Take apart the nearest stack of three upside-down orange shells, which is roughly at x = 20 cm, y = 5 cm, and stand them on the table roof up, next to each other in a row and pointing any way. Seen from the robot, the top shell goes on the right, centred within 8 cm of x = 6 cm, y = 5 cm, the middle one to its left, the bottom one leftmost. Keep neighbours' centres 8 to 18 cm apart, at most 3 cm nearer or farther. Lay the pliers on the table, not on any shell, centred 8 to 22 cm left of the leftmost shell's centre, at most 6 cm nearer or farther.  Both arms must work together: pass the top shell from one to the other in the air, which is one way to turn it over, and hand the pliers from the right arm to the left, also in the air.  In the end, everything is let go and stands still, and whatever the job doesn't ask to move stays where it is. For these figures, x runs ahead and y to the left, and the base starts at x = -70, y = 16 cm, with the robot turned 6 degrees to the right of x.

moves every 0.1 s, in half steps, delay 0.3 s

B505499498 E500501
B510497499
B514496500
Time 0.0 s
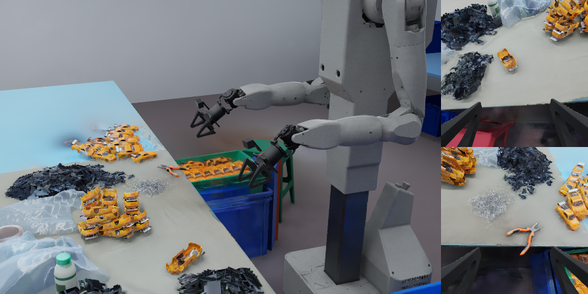C520 R472673780423562484469486594089e618640818 L519670637429561466469516594089e659640693 E500555

B518494500
B519494500
B520494500
B520494500
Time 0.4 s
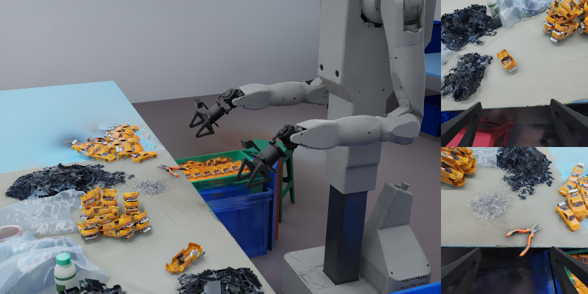C520 R470673780423562484469486594089e616640818 L517670637429561466469516594089e657640693 E500555

B520494500
B520493500
B520493500
B520493500
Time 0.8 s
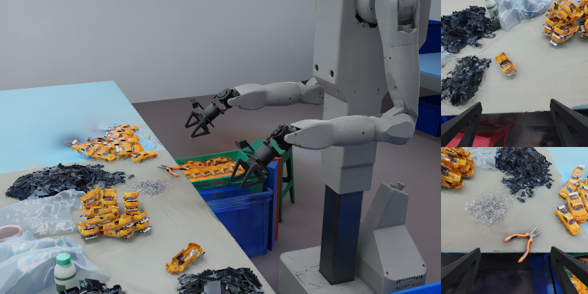C520 R465673780423562484469486594089e611640818 L512670637429561466469516594089e653640693 E500555

B520493500
B520494500
B520494500
B520494500
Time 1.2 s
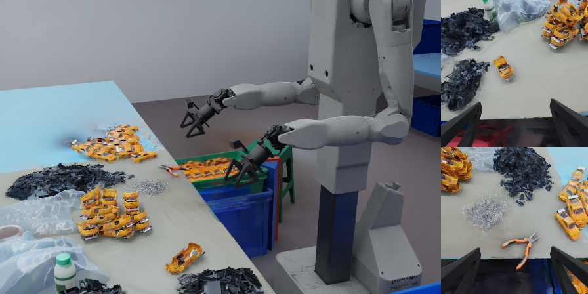C520 R460673780423562484469486594089e606640818 L507670637429561466469516594089e648640693 E500555

B520494500
B520493500
B520493500
B520493500
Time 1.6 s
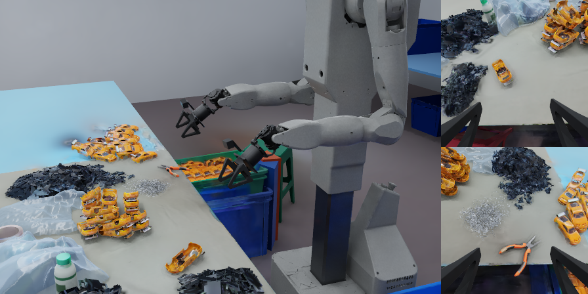C520 R455673779423562484469486594089e601640818 L502670637429561466469516594089e643640693 E500555

B520493500
B520494500
B519494500
B519494500
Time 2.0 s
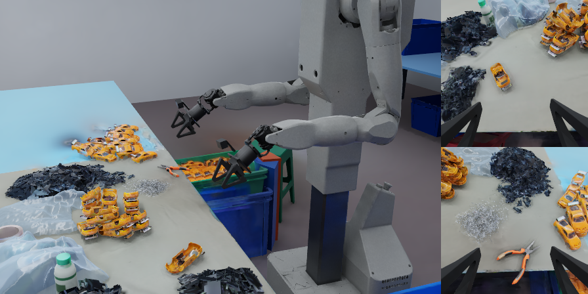C520 R450673779423562484469486594089e596640818 L497670637429561466469516594089e638640693 E500555

B519494500
B520494500
B520493500
B520493500
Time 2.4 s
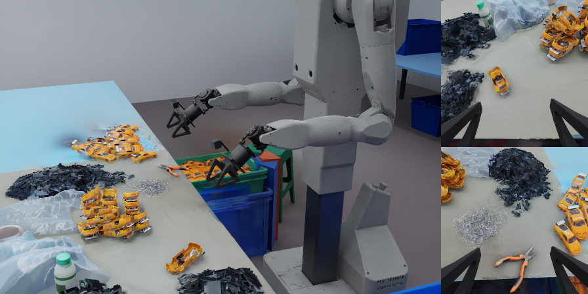C520 R445673779423562484469486594089e591640818 L492670636429561466469516594089e633640693 E500555

B520493500
B520493500
B520494500
B520494500
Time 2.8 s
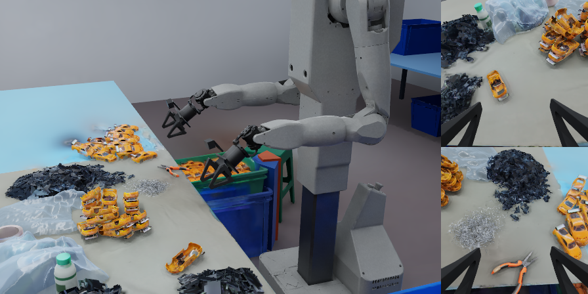C520 R440673779423562484469486594089e586640817 L487670636429561466469516594089e628640693 E500555

B520494500
B520494500
B520493500
B520493500
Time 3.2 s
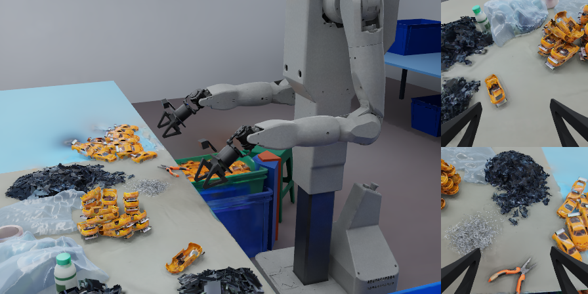C520 R435673779423562484469486594089e581640817 L482670636429561466469516594089e623640693 E500555

B520493500
B520494500
B520494500
B520494500
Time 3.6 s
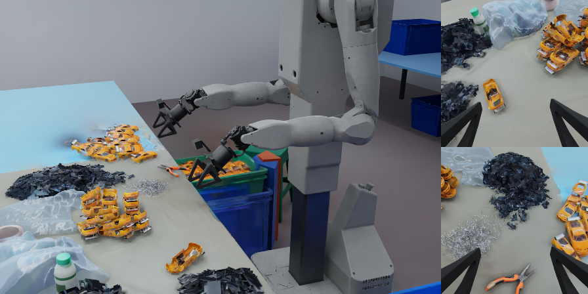C520 R430673779423562484469486594089e576640817 L477670636429561466469516594089e618640692 E500555

B520494500
B520493500
B520493500
B520493500
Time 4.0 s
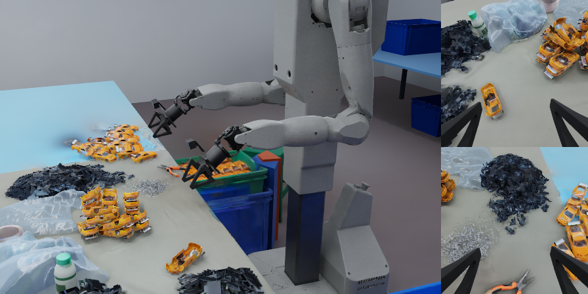C520 R425673779423562484469486594089e571640817 L472670636429561466469516594089e613640692 E500555

B520493500
B519494500
B519494500
B519494500
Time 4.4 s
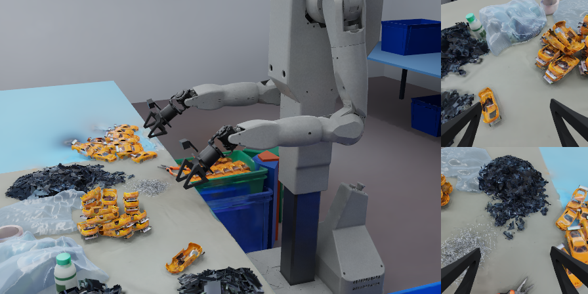C520 R420673779423562484469486594089e566640817 L467670636429561466469516594089e608640692 E500555

B520494500
B520493500
B520493500
B520493500
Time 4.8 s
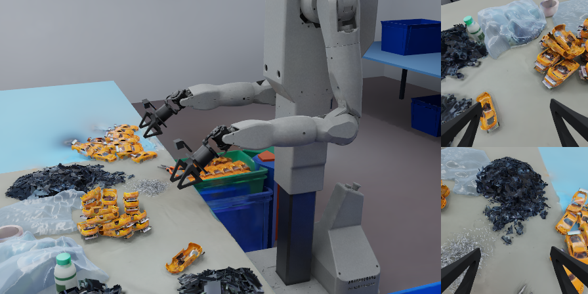C520 R415673779423562484469486594089e561640817 L462670636429561466469516594089e603640692 E500555

B520494500
B520494500
B520494500
B520494500
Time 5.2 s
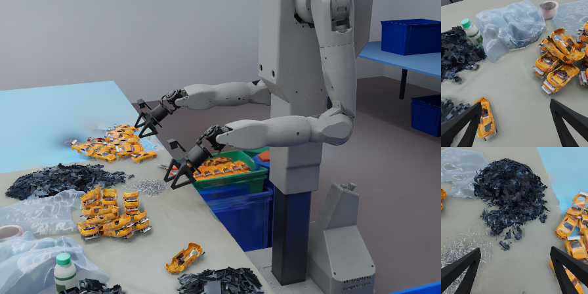C520 R410673779423562484469486594089e556640817 L457670636429561466469516594089e598640692 E500555

B520493500
B520493500
B520493500
B520493500
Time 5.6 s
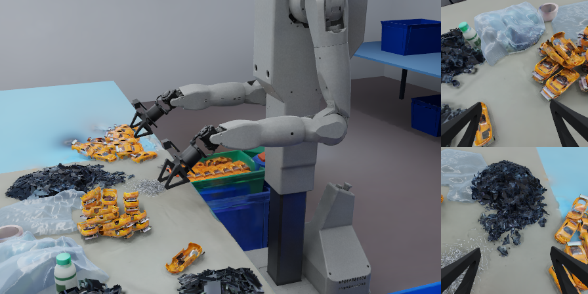C520 R405673778423562484469486594089e551640817 L452670636429561466469516594089e593640692 E500555

B520494500
B520494500
B520494500
B520494500
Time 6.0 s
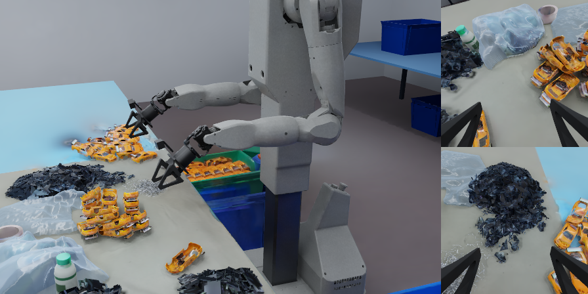C520 R400673778423562484469486594089e546640817 L447670636429561466469516594089e588640692 E500555

B520493500
B515495500
B510496500
B506498500
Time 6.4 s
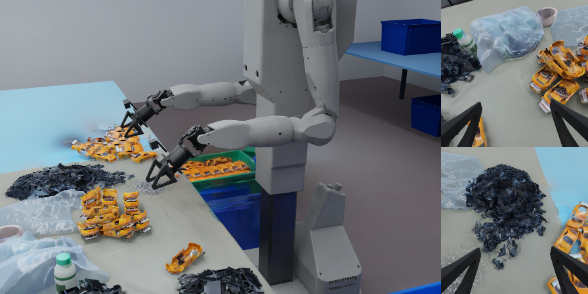C520 R395673778423562484469486594089e542640817 L442670635429561466469516594089e583640692 E500555

hold
hold
hold
hold
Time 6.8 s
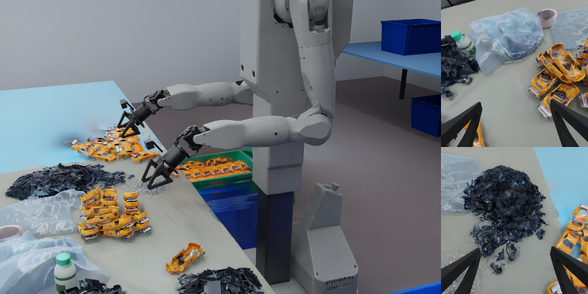C520 R392673778423562484469486594089e539640817 L439670635429561466469516594089e580640692 E500555

R505502478503488497478
R511504459506478496478
R518508437509464492488
R516506430511458491500
R517506419516450488500
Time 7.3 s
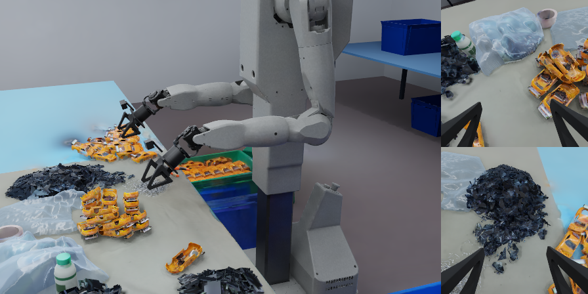C520 R394674775425564481464486592072e537640818 L439670635429561466469516594089e580640692 E500555

R514504416516448488500
R512502416516448490500
R508502416516448490500
R509502415516448490500
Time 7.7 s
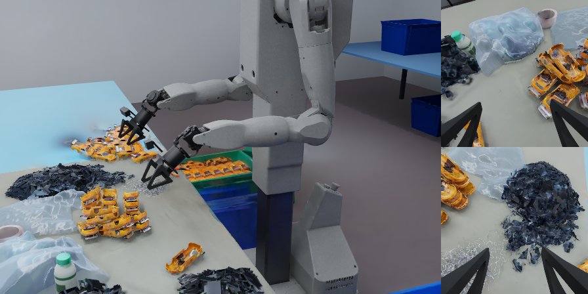C520 R400677757440571463435485575066e528637828 L439670635429561466469516594089e580640692 E500555

R507502412516448490500
R507502408516446490500
R511504401516442490500e384458463
R513506395516438488500e382454441
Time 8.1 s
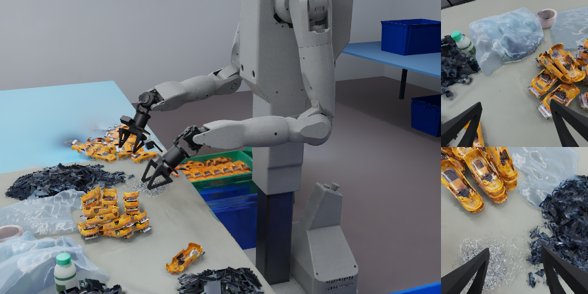C520 R406680739463580452412486545066e510632833 L439670635429561466469516594089e580640692 E500555

R515508387516436488500e383450420
R513510387516436488500e390450404
R517512382515436486500e398450387
R515520387514446490500e418458381
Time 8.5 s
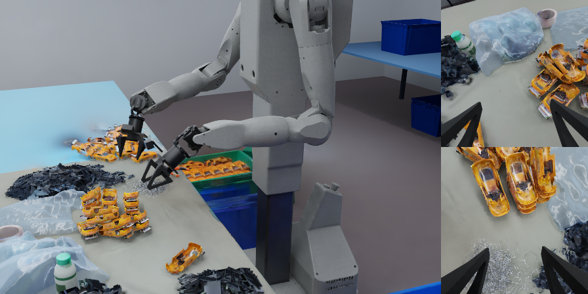C520 R410683723485586451401491514066e493626828 L439670635429561466469516594089e580640692 E500555

R513526395511458493500e440464380
R507532418506474496500e470480404
R504532447501490498500
R504524482
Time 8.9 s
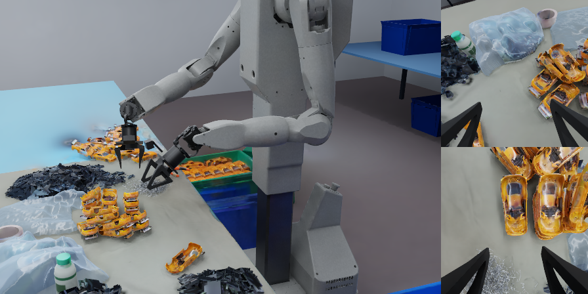C520 R414688707507590457402498482066e480620814 L439670635429561466469516594089e580640692 E500555

R500520506
R498506506
hold
hold
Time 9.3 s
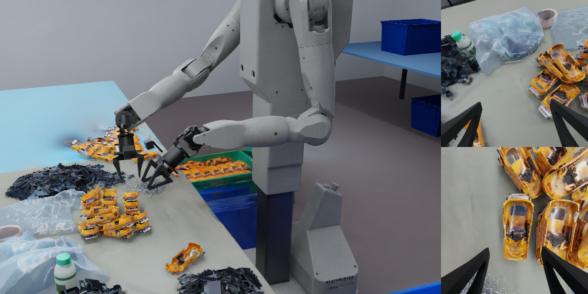C520 R416692697512590458404500473066e477618801 L439670635429561466469516594089e580640692 E500555

hold
R500510485500504500500
R501520471
R508536461500506500500
R513540452
R515542461 L503502505503502503483
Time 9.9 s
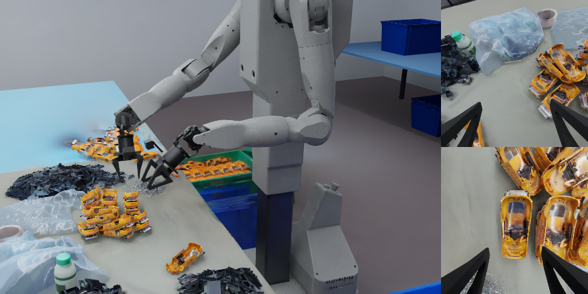C520 R415694697511590459403500475066e477618799 L439670635429561466469516594089e580640692 E500555

R509538471 L506506508509506505483
R506528483 L510510514514510509490
R501518490 L518514514518512510500
R500508494 L524518518524514512500
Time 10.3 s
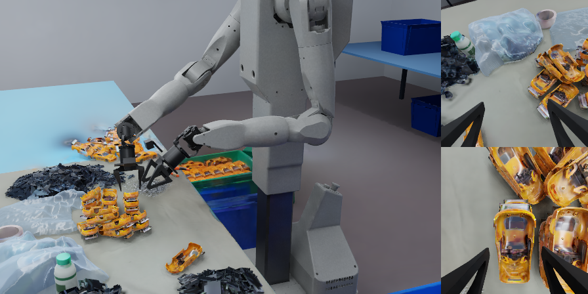C520 R417702690510590458403500477066e479619791 L439670636427561468470514594076e580640692 E500555

R499504496 L526522523527518513500
R501500496500502500469 L527522526529520516500
R501498496500502500469 L529522526530520518500
R503498497500500500480 L533528527532520519500
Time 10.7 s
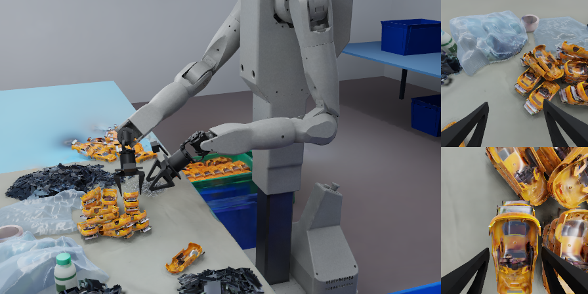C520 R417705689510590458403500477066e480618787 L441673641420558484479497598071e585639690 E500555

R501498498500500500482 L533530529532522517500
R498482506500500500482 L531528529532522517500
R497466516500500500482 L530526524531522516500
R499444523492502493490 L528524524532520519500
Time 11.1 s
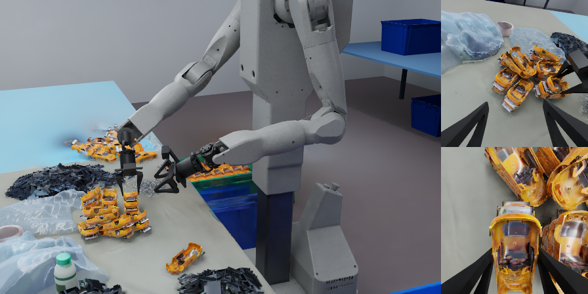C520 R417705689509590458403500478054e480618787 L445675646413548506494477597071e591638688 E500555

R497438535486508485490 L529526526532520519500
R505444531473514472490 L529526528532520517500
R518456523465516464490 L527524528532522517500
R540472513463514459490 L521518526532522519500
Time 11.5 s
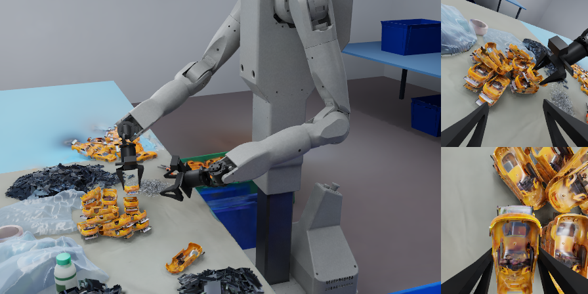C520 R418697690512588455403502478054e480619793 L452679654410530533516453587071e593638685 E500555

R553480506463514457490 L519518527532520519500
R561480494462514456490 L518518529532520519500
R559482492459516457490 L517520531532520519500
R559482487459516457490 L514518530531520516500
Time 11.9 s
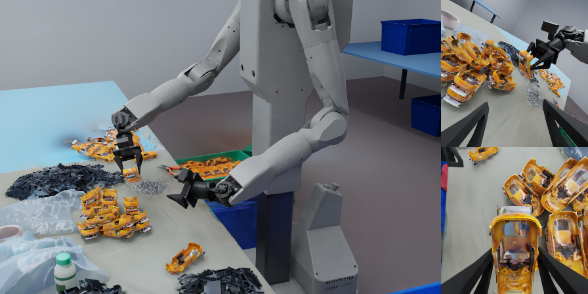C520 R419686694525570434403522486054e483623801 L458683661415508552536437569071e591638683 E500555

R561486486461514458490 L510514528531518516500
R560488484461514458490 L505510529529518516500
R557488485462514461490 L502510532527516515500
R550490487465512464490 L496508539519512512500
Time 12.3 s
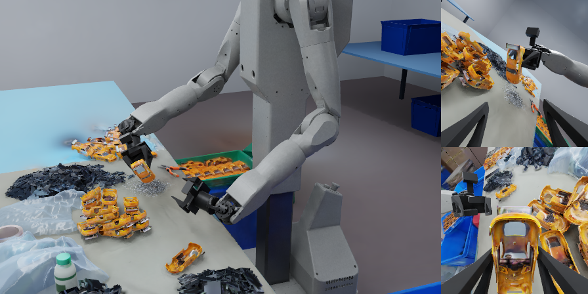C520 R429681692533540415412545487054e494629802 L463687667424485564554430547071e582638681 E500555

R548492488469510467490 L490504543516508509500
R538492487475510473490 L481496544509504505500e483500501
R531488489478510476490 L473488540e496500499
R523488493483506482490 L477486524
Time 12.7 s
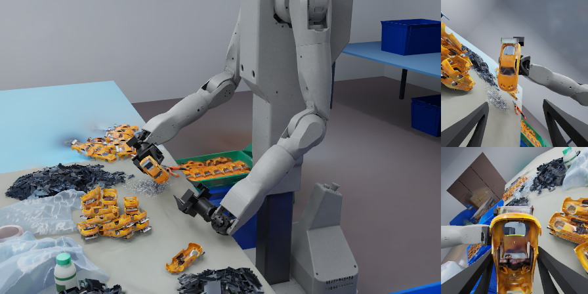C520 R439679690531509405425563481054e505634799 L464689673433468567564429529071e572638681 E500555

R519492493485504487490 L484486505
R509496497492502493490 L492494504
R503496499 L497498503
R500496500
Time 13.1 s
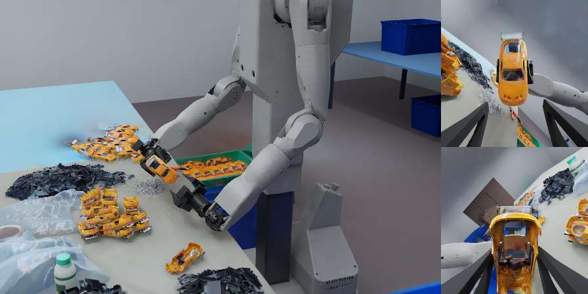C520 R445677689526492404433570476054e512636796 L460688681435465567565429526071e571639683 E500555

R498496499
R498496499
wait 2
L488496511
L476490522
L466482533
L461478544502502501500
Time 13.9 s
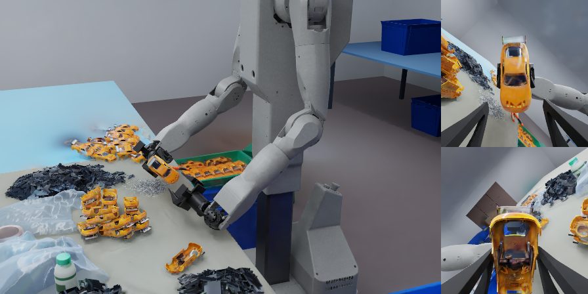C520 R445677688525489404434571475054e513636795 L459687681435465567565429527071e570639683 E500555

L464480541
L470482534
L478488522e497500497
L486492517e501500492
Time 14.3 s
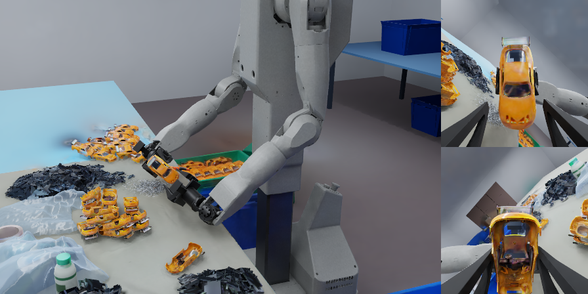C520 R445677688525489404434571475054e513636795 L454684687434465567565429527071e569639685 E500555

L494496506
L499498491
L499500491500498500464
L499500496500498500464
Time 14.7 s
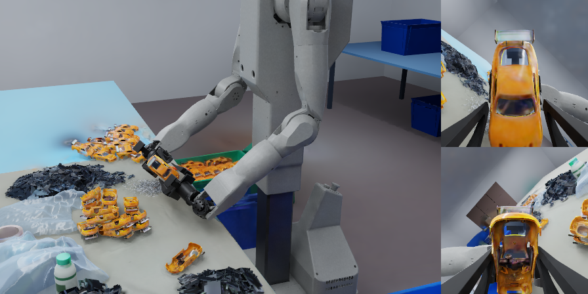C520 R445677688525489404434571475054e513636795 L450683693435465568565428525071e568639687 E500555

L499500497500498500476
L501500498500500500482
L499500497500500500482
L501500498500500500482
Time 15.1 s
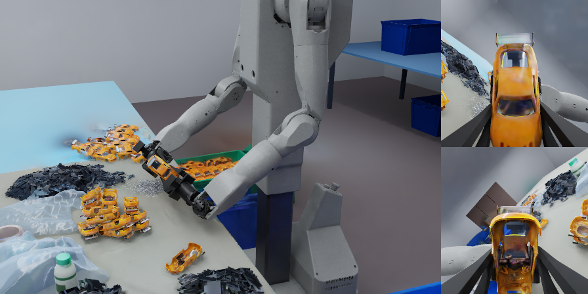C520 R445677688525489404434571475054e513636795 L450682692435465567565428525053e568639686 E500555

R499500502500500500515
R499500502500500500515
R498500512500500500514
R495502522
R490498537504500501500 L507500490
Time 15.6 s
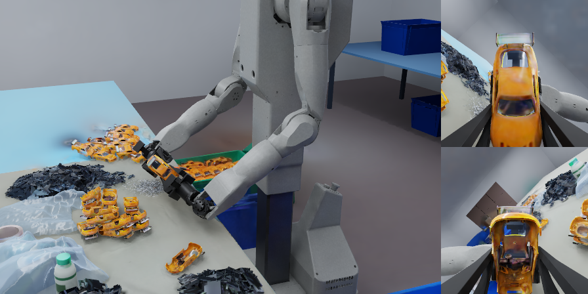C520 R445677688525489404434571475060e513636795 L449682692435465567565428526053e568639686 E500555

R487502555507498504500 L513504479498498499490
R487506561518494514500 L519518487483496493490
R485508558526490523500 L523530501471492486490e566498479
R477506551533488529500 L531538522458492480490e588496482
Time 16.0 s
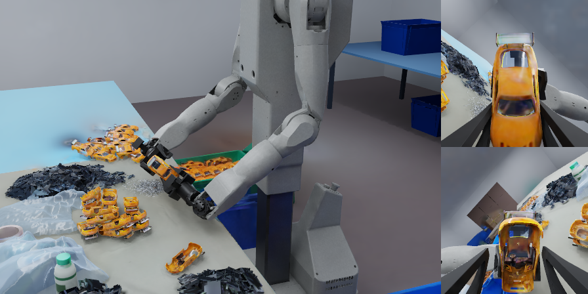C520 R444674692525489404433570474068e512636798 L450682691435465567565428526053e569639686 E500555

R473510546534486532500 L535540528451492476490
R462512532535486534500 L534536532449492475490
R453518521535486534500 L532532531451492476490
R451520503535486534500 L527534534449492475490
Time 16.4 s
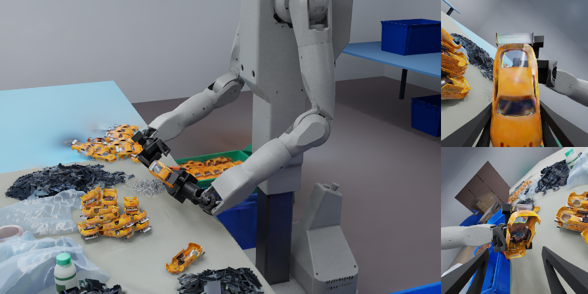C520 R441676702532509406425563481068e509635809 L452688691427488567554430546053e580638682 E500555

R452520491533486534500 L523534533449492477490
R456520482533486534500 L519534531450492478490
R458524480536486533500 L516536530451492476490
R459522476536486533500 L510536528451490476490
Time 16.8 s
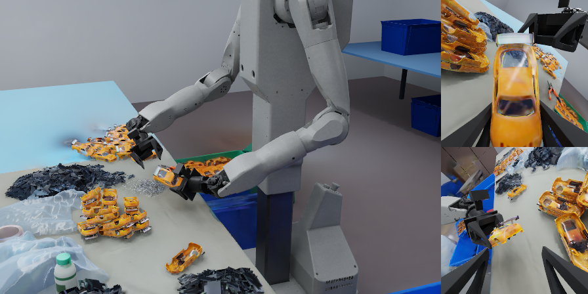C520 R434680705536539415414548486068e499631813 L456696695423526559538444574053e595637682 E500555

R458520474533488534500 L504536527450490478490
R461516471531488533500 L496532524454490479490
R466516468532486531500 L493530527460492481490
R467516471531488529500 L486528523465494485490
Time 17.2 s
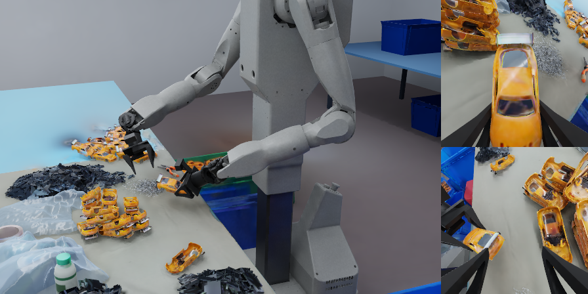C520 R427686701532566432406531486068e488626809 L459705699427557538524469592053e600636685 E500555

R467514473527488528500 L482528517468494488490
R469510478524490524500 L478534516482496492490
R474512481522492522500 L477538518492498498490
R478510484517494518500 L483534513
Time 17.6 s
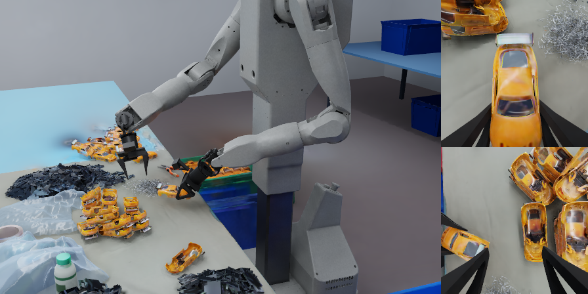C520 R422690696522584451403515482068e481621801 L459712703435574516517494598053e598637691 E500555

R482510486516494516500 L487524508
R485508489513496513500 L492514506
R486506491511496512500 L491504503
R491502495506498506500 L492500504
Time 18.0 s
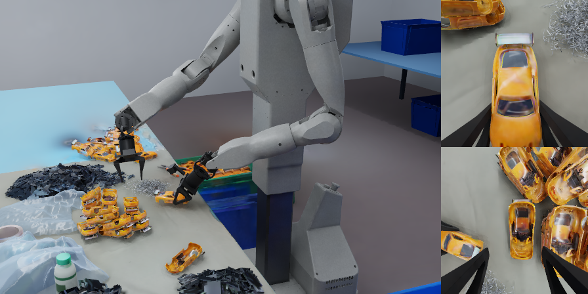C520 R418693692513592464403505477068e476617794 L457719705437577510515499599053e593639695 E500555

R494502500 L497500503
R497502503 L497498503
R497504503 L496496505
R497504503 L496496505
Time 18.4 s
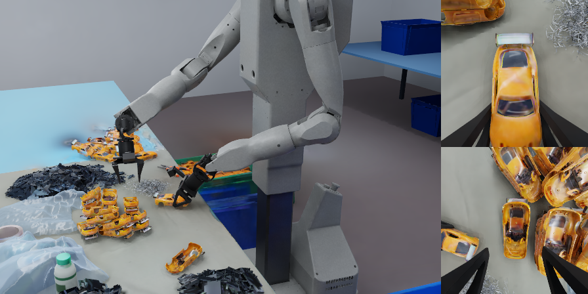C520 R416693690509595469403501475068e475615791 L456721705437577510515499599053e591639695 E500555

R499504504 L495496503
R499504504 L497498503
hold
hold
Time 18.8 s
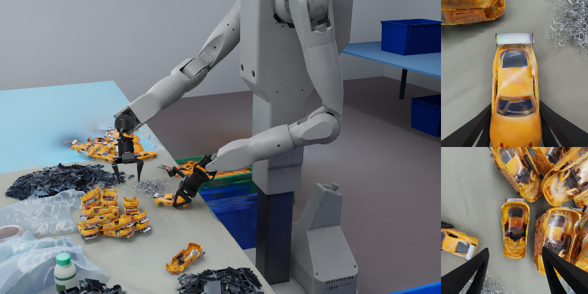C520 R416693690509595470403501475068e475615790 L456721705437577510515499599053e591639695 E500555

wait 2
R504518493498500508500 L498500499500500500519
R509534486495500515500 L498500499500500500519
R515556480494500517500 L500500500500500500517
R524570476494500517500
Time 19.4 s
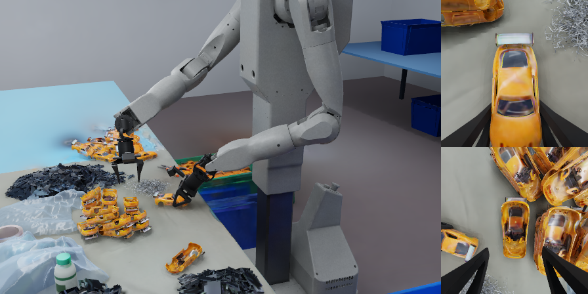C520 R415693690507595470403499475068e476616790 L456721705437577510515500599054e591639696 E500555

R518564476497500510500 L504502501
R513552479
R506536483 L504492499
R497518482 L507480498
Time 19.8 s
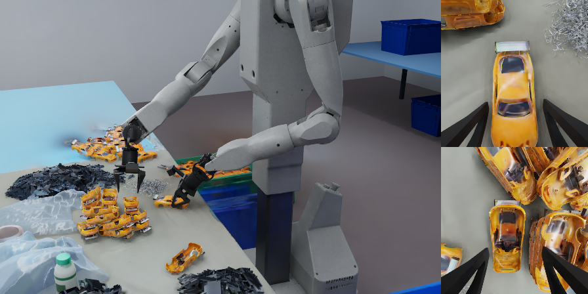C520 R415704687494594467404486477068e480619788 L455720705436577510515500599071e591639696 E500555

R496504486 L512462495
R498498493 L518454495503500499500
R499496497498500499467 L521454486515502505500
R499498497498500499467 L523458476526506510500
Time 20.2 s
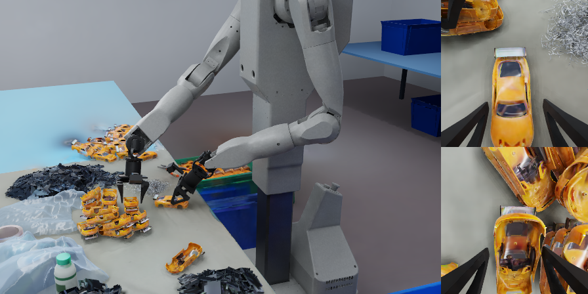C520 R417711685495594467404486476068e483619782 L455717707436576510515499599071e592639695 E500555

R498500499500500500479 L522466463531508514500
R498498499500500500481 L524474459533508515500
R500482506500500500481 L521480461535508515500
R501464511500500500481 L520482462535508515500
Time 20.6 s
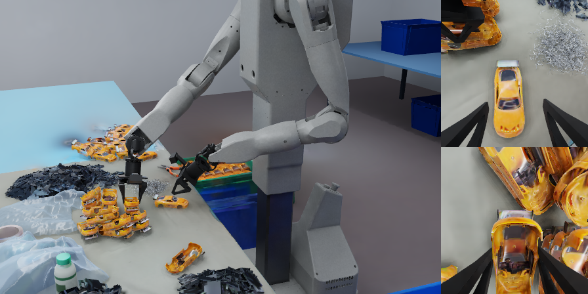C520 R417711684494594467404486476054e483619782 L457706706432570522519487597071e598638692 E500555

R502444520494504494490 L519486460535508515500
R502434526487506489490 L518486457535508515500
R509438524476512477490 L517490455535508515500
R516450522468514469490 L515490454537508516500
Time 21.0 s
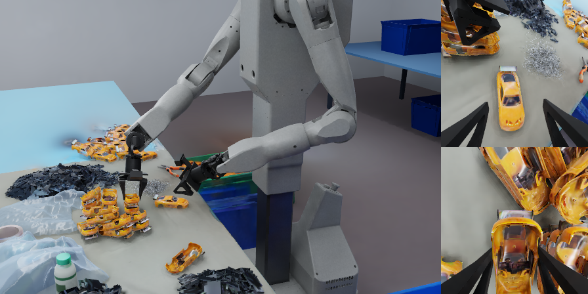C520 R418706685495594466404486476054e482620785 L459700700426552543528466590071e602635684 E500555

R531464514464516463490 L510488451536506518500
R541470509462516462490 L508486450534506517500
R547470503460516462490 L507488452535508515500
R552470496460514462490 L509488452537508516500
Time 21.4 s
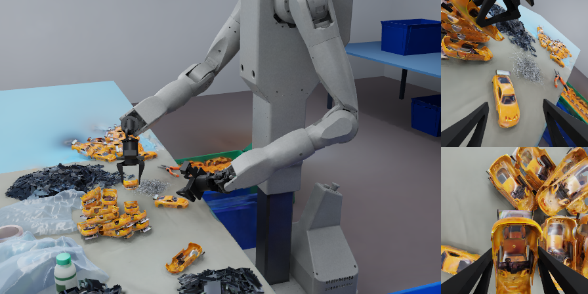C520 R419693688506586449401499486054e483622796 L463697693425529559539447575071e601635679 E500555

R555472492460514462490 L506486449537506516500
R556474491462514461490 L503484451534506517500
R559474485460514460490 L502486454532506517500
R561474482460514462490 L498484460533504515500
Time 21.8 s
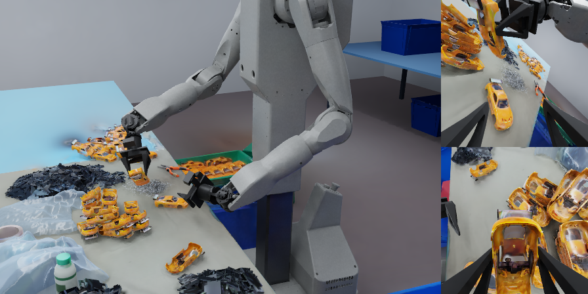C520 R425685689519564426403523495054e492628802 L466693685427503568550435557071e594635677 E500555

R558476483461514464490 L495482463531504514500
R558478483463514465490 L494482467527504513500
R549480484466512468490 L483476476522504509500
R545480485469510471490 L476468484518502508500
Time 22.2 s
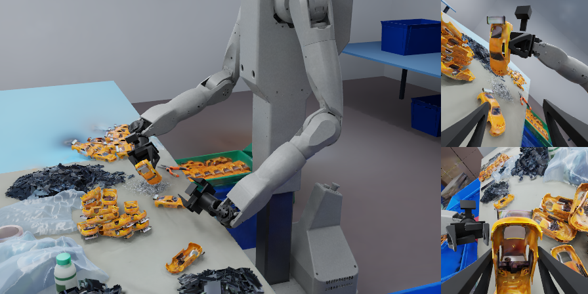C520 R434679687523536410411546496054e503633802 L468690676432479570561430538071e584636675 E500555

R538484487476508476490 L472472502510500503500
R529484488479508481490 L471478518e495500496
R524486491482506484490 L476484522e500498494
R520488492485506487490 L484488516
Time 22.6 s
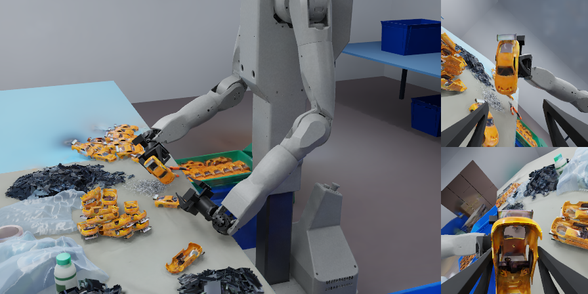C520 R443676685520511403422563491054e515637799 L466686672435466568565429527071e576637674 E500555

R513494494492502493490 L493494502
R506496496 L498496493
R501496496 L500500494
R501494498 L500500494
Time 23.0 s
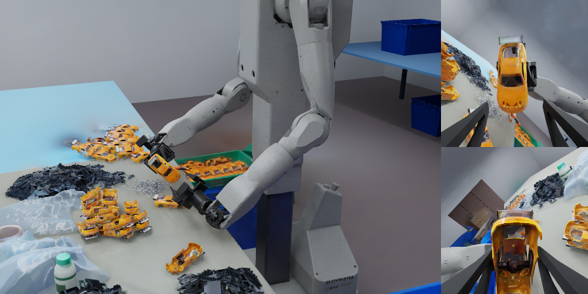C520 R446674684516500401429569488054e521638797 L461683677435465568566429526071e575637675 E500555

R501494498 L502500494
R501494498 L500498494
L499498496
L501500496
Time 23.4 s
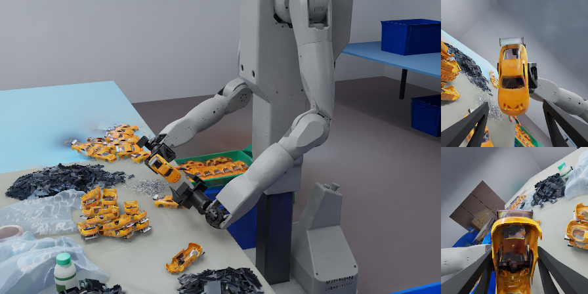C520 R447674684516499401429569488054e521638796 L461683677435465568566429526071e575637675 E500555

hold
hold
hold
hold
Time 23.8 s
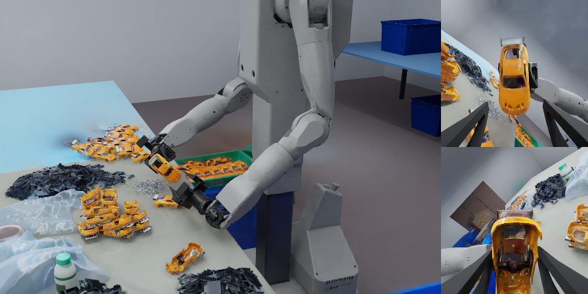C520 R447673684516498401429569487054e521638796 L461683677435465567566429526071e575637675 E500555

hold
L488496511502502501500
L478492522
L466486535
L460484546503502499500
L466482546
L471482537
L481488526
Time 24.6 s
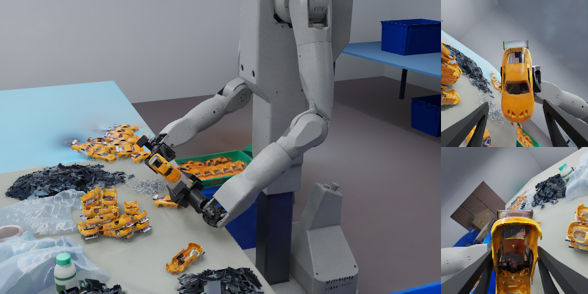C520 R447673684516498401429569487054e521638796 L457682679435465567565429526071e574637675 E500555

L486494518e493498496
L492498512e494498492
L496496507
L497498495499500502464
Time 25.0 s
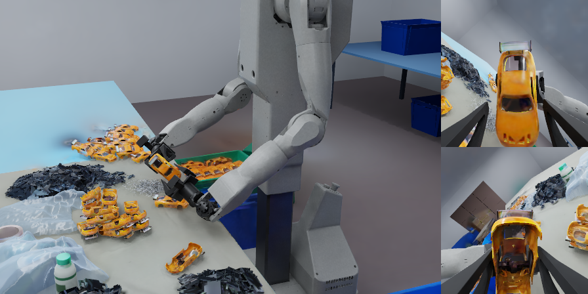C520 R447673684516498401429569487054e521638796 L452679684435464567565428525071e572638678 E500555

L499498496499500502464
L498498499499500502476
L499498502499500502482
L499500502500500500482
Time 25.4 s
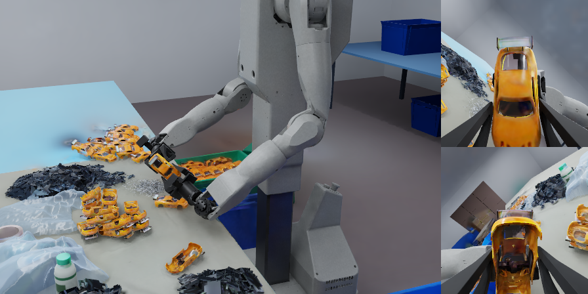C520 R447673684516498401429569487054e521638796 L452679687436464568566428524056e572637677 E500555

L499500502500500500482
R502502501500500500515
R501502503500500500515
R498502512500500500513e496502520
R498500520e496502526
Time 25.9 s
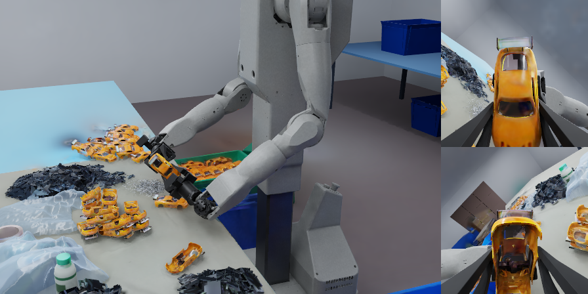C520 R447673683516498401429569487054e521638797 L452679687436464568566429524053e572637677 E500555

R492500544505500504500 L506502487
R488498557509500505500 L511504472496500499490
R485502560518496514500 L521516469483496493490
R486512556529492522500 L530528472471492486490
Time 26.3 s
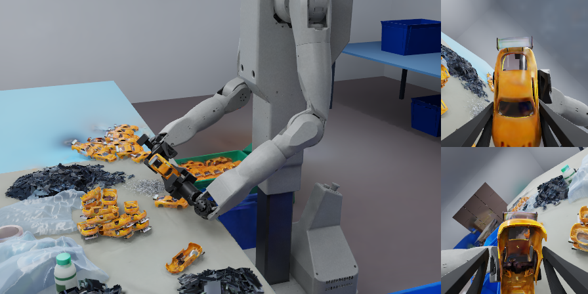C520 R447671685517496401429569486067e521638799 L452679686436464568566429524053e572637677 E500555

R475518546535488528500 L542536486458492480490
R467522536536486531500 L547542496451492476490
R455524521538488533500 L547540498449492477490
R455524511537488535500 L544538500449490477490
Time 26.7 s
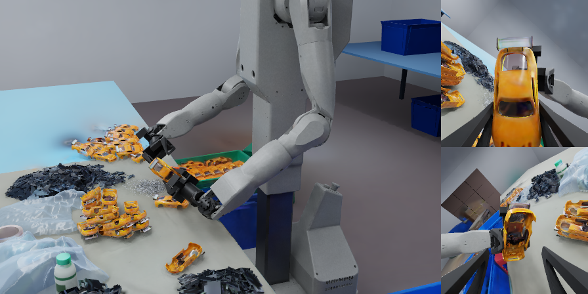C520 R445672695520512403422563492067e518638809 L454682681431478568560429537053e578636673 E500555

R458528501538486533500 L542540501449490475490
R459530497538486531500 L541538505449492475490
R453530495536488532500 L536540505449492475490
R454528494536488532500 L534542507449490475490
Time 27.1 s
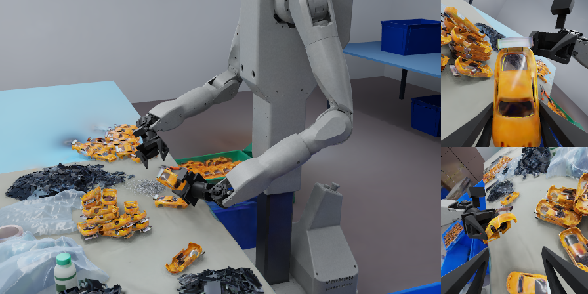C520 R439678698523541412411545498067e507635814 L461691680424515563543439566053e595633668 E500555

R456532492538488531500 L527544509449490477490
R459530491538488531500 L520544511450490478490
R456526488536488532500 L511542510455492477490
R459524485534488532500 L504538508458492480490
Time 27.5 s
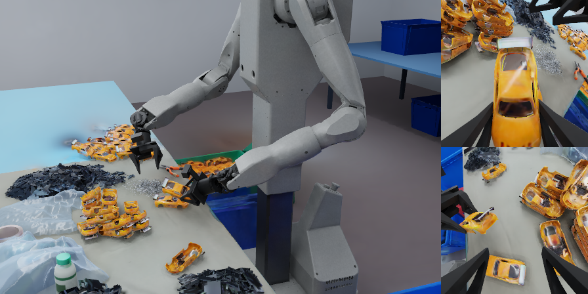C520 R433684696520563425404528498067e497631813 L466699679425546548529458586053e605629666 E500555

R463522484531488529500 L493534508463492484490
R468518483529490526500 L486534510468492488490
R468518488526492523500 L481540513483496493490
R470516488523492520500 L479544512495498496490
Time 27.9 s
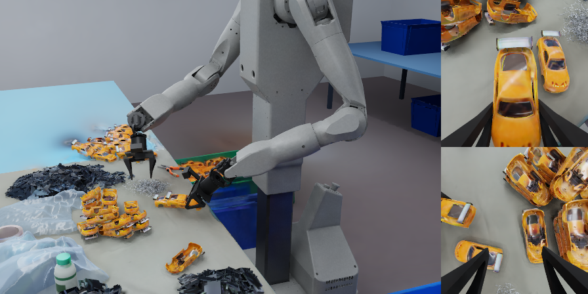C520 R426692694509585449400505492067e487625806 L470710679433572520518489598053e607630670 E500555

R475514492520494517500 L482536505
R477512493518496516500 L486524498
R483508494513496513500 L492514499
R487508496510496509500 L491506501
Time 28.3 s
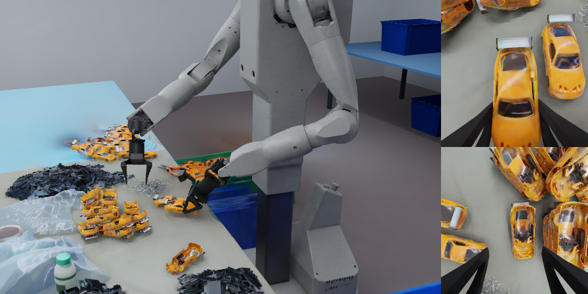C520 R421696692498594465401493485067e481621799 L467718683437577511515498599053e602633674 E500555

R489504501506498506500 L495502503
R492504504
R495502503e506504496
R497502503
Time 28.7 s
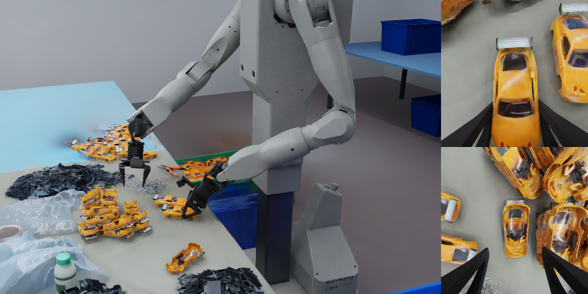C520 R419697691493596472403487481067e479620795 L466721681437577510514499599053e599634675 E500555

hold
R501504503
R499502504
hold
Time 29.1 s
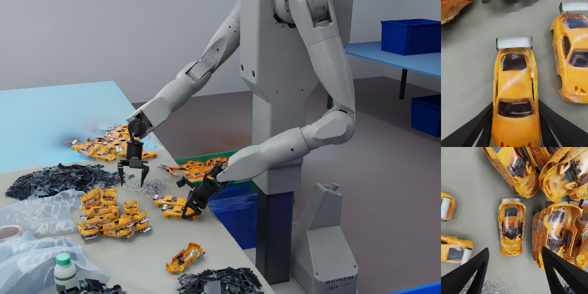C520 R418697690490596473403485481067e479619794 L466721682437577510514499599053e599634675 E500555

hold
hold
hold
hold
R502520494498500506500 L500500500500500500519
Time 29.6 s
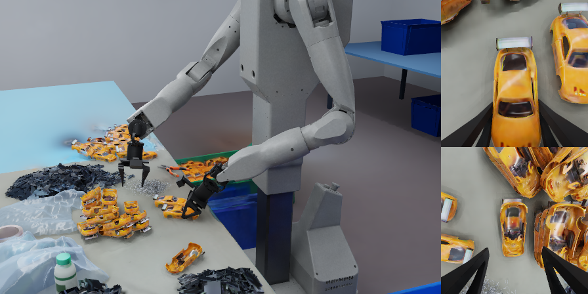C520 R418697691491596473403485481067e480620794 L466721682437577510514499599053e599634675 E500555

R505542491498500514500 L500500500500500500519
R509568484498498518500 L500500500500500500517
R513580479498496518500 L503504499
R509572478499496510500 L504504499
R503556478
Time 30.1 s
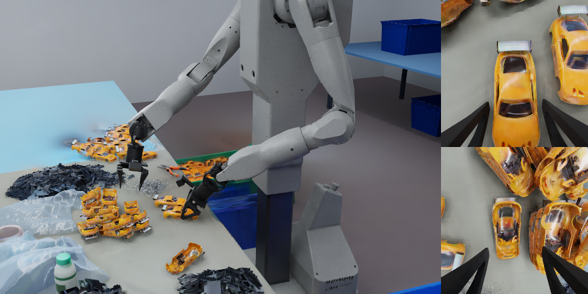C520 R416701690483595472404478482067e482621792 L466721682437577510514499599070e599634675 E500555

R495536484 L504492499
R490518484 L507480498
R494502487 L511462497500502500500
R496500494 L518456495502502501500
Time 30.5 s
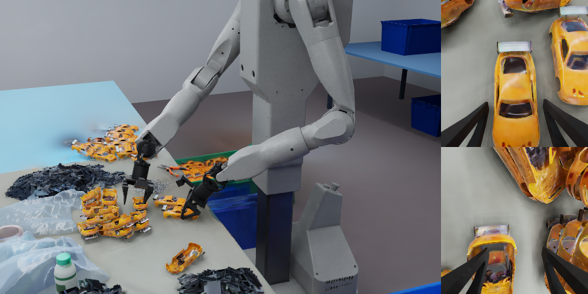C520 R419716688479594472406473480067e487623785 L465720682436577510515499599071e599634675 E500555

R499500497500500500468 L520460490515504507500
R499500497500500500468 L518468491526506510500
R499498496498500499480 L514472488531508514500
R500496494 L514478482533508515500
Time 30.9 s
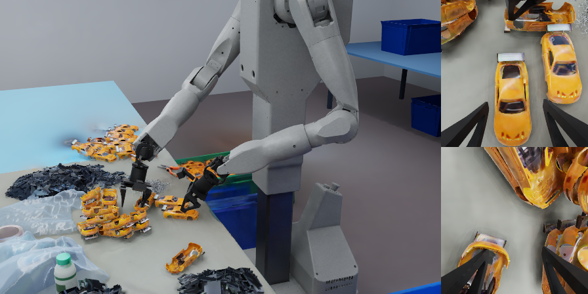C520 R417717686479594472406472480062e487622782 L466712683435575513516497599071e603633674 E500555

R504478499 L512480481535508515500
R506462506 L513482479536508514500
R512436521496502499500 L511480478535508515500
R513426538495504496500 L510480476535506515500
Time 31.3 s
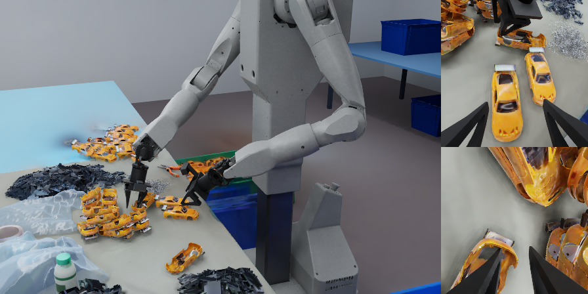C520 R417717686479594472406473480035e487622783 L467705683428561533524476594071e606630669 E500555

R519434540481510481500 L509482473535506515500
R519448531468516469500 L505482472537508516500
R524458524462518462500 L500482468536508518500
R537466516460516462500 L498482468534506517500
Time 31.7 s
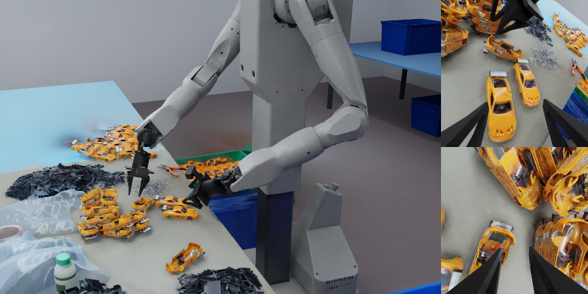C520 R421702686481592466405474483035e487624793 L469700680425541552533456583071e606629666 E500555

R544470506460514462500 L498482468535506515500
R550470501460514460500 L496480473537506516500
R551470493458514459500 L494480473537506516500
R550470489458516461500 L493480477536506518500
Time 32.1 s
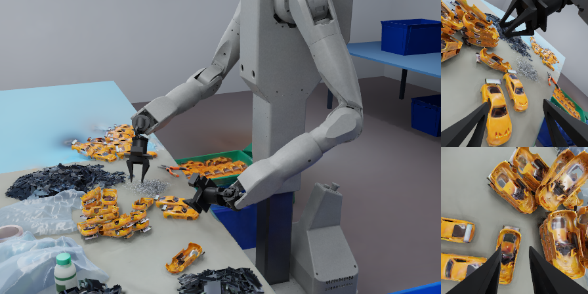C520 R424691689497582443400496499035e492628804 L471696674425517564545441568071e601630665 E500555

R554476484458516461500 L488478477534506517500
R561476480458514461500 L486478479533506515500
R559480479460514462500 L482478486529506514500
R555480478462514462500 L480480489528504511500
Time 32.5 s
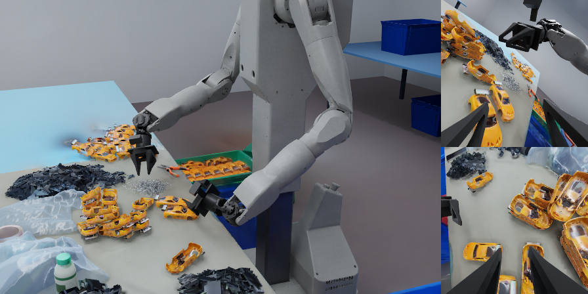C520 R431683688508560420403523508035e503633806 L471691671429491570556432548071e591632666 E500555

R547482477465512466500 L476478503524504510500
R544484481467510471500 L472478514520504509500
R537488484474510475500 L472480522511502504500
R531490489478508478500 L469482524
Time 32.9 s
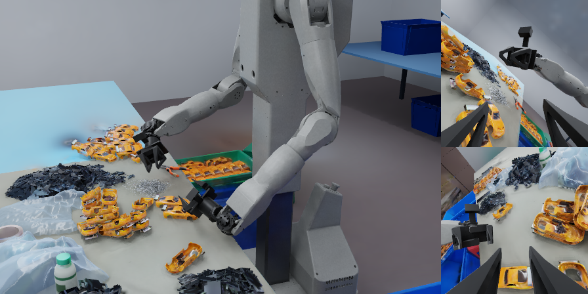C520 R440677683511533406413549507035e516637803 L469687667434471569564430532071e580634668 E500555

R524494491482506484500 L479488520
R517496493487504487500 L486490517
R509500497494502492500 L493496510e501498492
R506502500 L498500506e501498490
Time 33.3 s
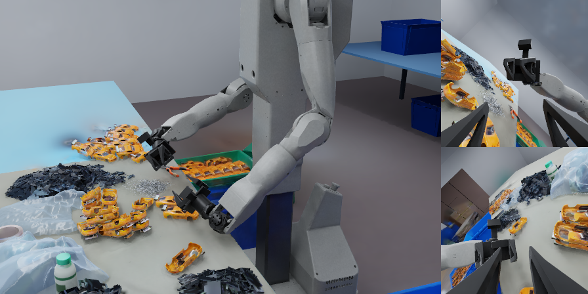C520 R446673680508514401422563502035e525639798 L463684671435465568566430527071e575635670 E500555

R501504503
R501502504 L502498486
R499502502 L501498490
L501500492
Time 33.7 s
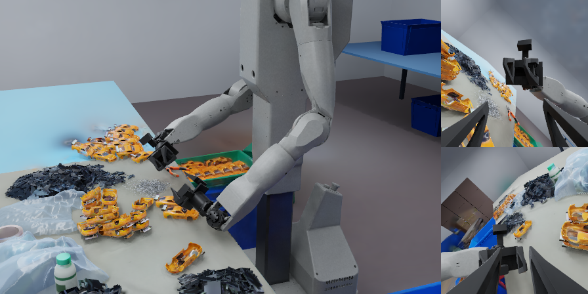C520 R448673679507509401425566501035e527639796 L462684675436464568566429525071e576635670 E500555

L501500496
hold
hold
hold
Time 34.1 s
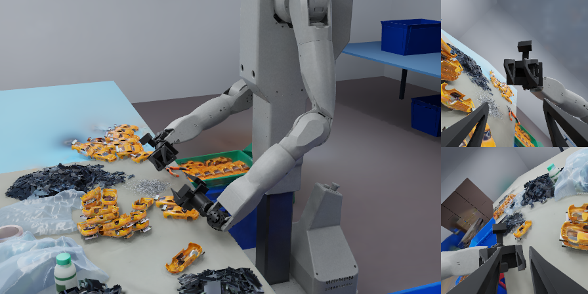C520 R448673679507509401425566501035e527639797 L462684674435465568566429526071e576635670 E500555

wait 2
R496506505507498504532
R490512511514498509532
R481522519525496514521
R474526523530494518500
R470530528539492523500
R464534533544490527500
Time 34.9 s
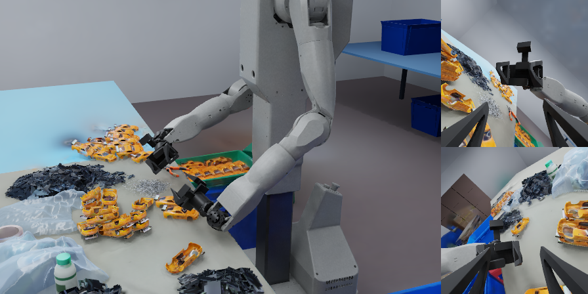C520 R447675681507515401424564504065e526639798 L462683674435465568566429526071e576635670 E500555

R461534538546490527500
R456534538546492527500
R459534537546492527500
R461536536546490527500
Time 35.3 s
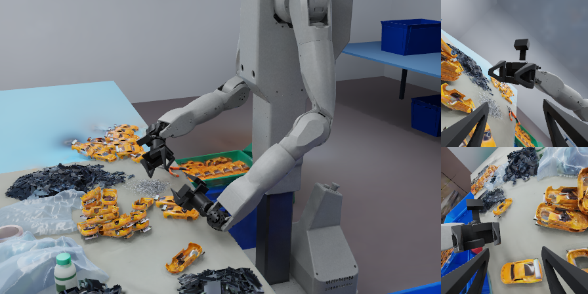C520 R442682686509542410415550515067e519638804 L462683674435465568566429526071e576635670 E500555

R462532532543490524500
R460528531541492524500
R463524530535494522500
R469524526532494519500
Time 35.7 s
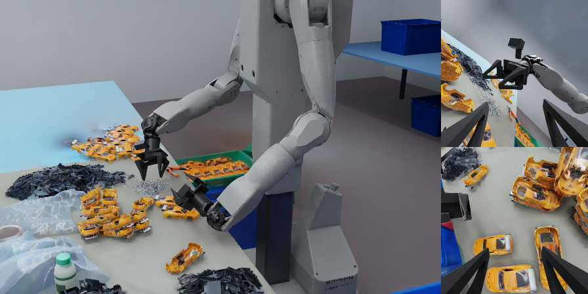C520 R436690693504570429406528521067e509635808 L462683674435465568566429526071e576635670 E500555

R474522523527494515500
R479520520525494514500
R481512515517496512500
R484508512513498511500
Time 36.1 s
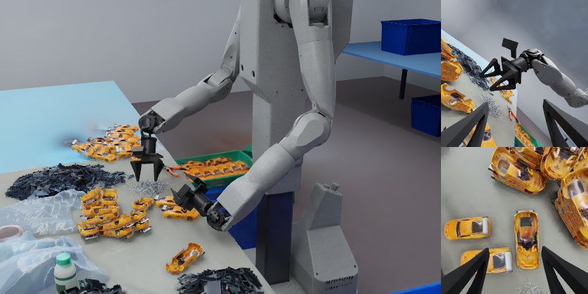C520 R430696698497585447403510521067e501633809 L462683674435465568566429526071e576635670 E500555

R489506507509500505500
R497504503
hold
hold
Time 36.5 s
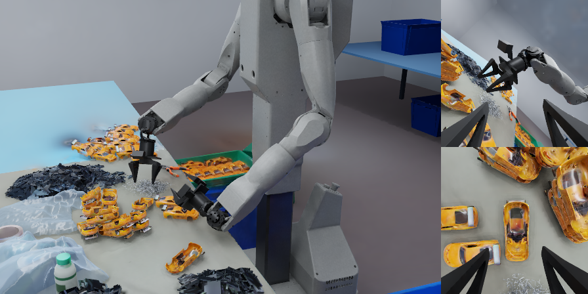C520 R427698701492590457402501520067e498631808 L462683674435465568566429526071e576635670 E500555

hold
R497520489
R495538477
R494560467500498500500
R500566456
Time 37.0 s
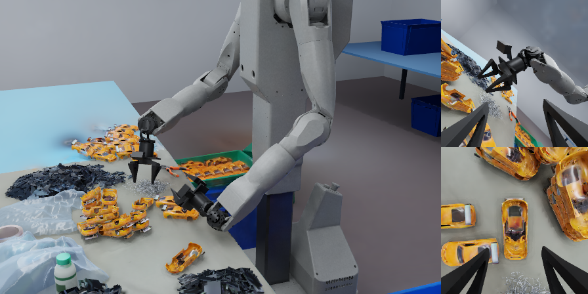C520 R427699702492591459402500520067e497631807 L462683674435465568566429526071e576635670 E500555

R498560461
R498550468
R498534474
R497524482
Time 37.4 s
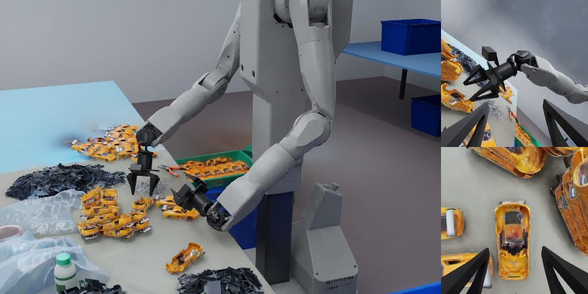C520 R425711697492591459402500519067e497630799 L462683674435465568566429526071e576635670 E500555

R499510489
R498502493
R499500497499498502468
R498500499499498502468
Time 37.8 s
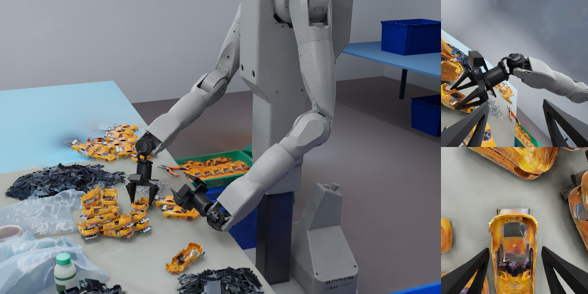C520 R425718693493591459402501519067e496629791 L462683674435465568566429526071e576635670 E500555

R501500498500498500480
R501500498500500500482
R498500499500500500482
R500500500500500500482
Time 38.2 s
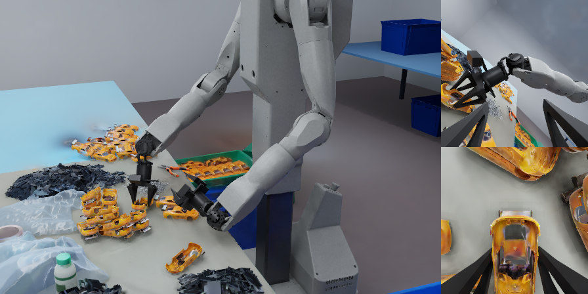C520 R425718693492591459402500519054e496629791 L462683674435465568566429526071e576635670 E500555

R499482502
R499464504
R499436504494500498490
R499422508491500495490
R507426504473502485490
R510438501459506476490
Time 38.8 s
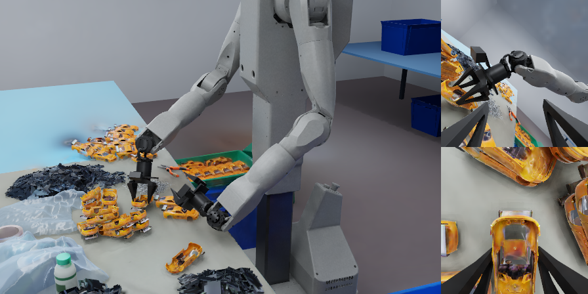C520 R425713692492590458402500518054e496629793 L462683674435465568566429526071e576635670 E500555

R521454500454506473490
R535464496455504471490
R540462488452504472490e549520505
R538458481450506471490e550520495
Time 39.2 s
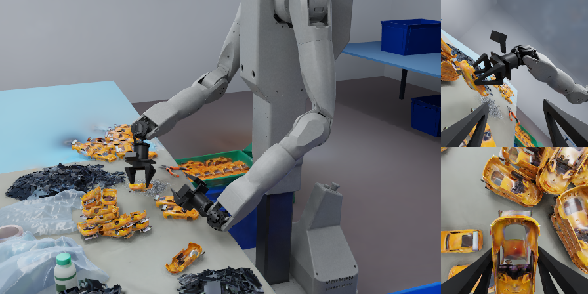C520 R425697691501580440403515519054e498631800 L462683674435465568566429526071e576635670 E500555

R544458474448506471490
R547462473451504470490
R548466474451504470490
R544466474451504470490
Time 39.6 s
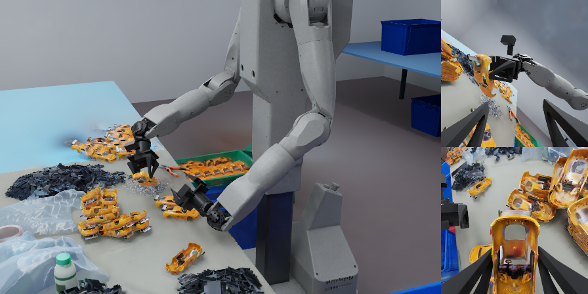C520 R430689690511554417409539513054e505634802 L462683674435465568566429526071e576635670 E500555

R541466476452504472490
R542468474456504473490
R537470476459504476490
R535472477463504478490
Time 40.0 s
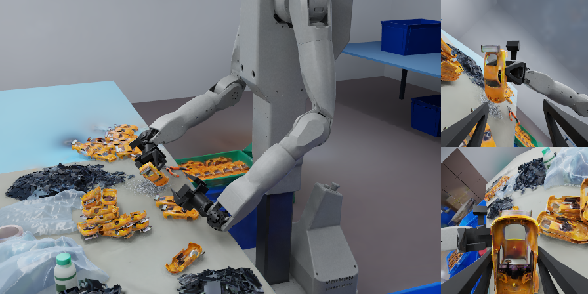C520 R438681685517520403419559498054e513636798 L462683674435465568566429526071e576635670 E500555

R527478481470504482490
R522480484474502483490
R516484488481502488490
R511488491484502491490e499500496
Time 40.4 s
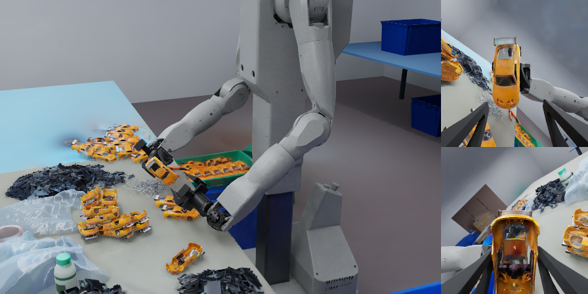C520 R445675681515491401429568483054e518637791 L462683674435465568566429526071e576635670 E500555

R506490496489500494490e494500504
hold
R496500505
R494496504
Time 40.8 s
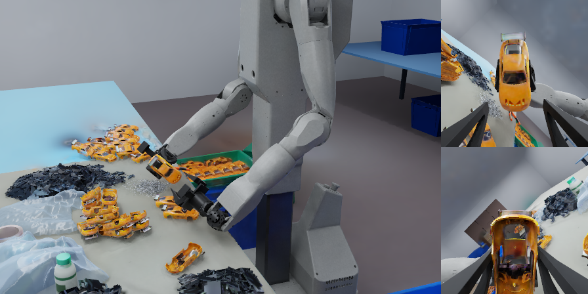C520 R448673679512477403435571475054e521637788 L462683674435465568566429526071e576635670 E500555

R497496501
R497496501
hold
hold
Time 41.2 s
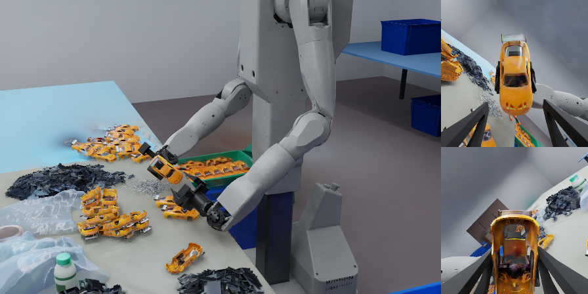C520 R449673679512477403435572475054e520637788 L462683674435465568566429526071e576635670 E500555

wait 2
L489494509
L477486520
L469480532
L465478537503500499500
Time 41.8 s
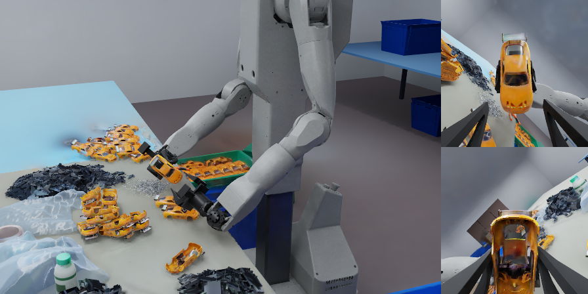C520 R449673679512476404435571474054e520637788 L462683674435465567565429526071e576635670 E500555

L467480538
Re493502517 L471484537
Re490502518 L481490526
R499504504 L486492518
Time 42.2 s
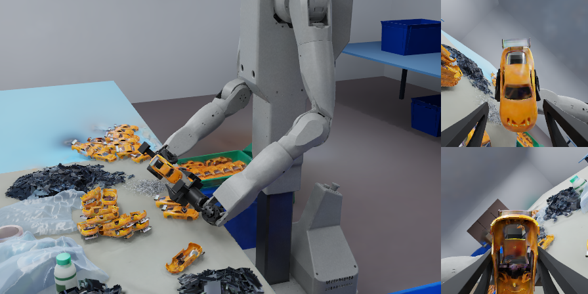C520 R448673679512476404435571474054e520637788 L457680677434465567565429527071e575636671 E500555

L493496510
R503500497 L496500507
R506500496 L498500506500500500464
L498500506500500500464
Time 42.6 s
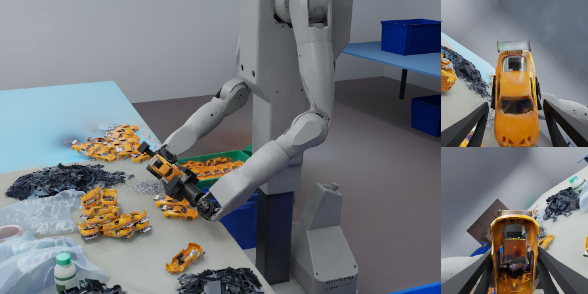C520 R448673680512477404435571475054e518637790 L453678681434465566565429527071e574636673 E500555

L500500506501500498476
L498500508501502498482
L498500506500502500482
L499500502502500501482
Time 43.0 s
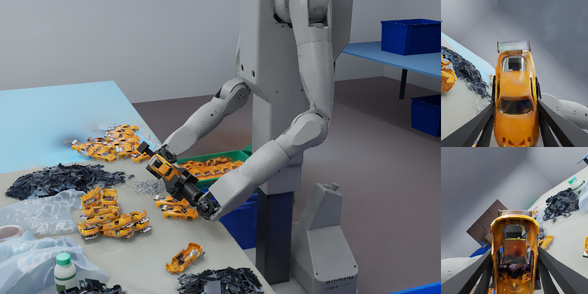C520 R447672680512476404435571475054e518637790 L453678681434465566565429527054e574636673 E500555

R503502499502500501515 L501500504
R502502501502500501515 L501502504
R500502513499500502513 Le501498490
R493508527 Le502496488
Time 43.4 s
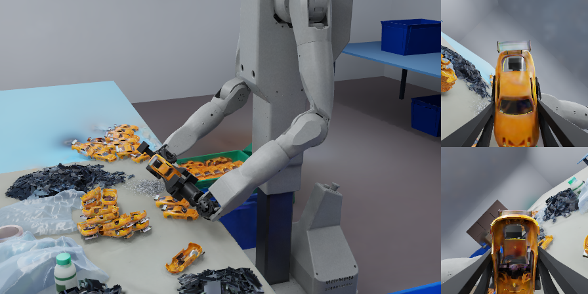C520 R447673680511476403435572475054e518637791 L453678681434465566565429527053e574636673 E500555

R490516549502500501500 L505498477498500499490
R489524572505498504500 L509496452
R490528596513490517500e479502584 L524512451483496494490
R489528608521484528500 L532526458471492486490
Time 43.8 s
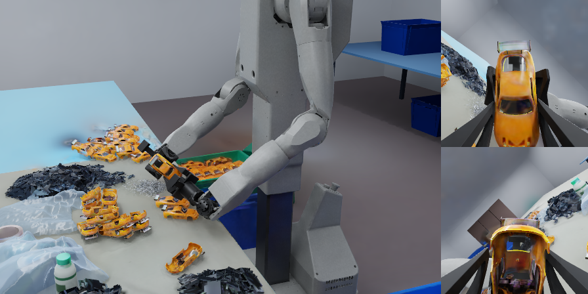C520 R448672681513476404434570473067e518637793 L453679685435465567565428525053e575636673 E500555

R490526610528476536500 L545536466458492480490
R484516602529474541500 L552542468453492476490
R483510593528474543500 L554542469449490475490
R488508589528474543500 L552536470449490477490
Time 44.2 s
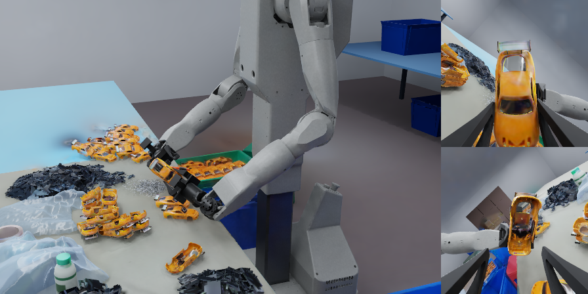C520 R449677697524487404429565473067e515637806 L455681676430478568559429538053e581634667 E500555

R494510591529474541500 L551538472449490477490
R493510592529474541500 L552540477449492475490
R493512594529474541500 L551544479450492473490
R489508593528474543500 L547544479449492475490e554476488
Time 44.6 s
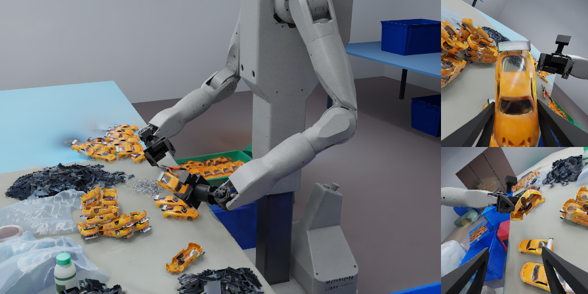C520 R448679714542515411418548469067e506633823 L463689668423515563543439567053e597628658 E500555

R492506592526472542500 L542548482449490475490e543484497
R492506590527472540500 L537548484451488476490
R492508592527474540500 L532550500457492478490
R492506592529474541500 L523548499461494479490
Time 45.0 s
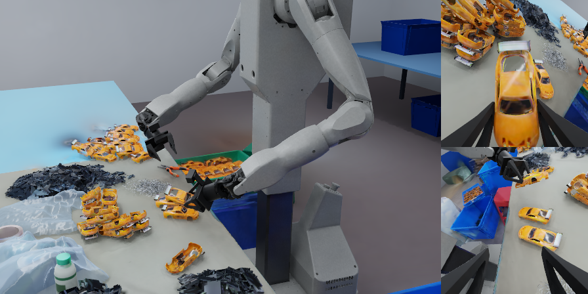C520 R449682731550544426414531460067e500627838 L471698661425550543527464589053e608622654 E500555

R493506592529474541500 L513552498466494483490
R492508590526474542500 L503552503471494486490
R492510590526472542500 L491550508485496493490
R494512591527472540500 L489552513
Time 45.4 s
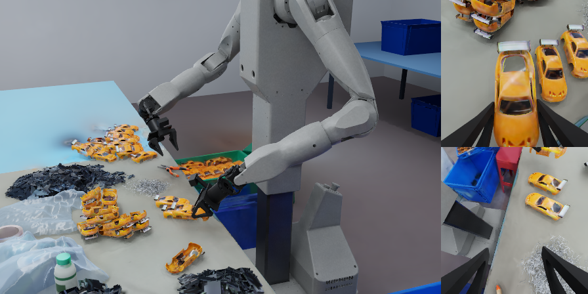C520 R449684748547571447417516447067e496619852 L477708658433572519517490598053e611622655 E500555

R491510585527474540500 L491540510
R490512585527474540500 L494532504
R491516581526474538500 L496518505
R492518577524476535500 L498512506
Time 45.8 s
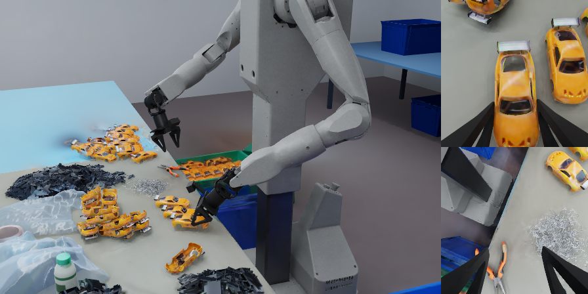C520 R449687765532590471426505433067e495611863 L476717659436576510515499599053e607625658 E500555

R489526574519480531500 L499508508
R488532570517484526500 L501506509
R487540559512490516500 L501506509
R491548548508494509500 L503506509
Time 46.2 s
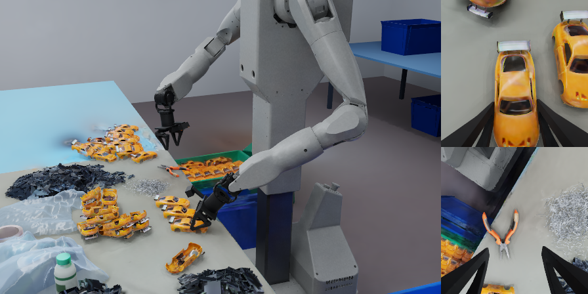C520 R448691779511599492440500420067e495604872 L475720658436576510514500599053e605626659 E500555

R489542534 L503506509
R492534525 L504506508
R496518511 L504506508
R499508504 L504506508
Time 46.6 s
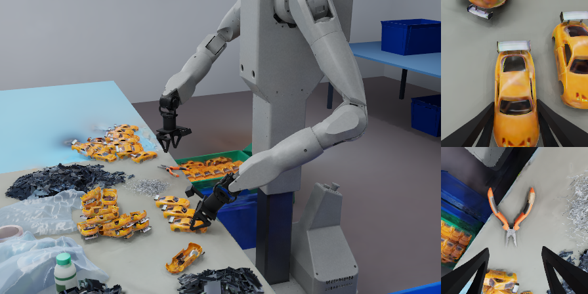C520 R445699790500600499445499416067e497602875 L475720658435576509514500599053e605626659 E500555

L504504506
L504504506
L504504506
L503504505
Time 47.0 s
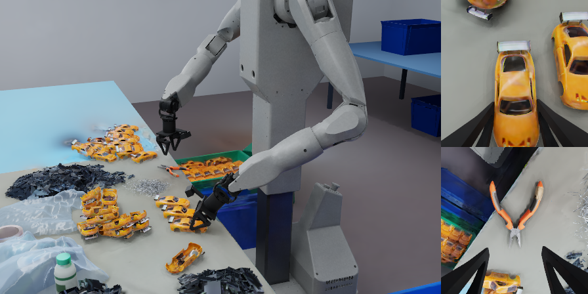C520 R444702792500600500445500416067e497602875 L474720658435576509514500599053e605626659 E500555

L503504503
L503502503
L503502503
R501522498 L503502503500500500519
R504542495500502500500 L501502503500500500519
R508566496501504498500 L502502501500500500516
R514578494501504498500 L496496492
R509572497 L494494492
R508560496 L496496494
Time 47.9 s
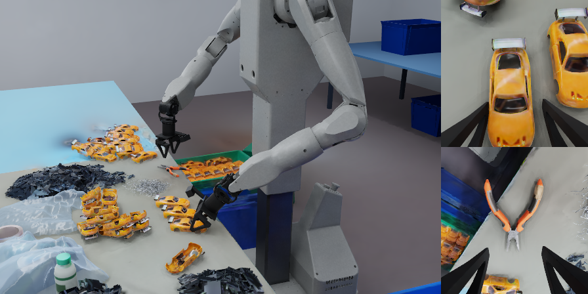C520 R443707792499600499445499417067e498604873 L475721660436576511516499599069e605626659 E500555

R501540498 L497498497
R500528500
R500514500
R499506502
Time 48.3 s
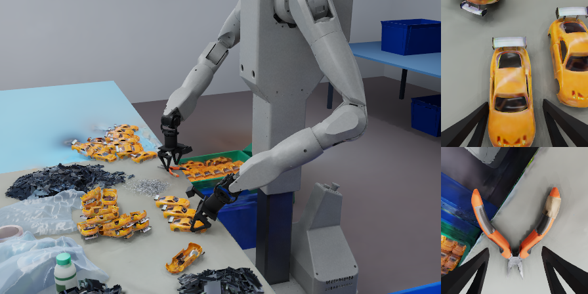C520 R445720791499600500444499417067e499610868 L475721659436576510515499599070e605626659 E500555

R500500500500500500460
R498500499500500500460
R497500501500502500461
R500500500500502500480
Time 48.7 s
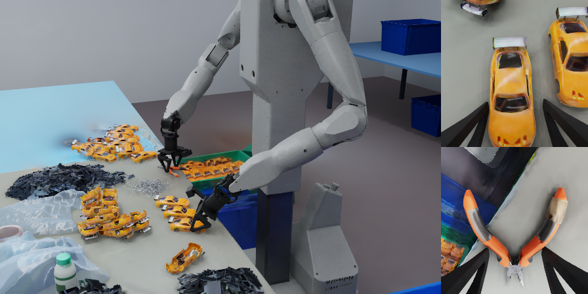C520 R445722791499600500444499417061e499611867 L475721659436576510515500599070e605626659 E500555

R500500500500500500481
R500500500500500500481
R500482500 L504490499
R500466500 L506480500
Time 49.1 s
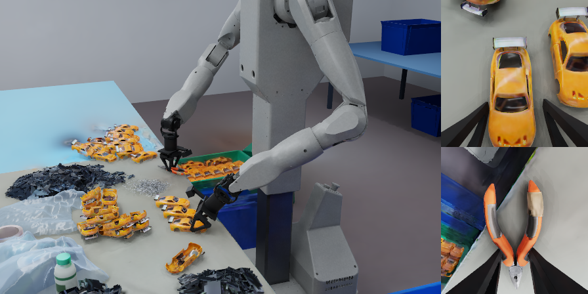C520 R445722791499600500444499417035e499611867 L475721659436576510515500599070e605626659 E500555

R501436498 L511466497
R498418506501502498490 L515458499
R495400484491510489490 L514450496510504501500
R490392459485518481490 L509448499520510504500
R490410432479522472490 L501450498529512509500
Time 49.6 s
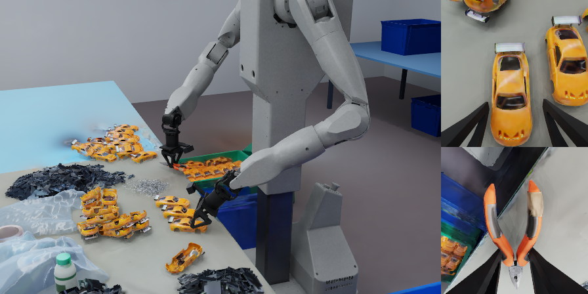C520 R448715790501600500444500417035e499609869 L476716660435576510515499599070e607625658 E500555

R497430413475526467490 L493454496532512510500
R504454403472528462490 L488458498534514511500
R505462399475528460490 L486462498532514510500
R503470398475528460490 L479462493532512512500
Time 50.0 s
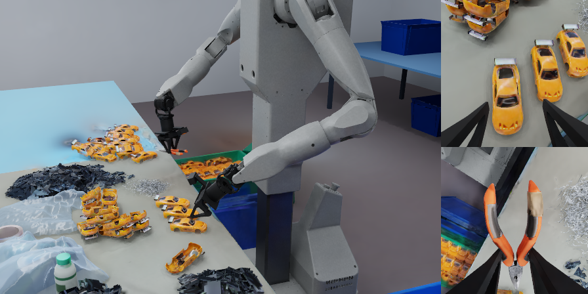C520 R447697782517598488433503426035e497606871 L476705661433569526521484596070e610621653 E500555

R501470393474528462490 L474460496534512513500
R501472393472528462490 L470460495534512513500
R505476392474528462490 L468462496534514511500
R505478392475528460490 L467462498534512511500
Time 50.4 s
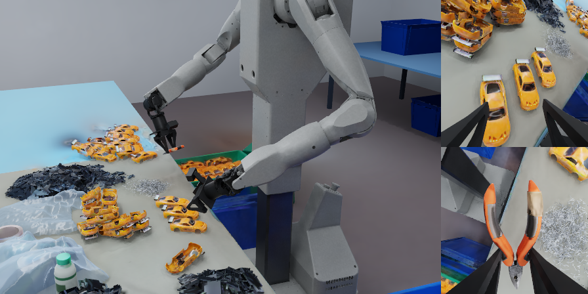C520 R448690764538586466421511439035e495613861 L473697662432554549533463587070e607620649 E500555

R508480391473526460490 L463462499534512513500
R508482391473528460490 L464464507536512514500
R510486392473528460490 L463468509536512512500
R511488392473528460490 L462464507536512514500
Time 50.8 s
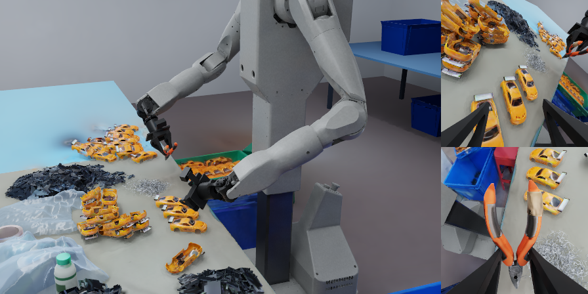C520 R447684744549566444415523453035e496621847 L468689661433534566544447572070e599622648 E500555

R510486390473528460490 L462464509534512513500
R508484389474528458490 L463468511532512512500
R508484391474526458490 L466472514530512510500
R508484396475526460490 L467474517529510509500
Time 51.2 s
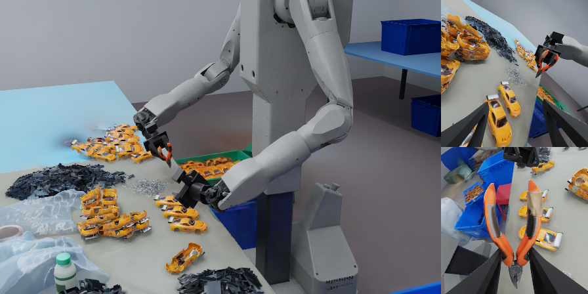C520 R448682724551540424415539465035e500628832 L463682662438510578556435552070e588625650 E500555

R507484399476526463490e546524403 L467474517527508509500
R510484411477522467490e543518411 L467478525519506506500
R510486417478520470490 L466480533514504502500
R510488430483516476490 L472486535508502501500
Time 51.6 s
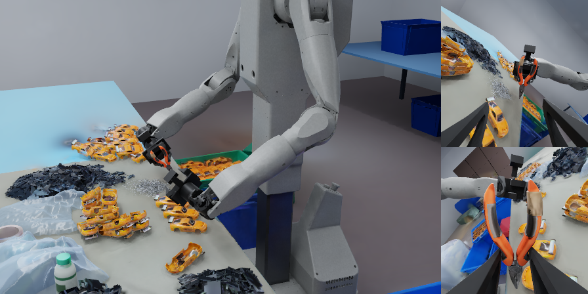C520 R448679704542514410422556473035e506634815 L458676665445489583564431534070e576628653 E500555

R504488442486514479490 L478490535
R501490456488510484490 L482494530
R498490468490510486490 L486494525
R497492482494506494490 L491496514
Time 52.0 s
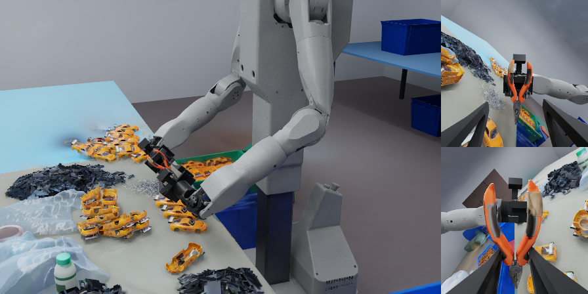C520 R450678690530496405430567475035e513636801 L452674670446482582566430527070e570630656 E500555

R498494493 L498496508
R499496497
R497496501
R497496501
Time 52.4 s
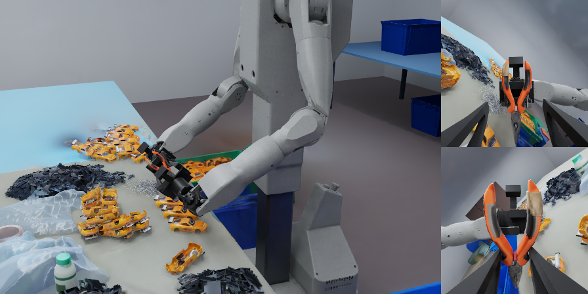C520 R450677685524489404434571475035e515637795 L450673673446481582566430527070e569630658 E500555

R498496499
R498496499
R498496499
hold
hold
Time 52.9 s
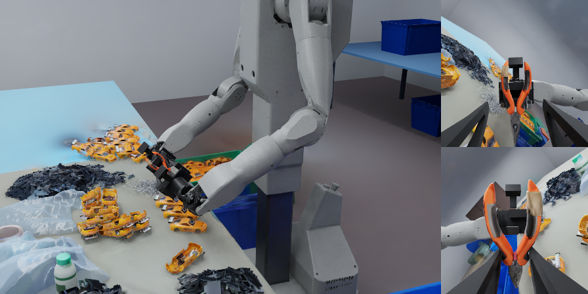C520 R450677685524489404434571475035e515637795 L450673673446481582566430527070e569630658 E500555

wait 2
L491498514
L483496528
L475490545
L470488555
L471488550
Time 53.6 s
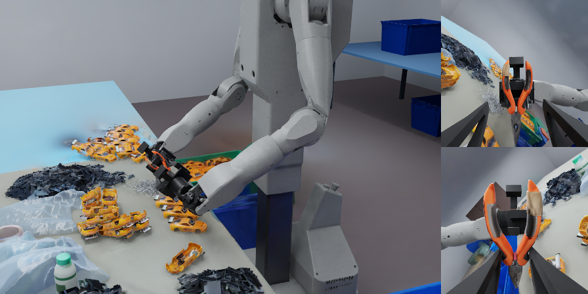C520 R450677685524489404434571475035e515637795 L449673674446481582565429527070e569630658 E500555

L475490538
L482492524
L488494517
L494498511
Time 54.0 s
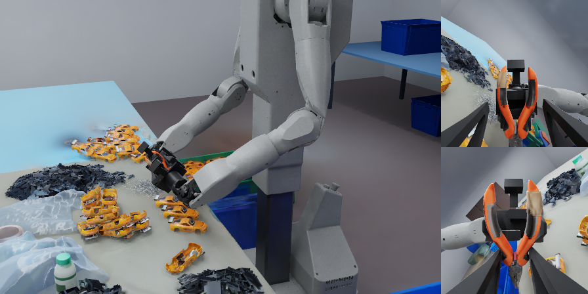C520 R450677685524489404434571475035e515637795 L444671683446481582565429526070e567632662 E500555

L498500506
hold
hold
hold
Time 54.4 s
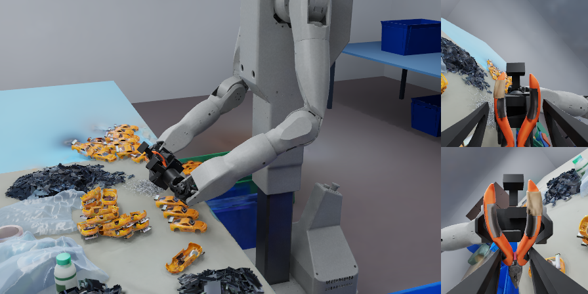C520 R450677685524489404434571475035e515637795 L442670686446481582566429526070e566632663 E500555

L498500499499500502464
L498500499499500502464
L498498499500500500477
L500498500500500500480
L500500500500500500480
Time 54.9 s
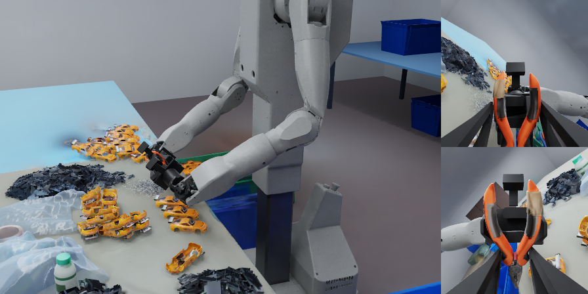C520 R449677685524489404434571475035e515637795 L442670686447481582566429526057e566632663 E500555

L501502498500500500480
R502500501500498500534
R501500503500498500534
R496504513502500501528
R493510523503502499508
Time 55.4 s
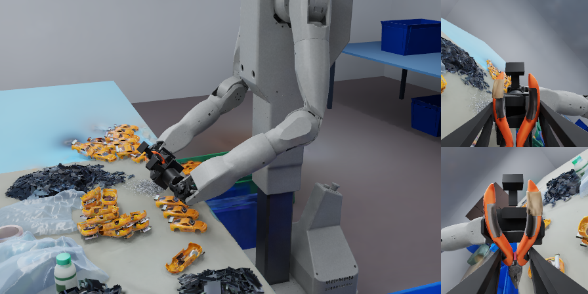C520 R449677685524489404434571475037e515637795 L442670686447481583566430526055e566632663 E500555

R491512541 L504498487
R485516558 L509498471
R484520568 L522512452490498497490
R484520568 L531526436482494492490
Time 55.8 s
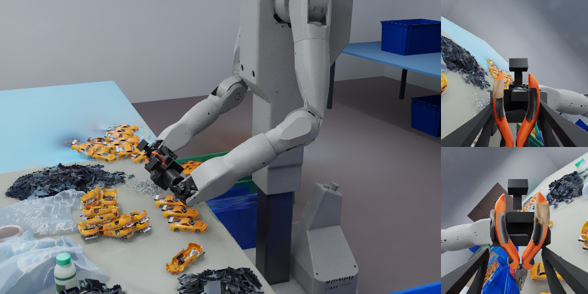C520 R448675686525487404434570473067e515637796 L442671686447481583566429526055e566632663 E500555

R486518565 L542538423465490485490
R486516563 L549546425457490478490
R487516559 L556546432451490476490
R486514556 L554544431451490476490
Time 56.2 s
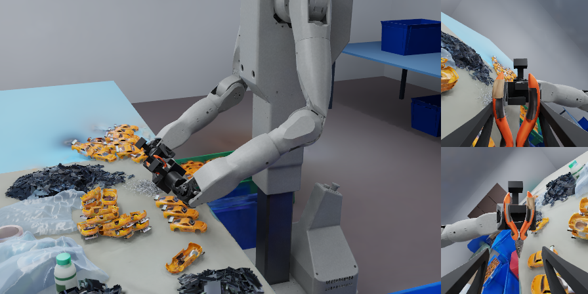C520 R445677697525487404434571474067e514637803 L445673679444490583563430534055e570630658 E500555

R490514545 L555542434451490476490
R493512536 L555544434451490476490
R498510520 L552544435451490476490
R499508510 L554546436451490476490
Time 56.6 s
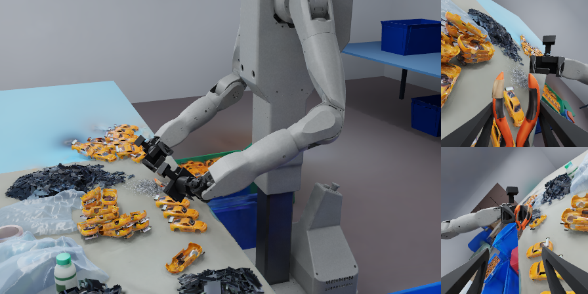C520 R443678708525488404434571474067e514637808 L454683665439527575548437561055e583625648 E500555

R501508503 L552548437451490476490e545480485
R501506503 L551548439451490476490e537486491
R501506503 L545552445453488476490
R501506503 L544554453455490477490
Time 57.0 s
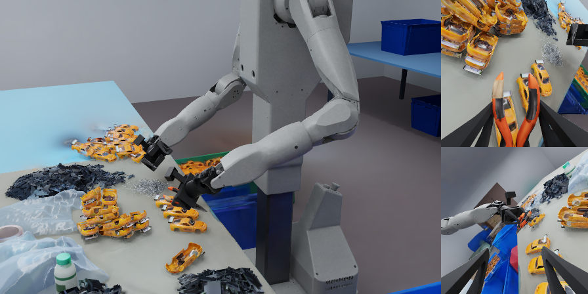C520 R442679711524488404434571475067e513637810 L463692652442560555532456584055e593619642 E500555

R501506503 L539556456459492478490
R501504503 L534554459460492481490
L522558469471494486490
L515564480480496489490
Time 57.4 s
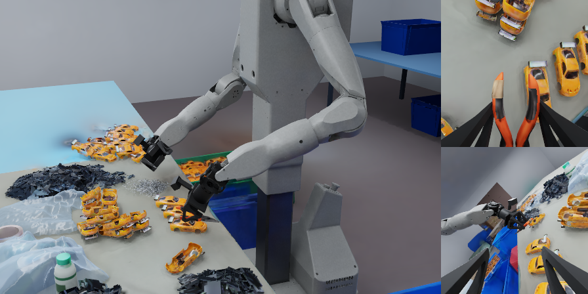C520 R442679711524488404434571475067e513637810 L471703640450583526520482596055e598618641 E500555

L502560492491496495490
L497552495
L496536499
L495524496
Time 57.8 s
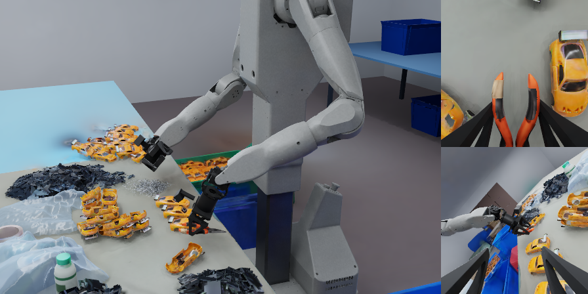C520 R442679711524488404434571475067e513637810 L476714635458590508516498599055e597619643 E500555

L492510498
L494508498
L496504499
hold
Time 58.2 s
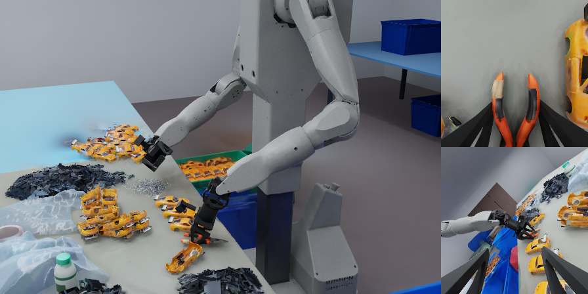C520 R442679711524488404434571475067e513637810 L477722635459591507514499599055e595622646 E500555

hold
hold
hold
hold
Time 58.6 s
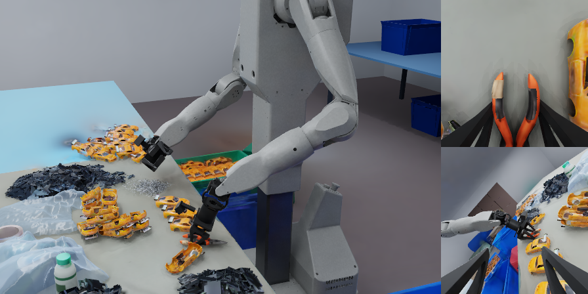C520 R442679711524488404434571475067e513637810 L477723634459591507514499599055e594622646 E500555

hold
L500500500500500500535
L500500500500500500535
L500500500500500500529
L502502501500500500509
hold
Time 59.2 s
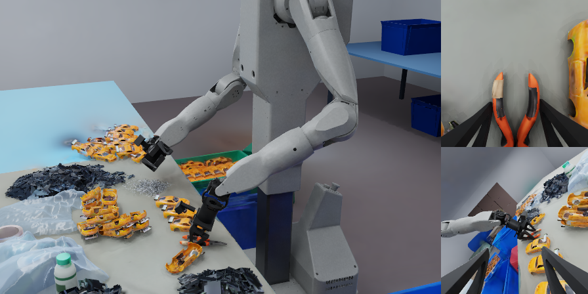C520 R442679711524488404434571475067e513637810 L476722634459591507514499599071e594622646 E500555

hold
hold
L513498500
L524494497
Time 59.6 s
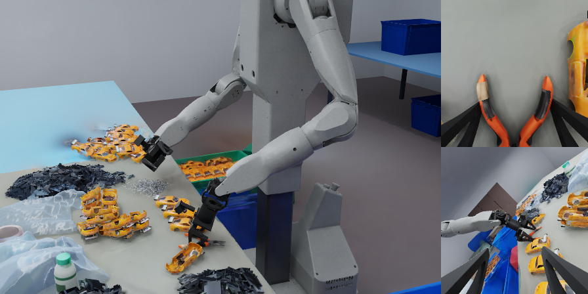C520 R442679711524488404434571475067e513637810 L476722634458591507514499599089e594622646 E500555

L535468496
L544446493
L542420488
L537408489
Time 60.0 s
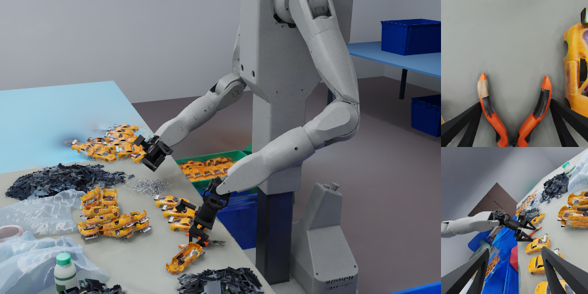C520 R442679711524488404434571475067e513637810 L477721635457590507515500599089e596621646 E500555

L531416495
L530428499
L525446500e529460467
L523460501e521462467
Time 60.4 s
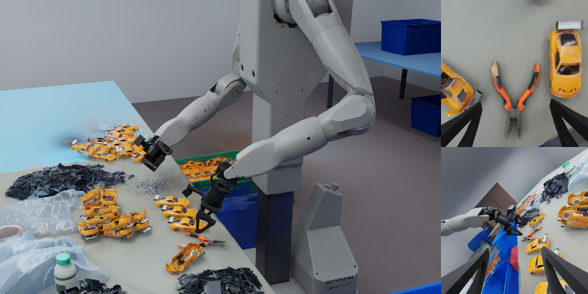C520 R442679711524488404434571475067e513637810 L483704633457590507514500599089e606614641 E500555

L516478497
L510492495
L505500497
L504502499
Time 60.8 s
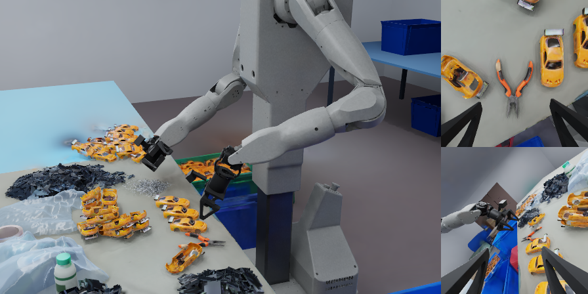C520 R442679711524488404434571475067e513637810 L486694634457590507515500599089e611608636 E500555

L504502499
hold
hold
hold
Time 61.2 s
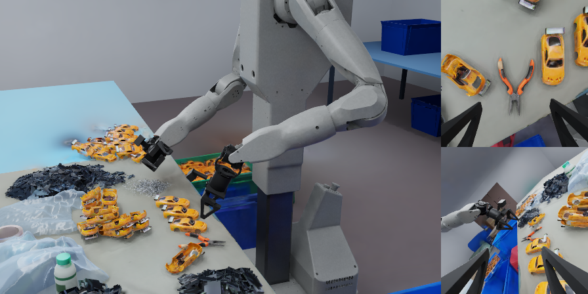C520 R442679711524488404434571475067e513637810 L487693633458590506515500599089e612607635 E500555

hold
hold
hold
hold
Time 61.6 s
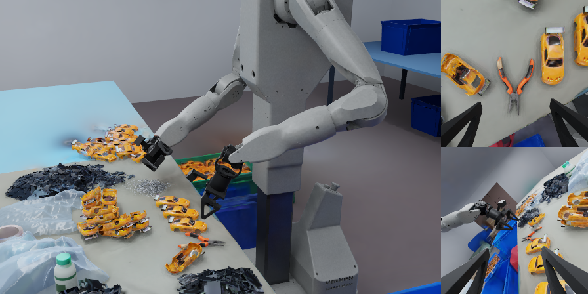C520 R442679711524488404434571475067e513637810 L487693633458590507515500599089e612607635 E500555

hold
hold
hold
hold
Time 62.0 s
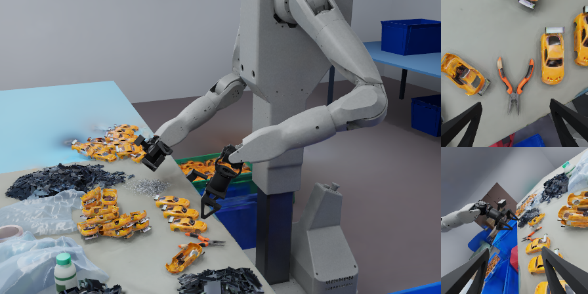C520 R442679711524488404434571475067e513637810 L487693633458590507515500599089e612607635 E500555

hold
hold
hold
hold
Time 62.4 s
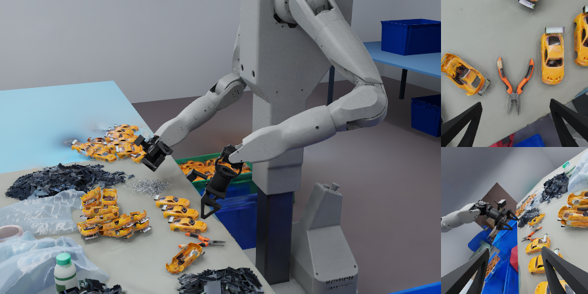C520 R442679711524488404434571475067e513637810 L487693633458590507515500599089e612607635 E500555

done
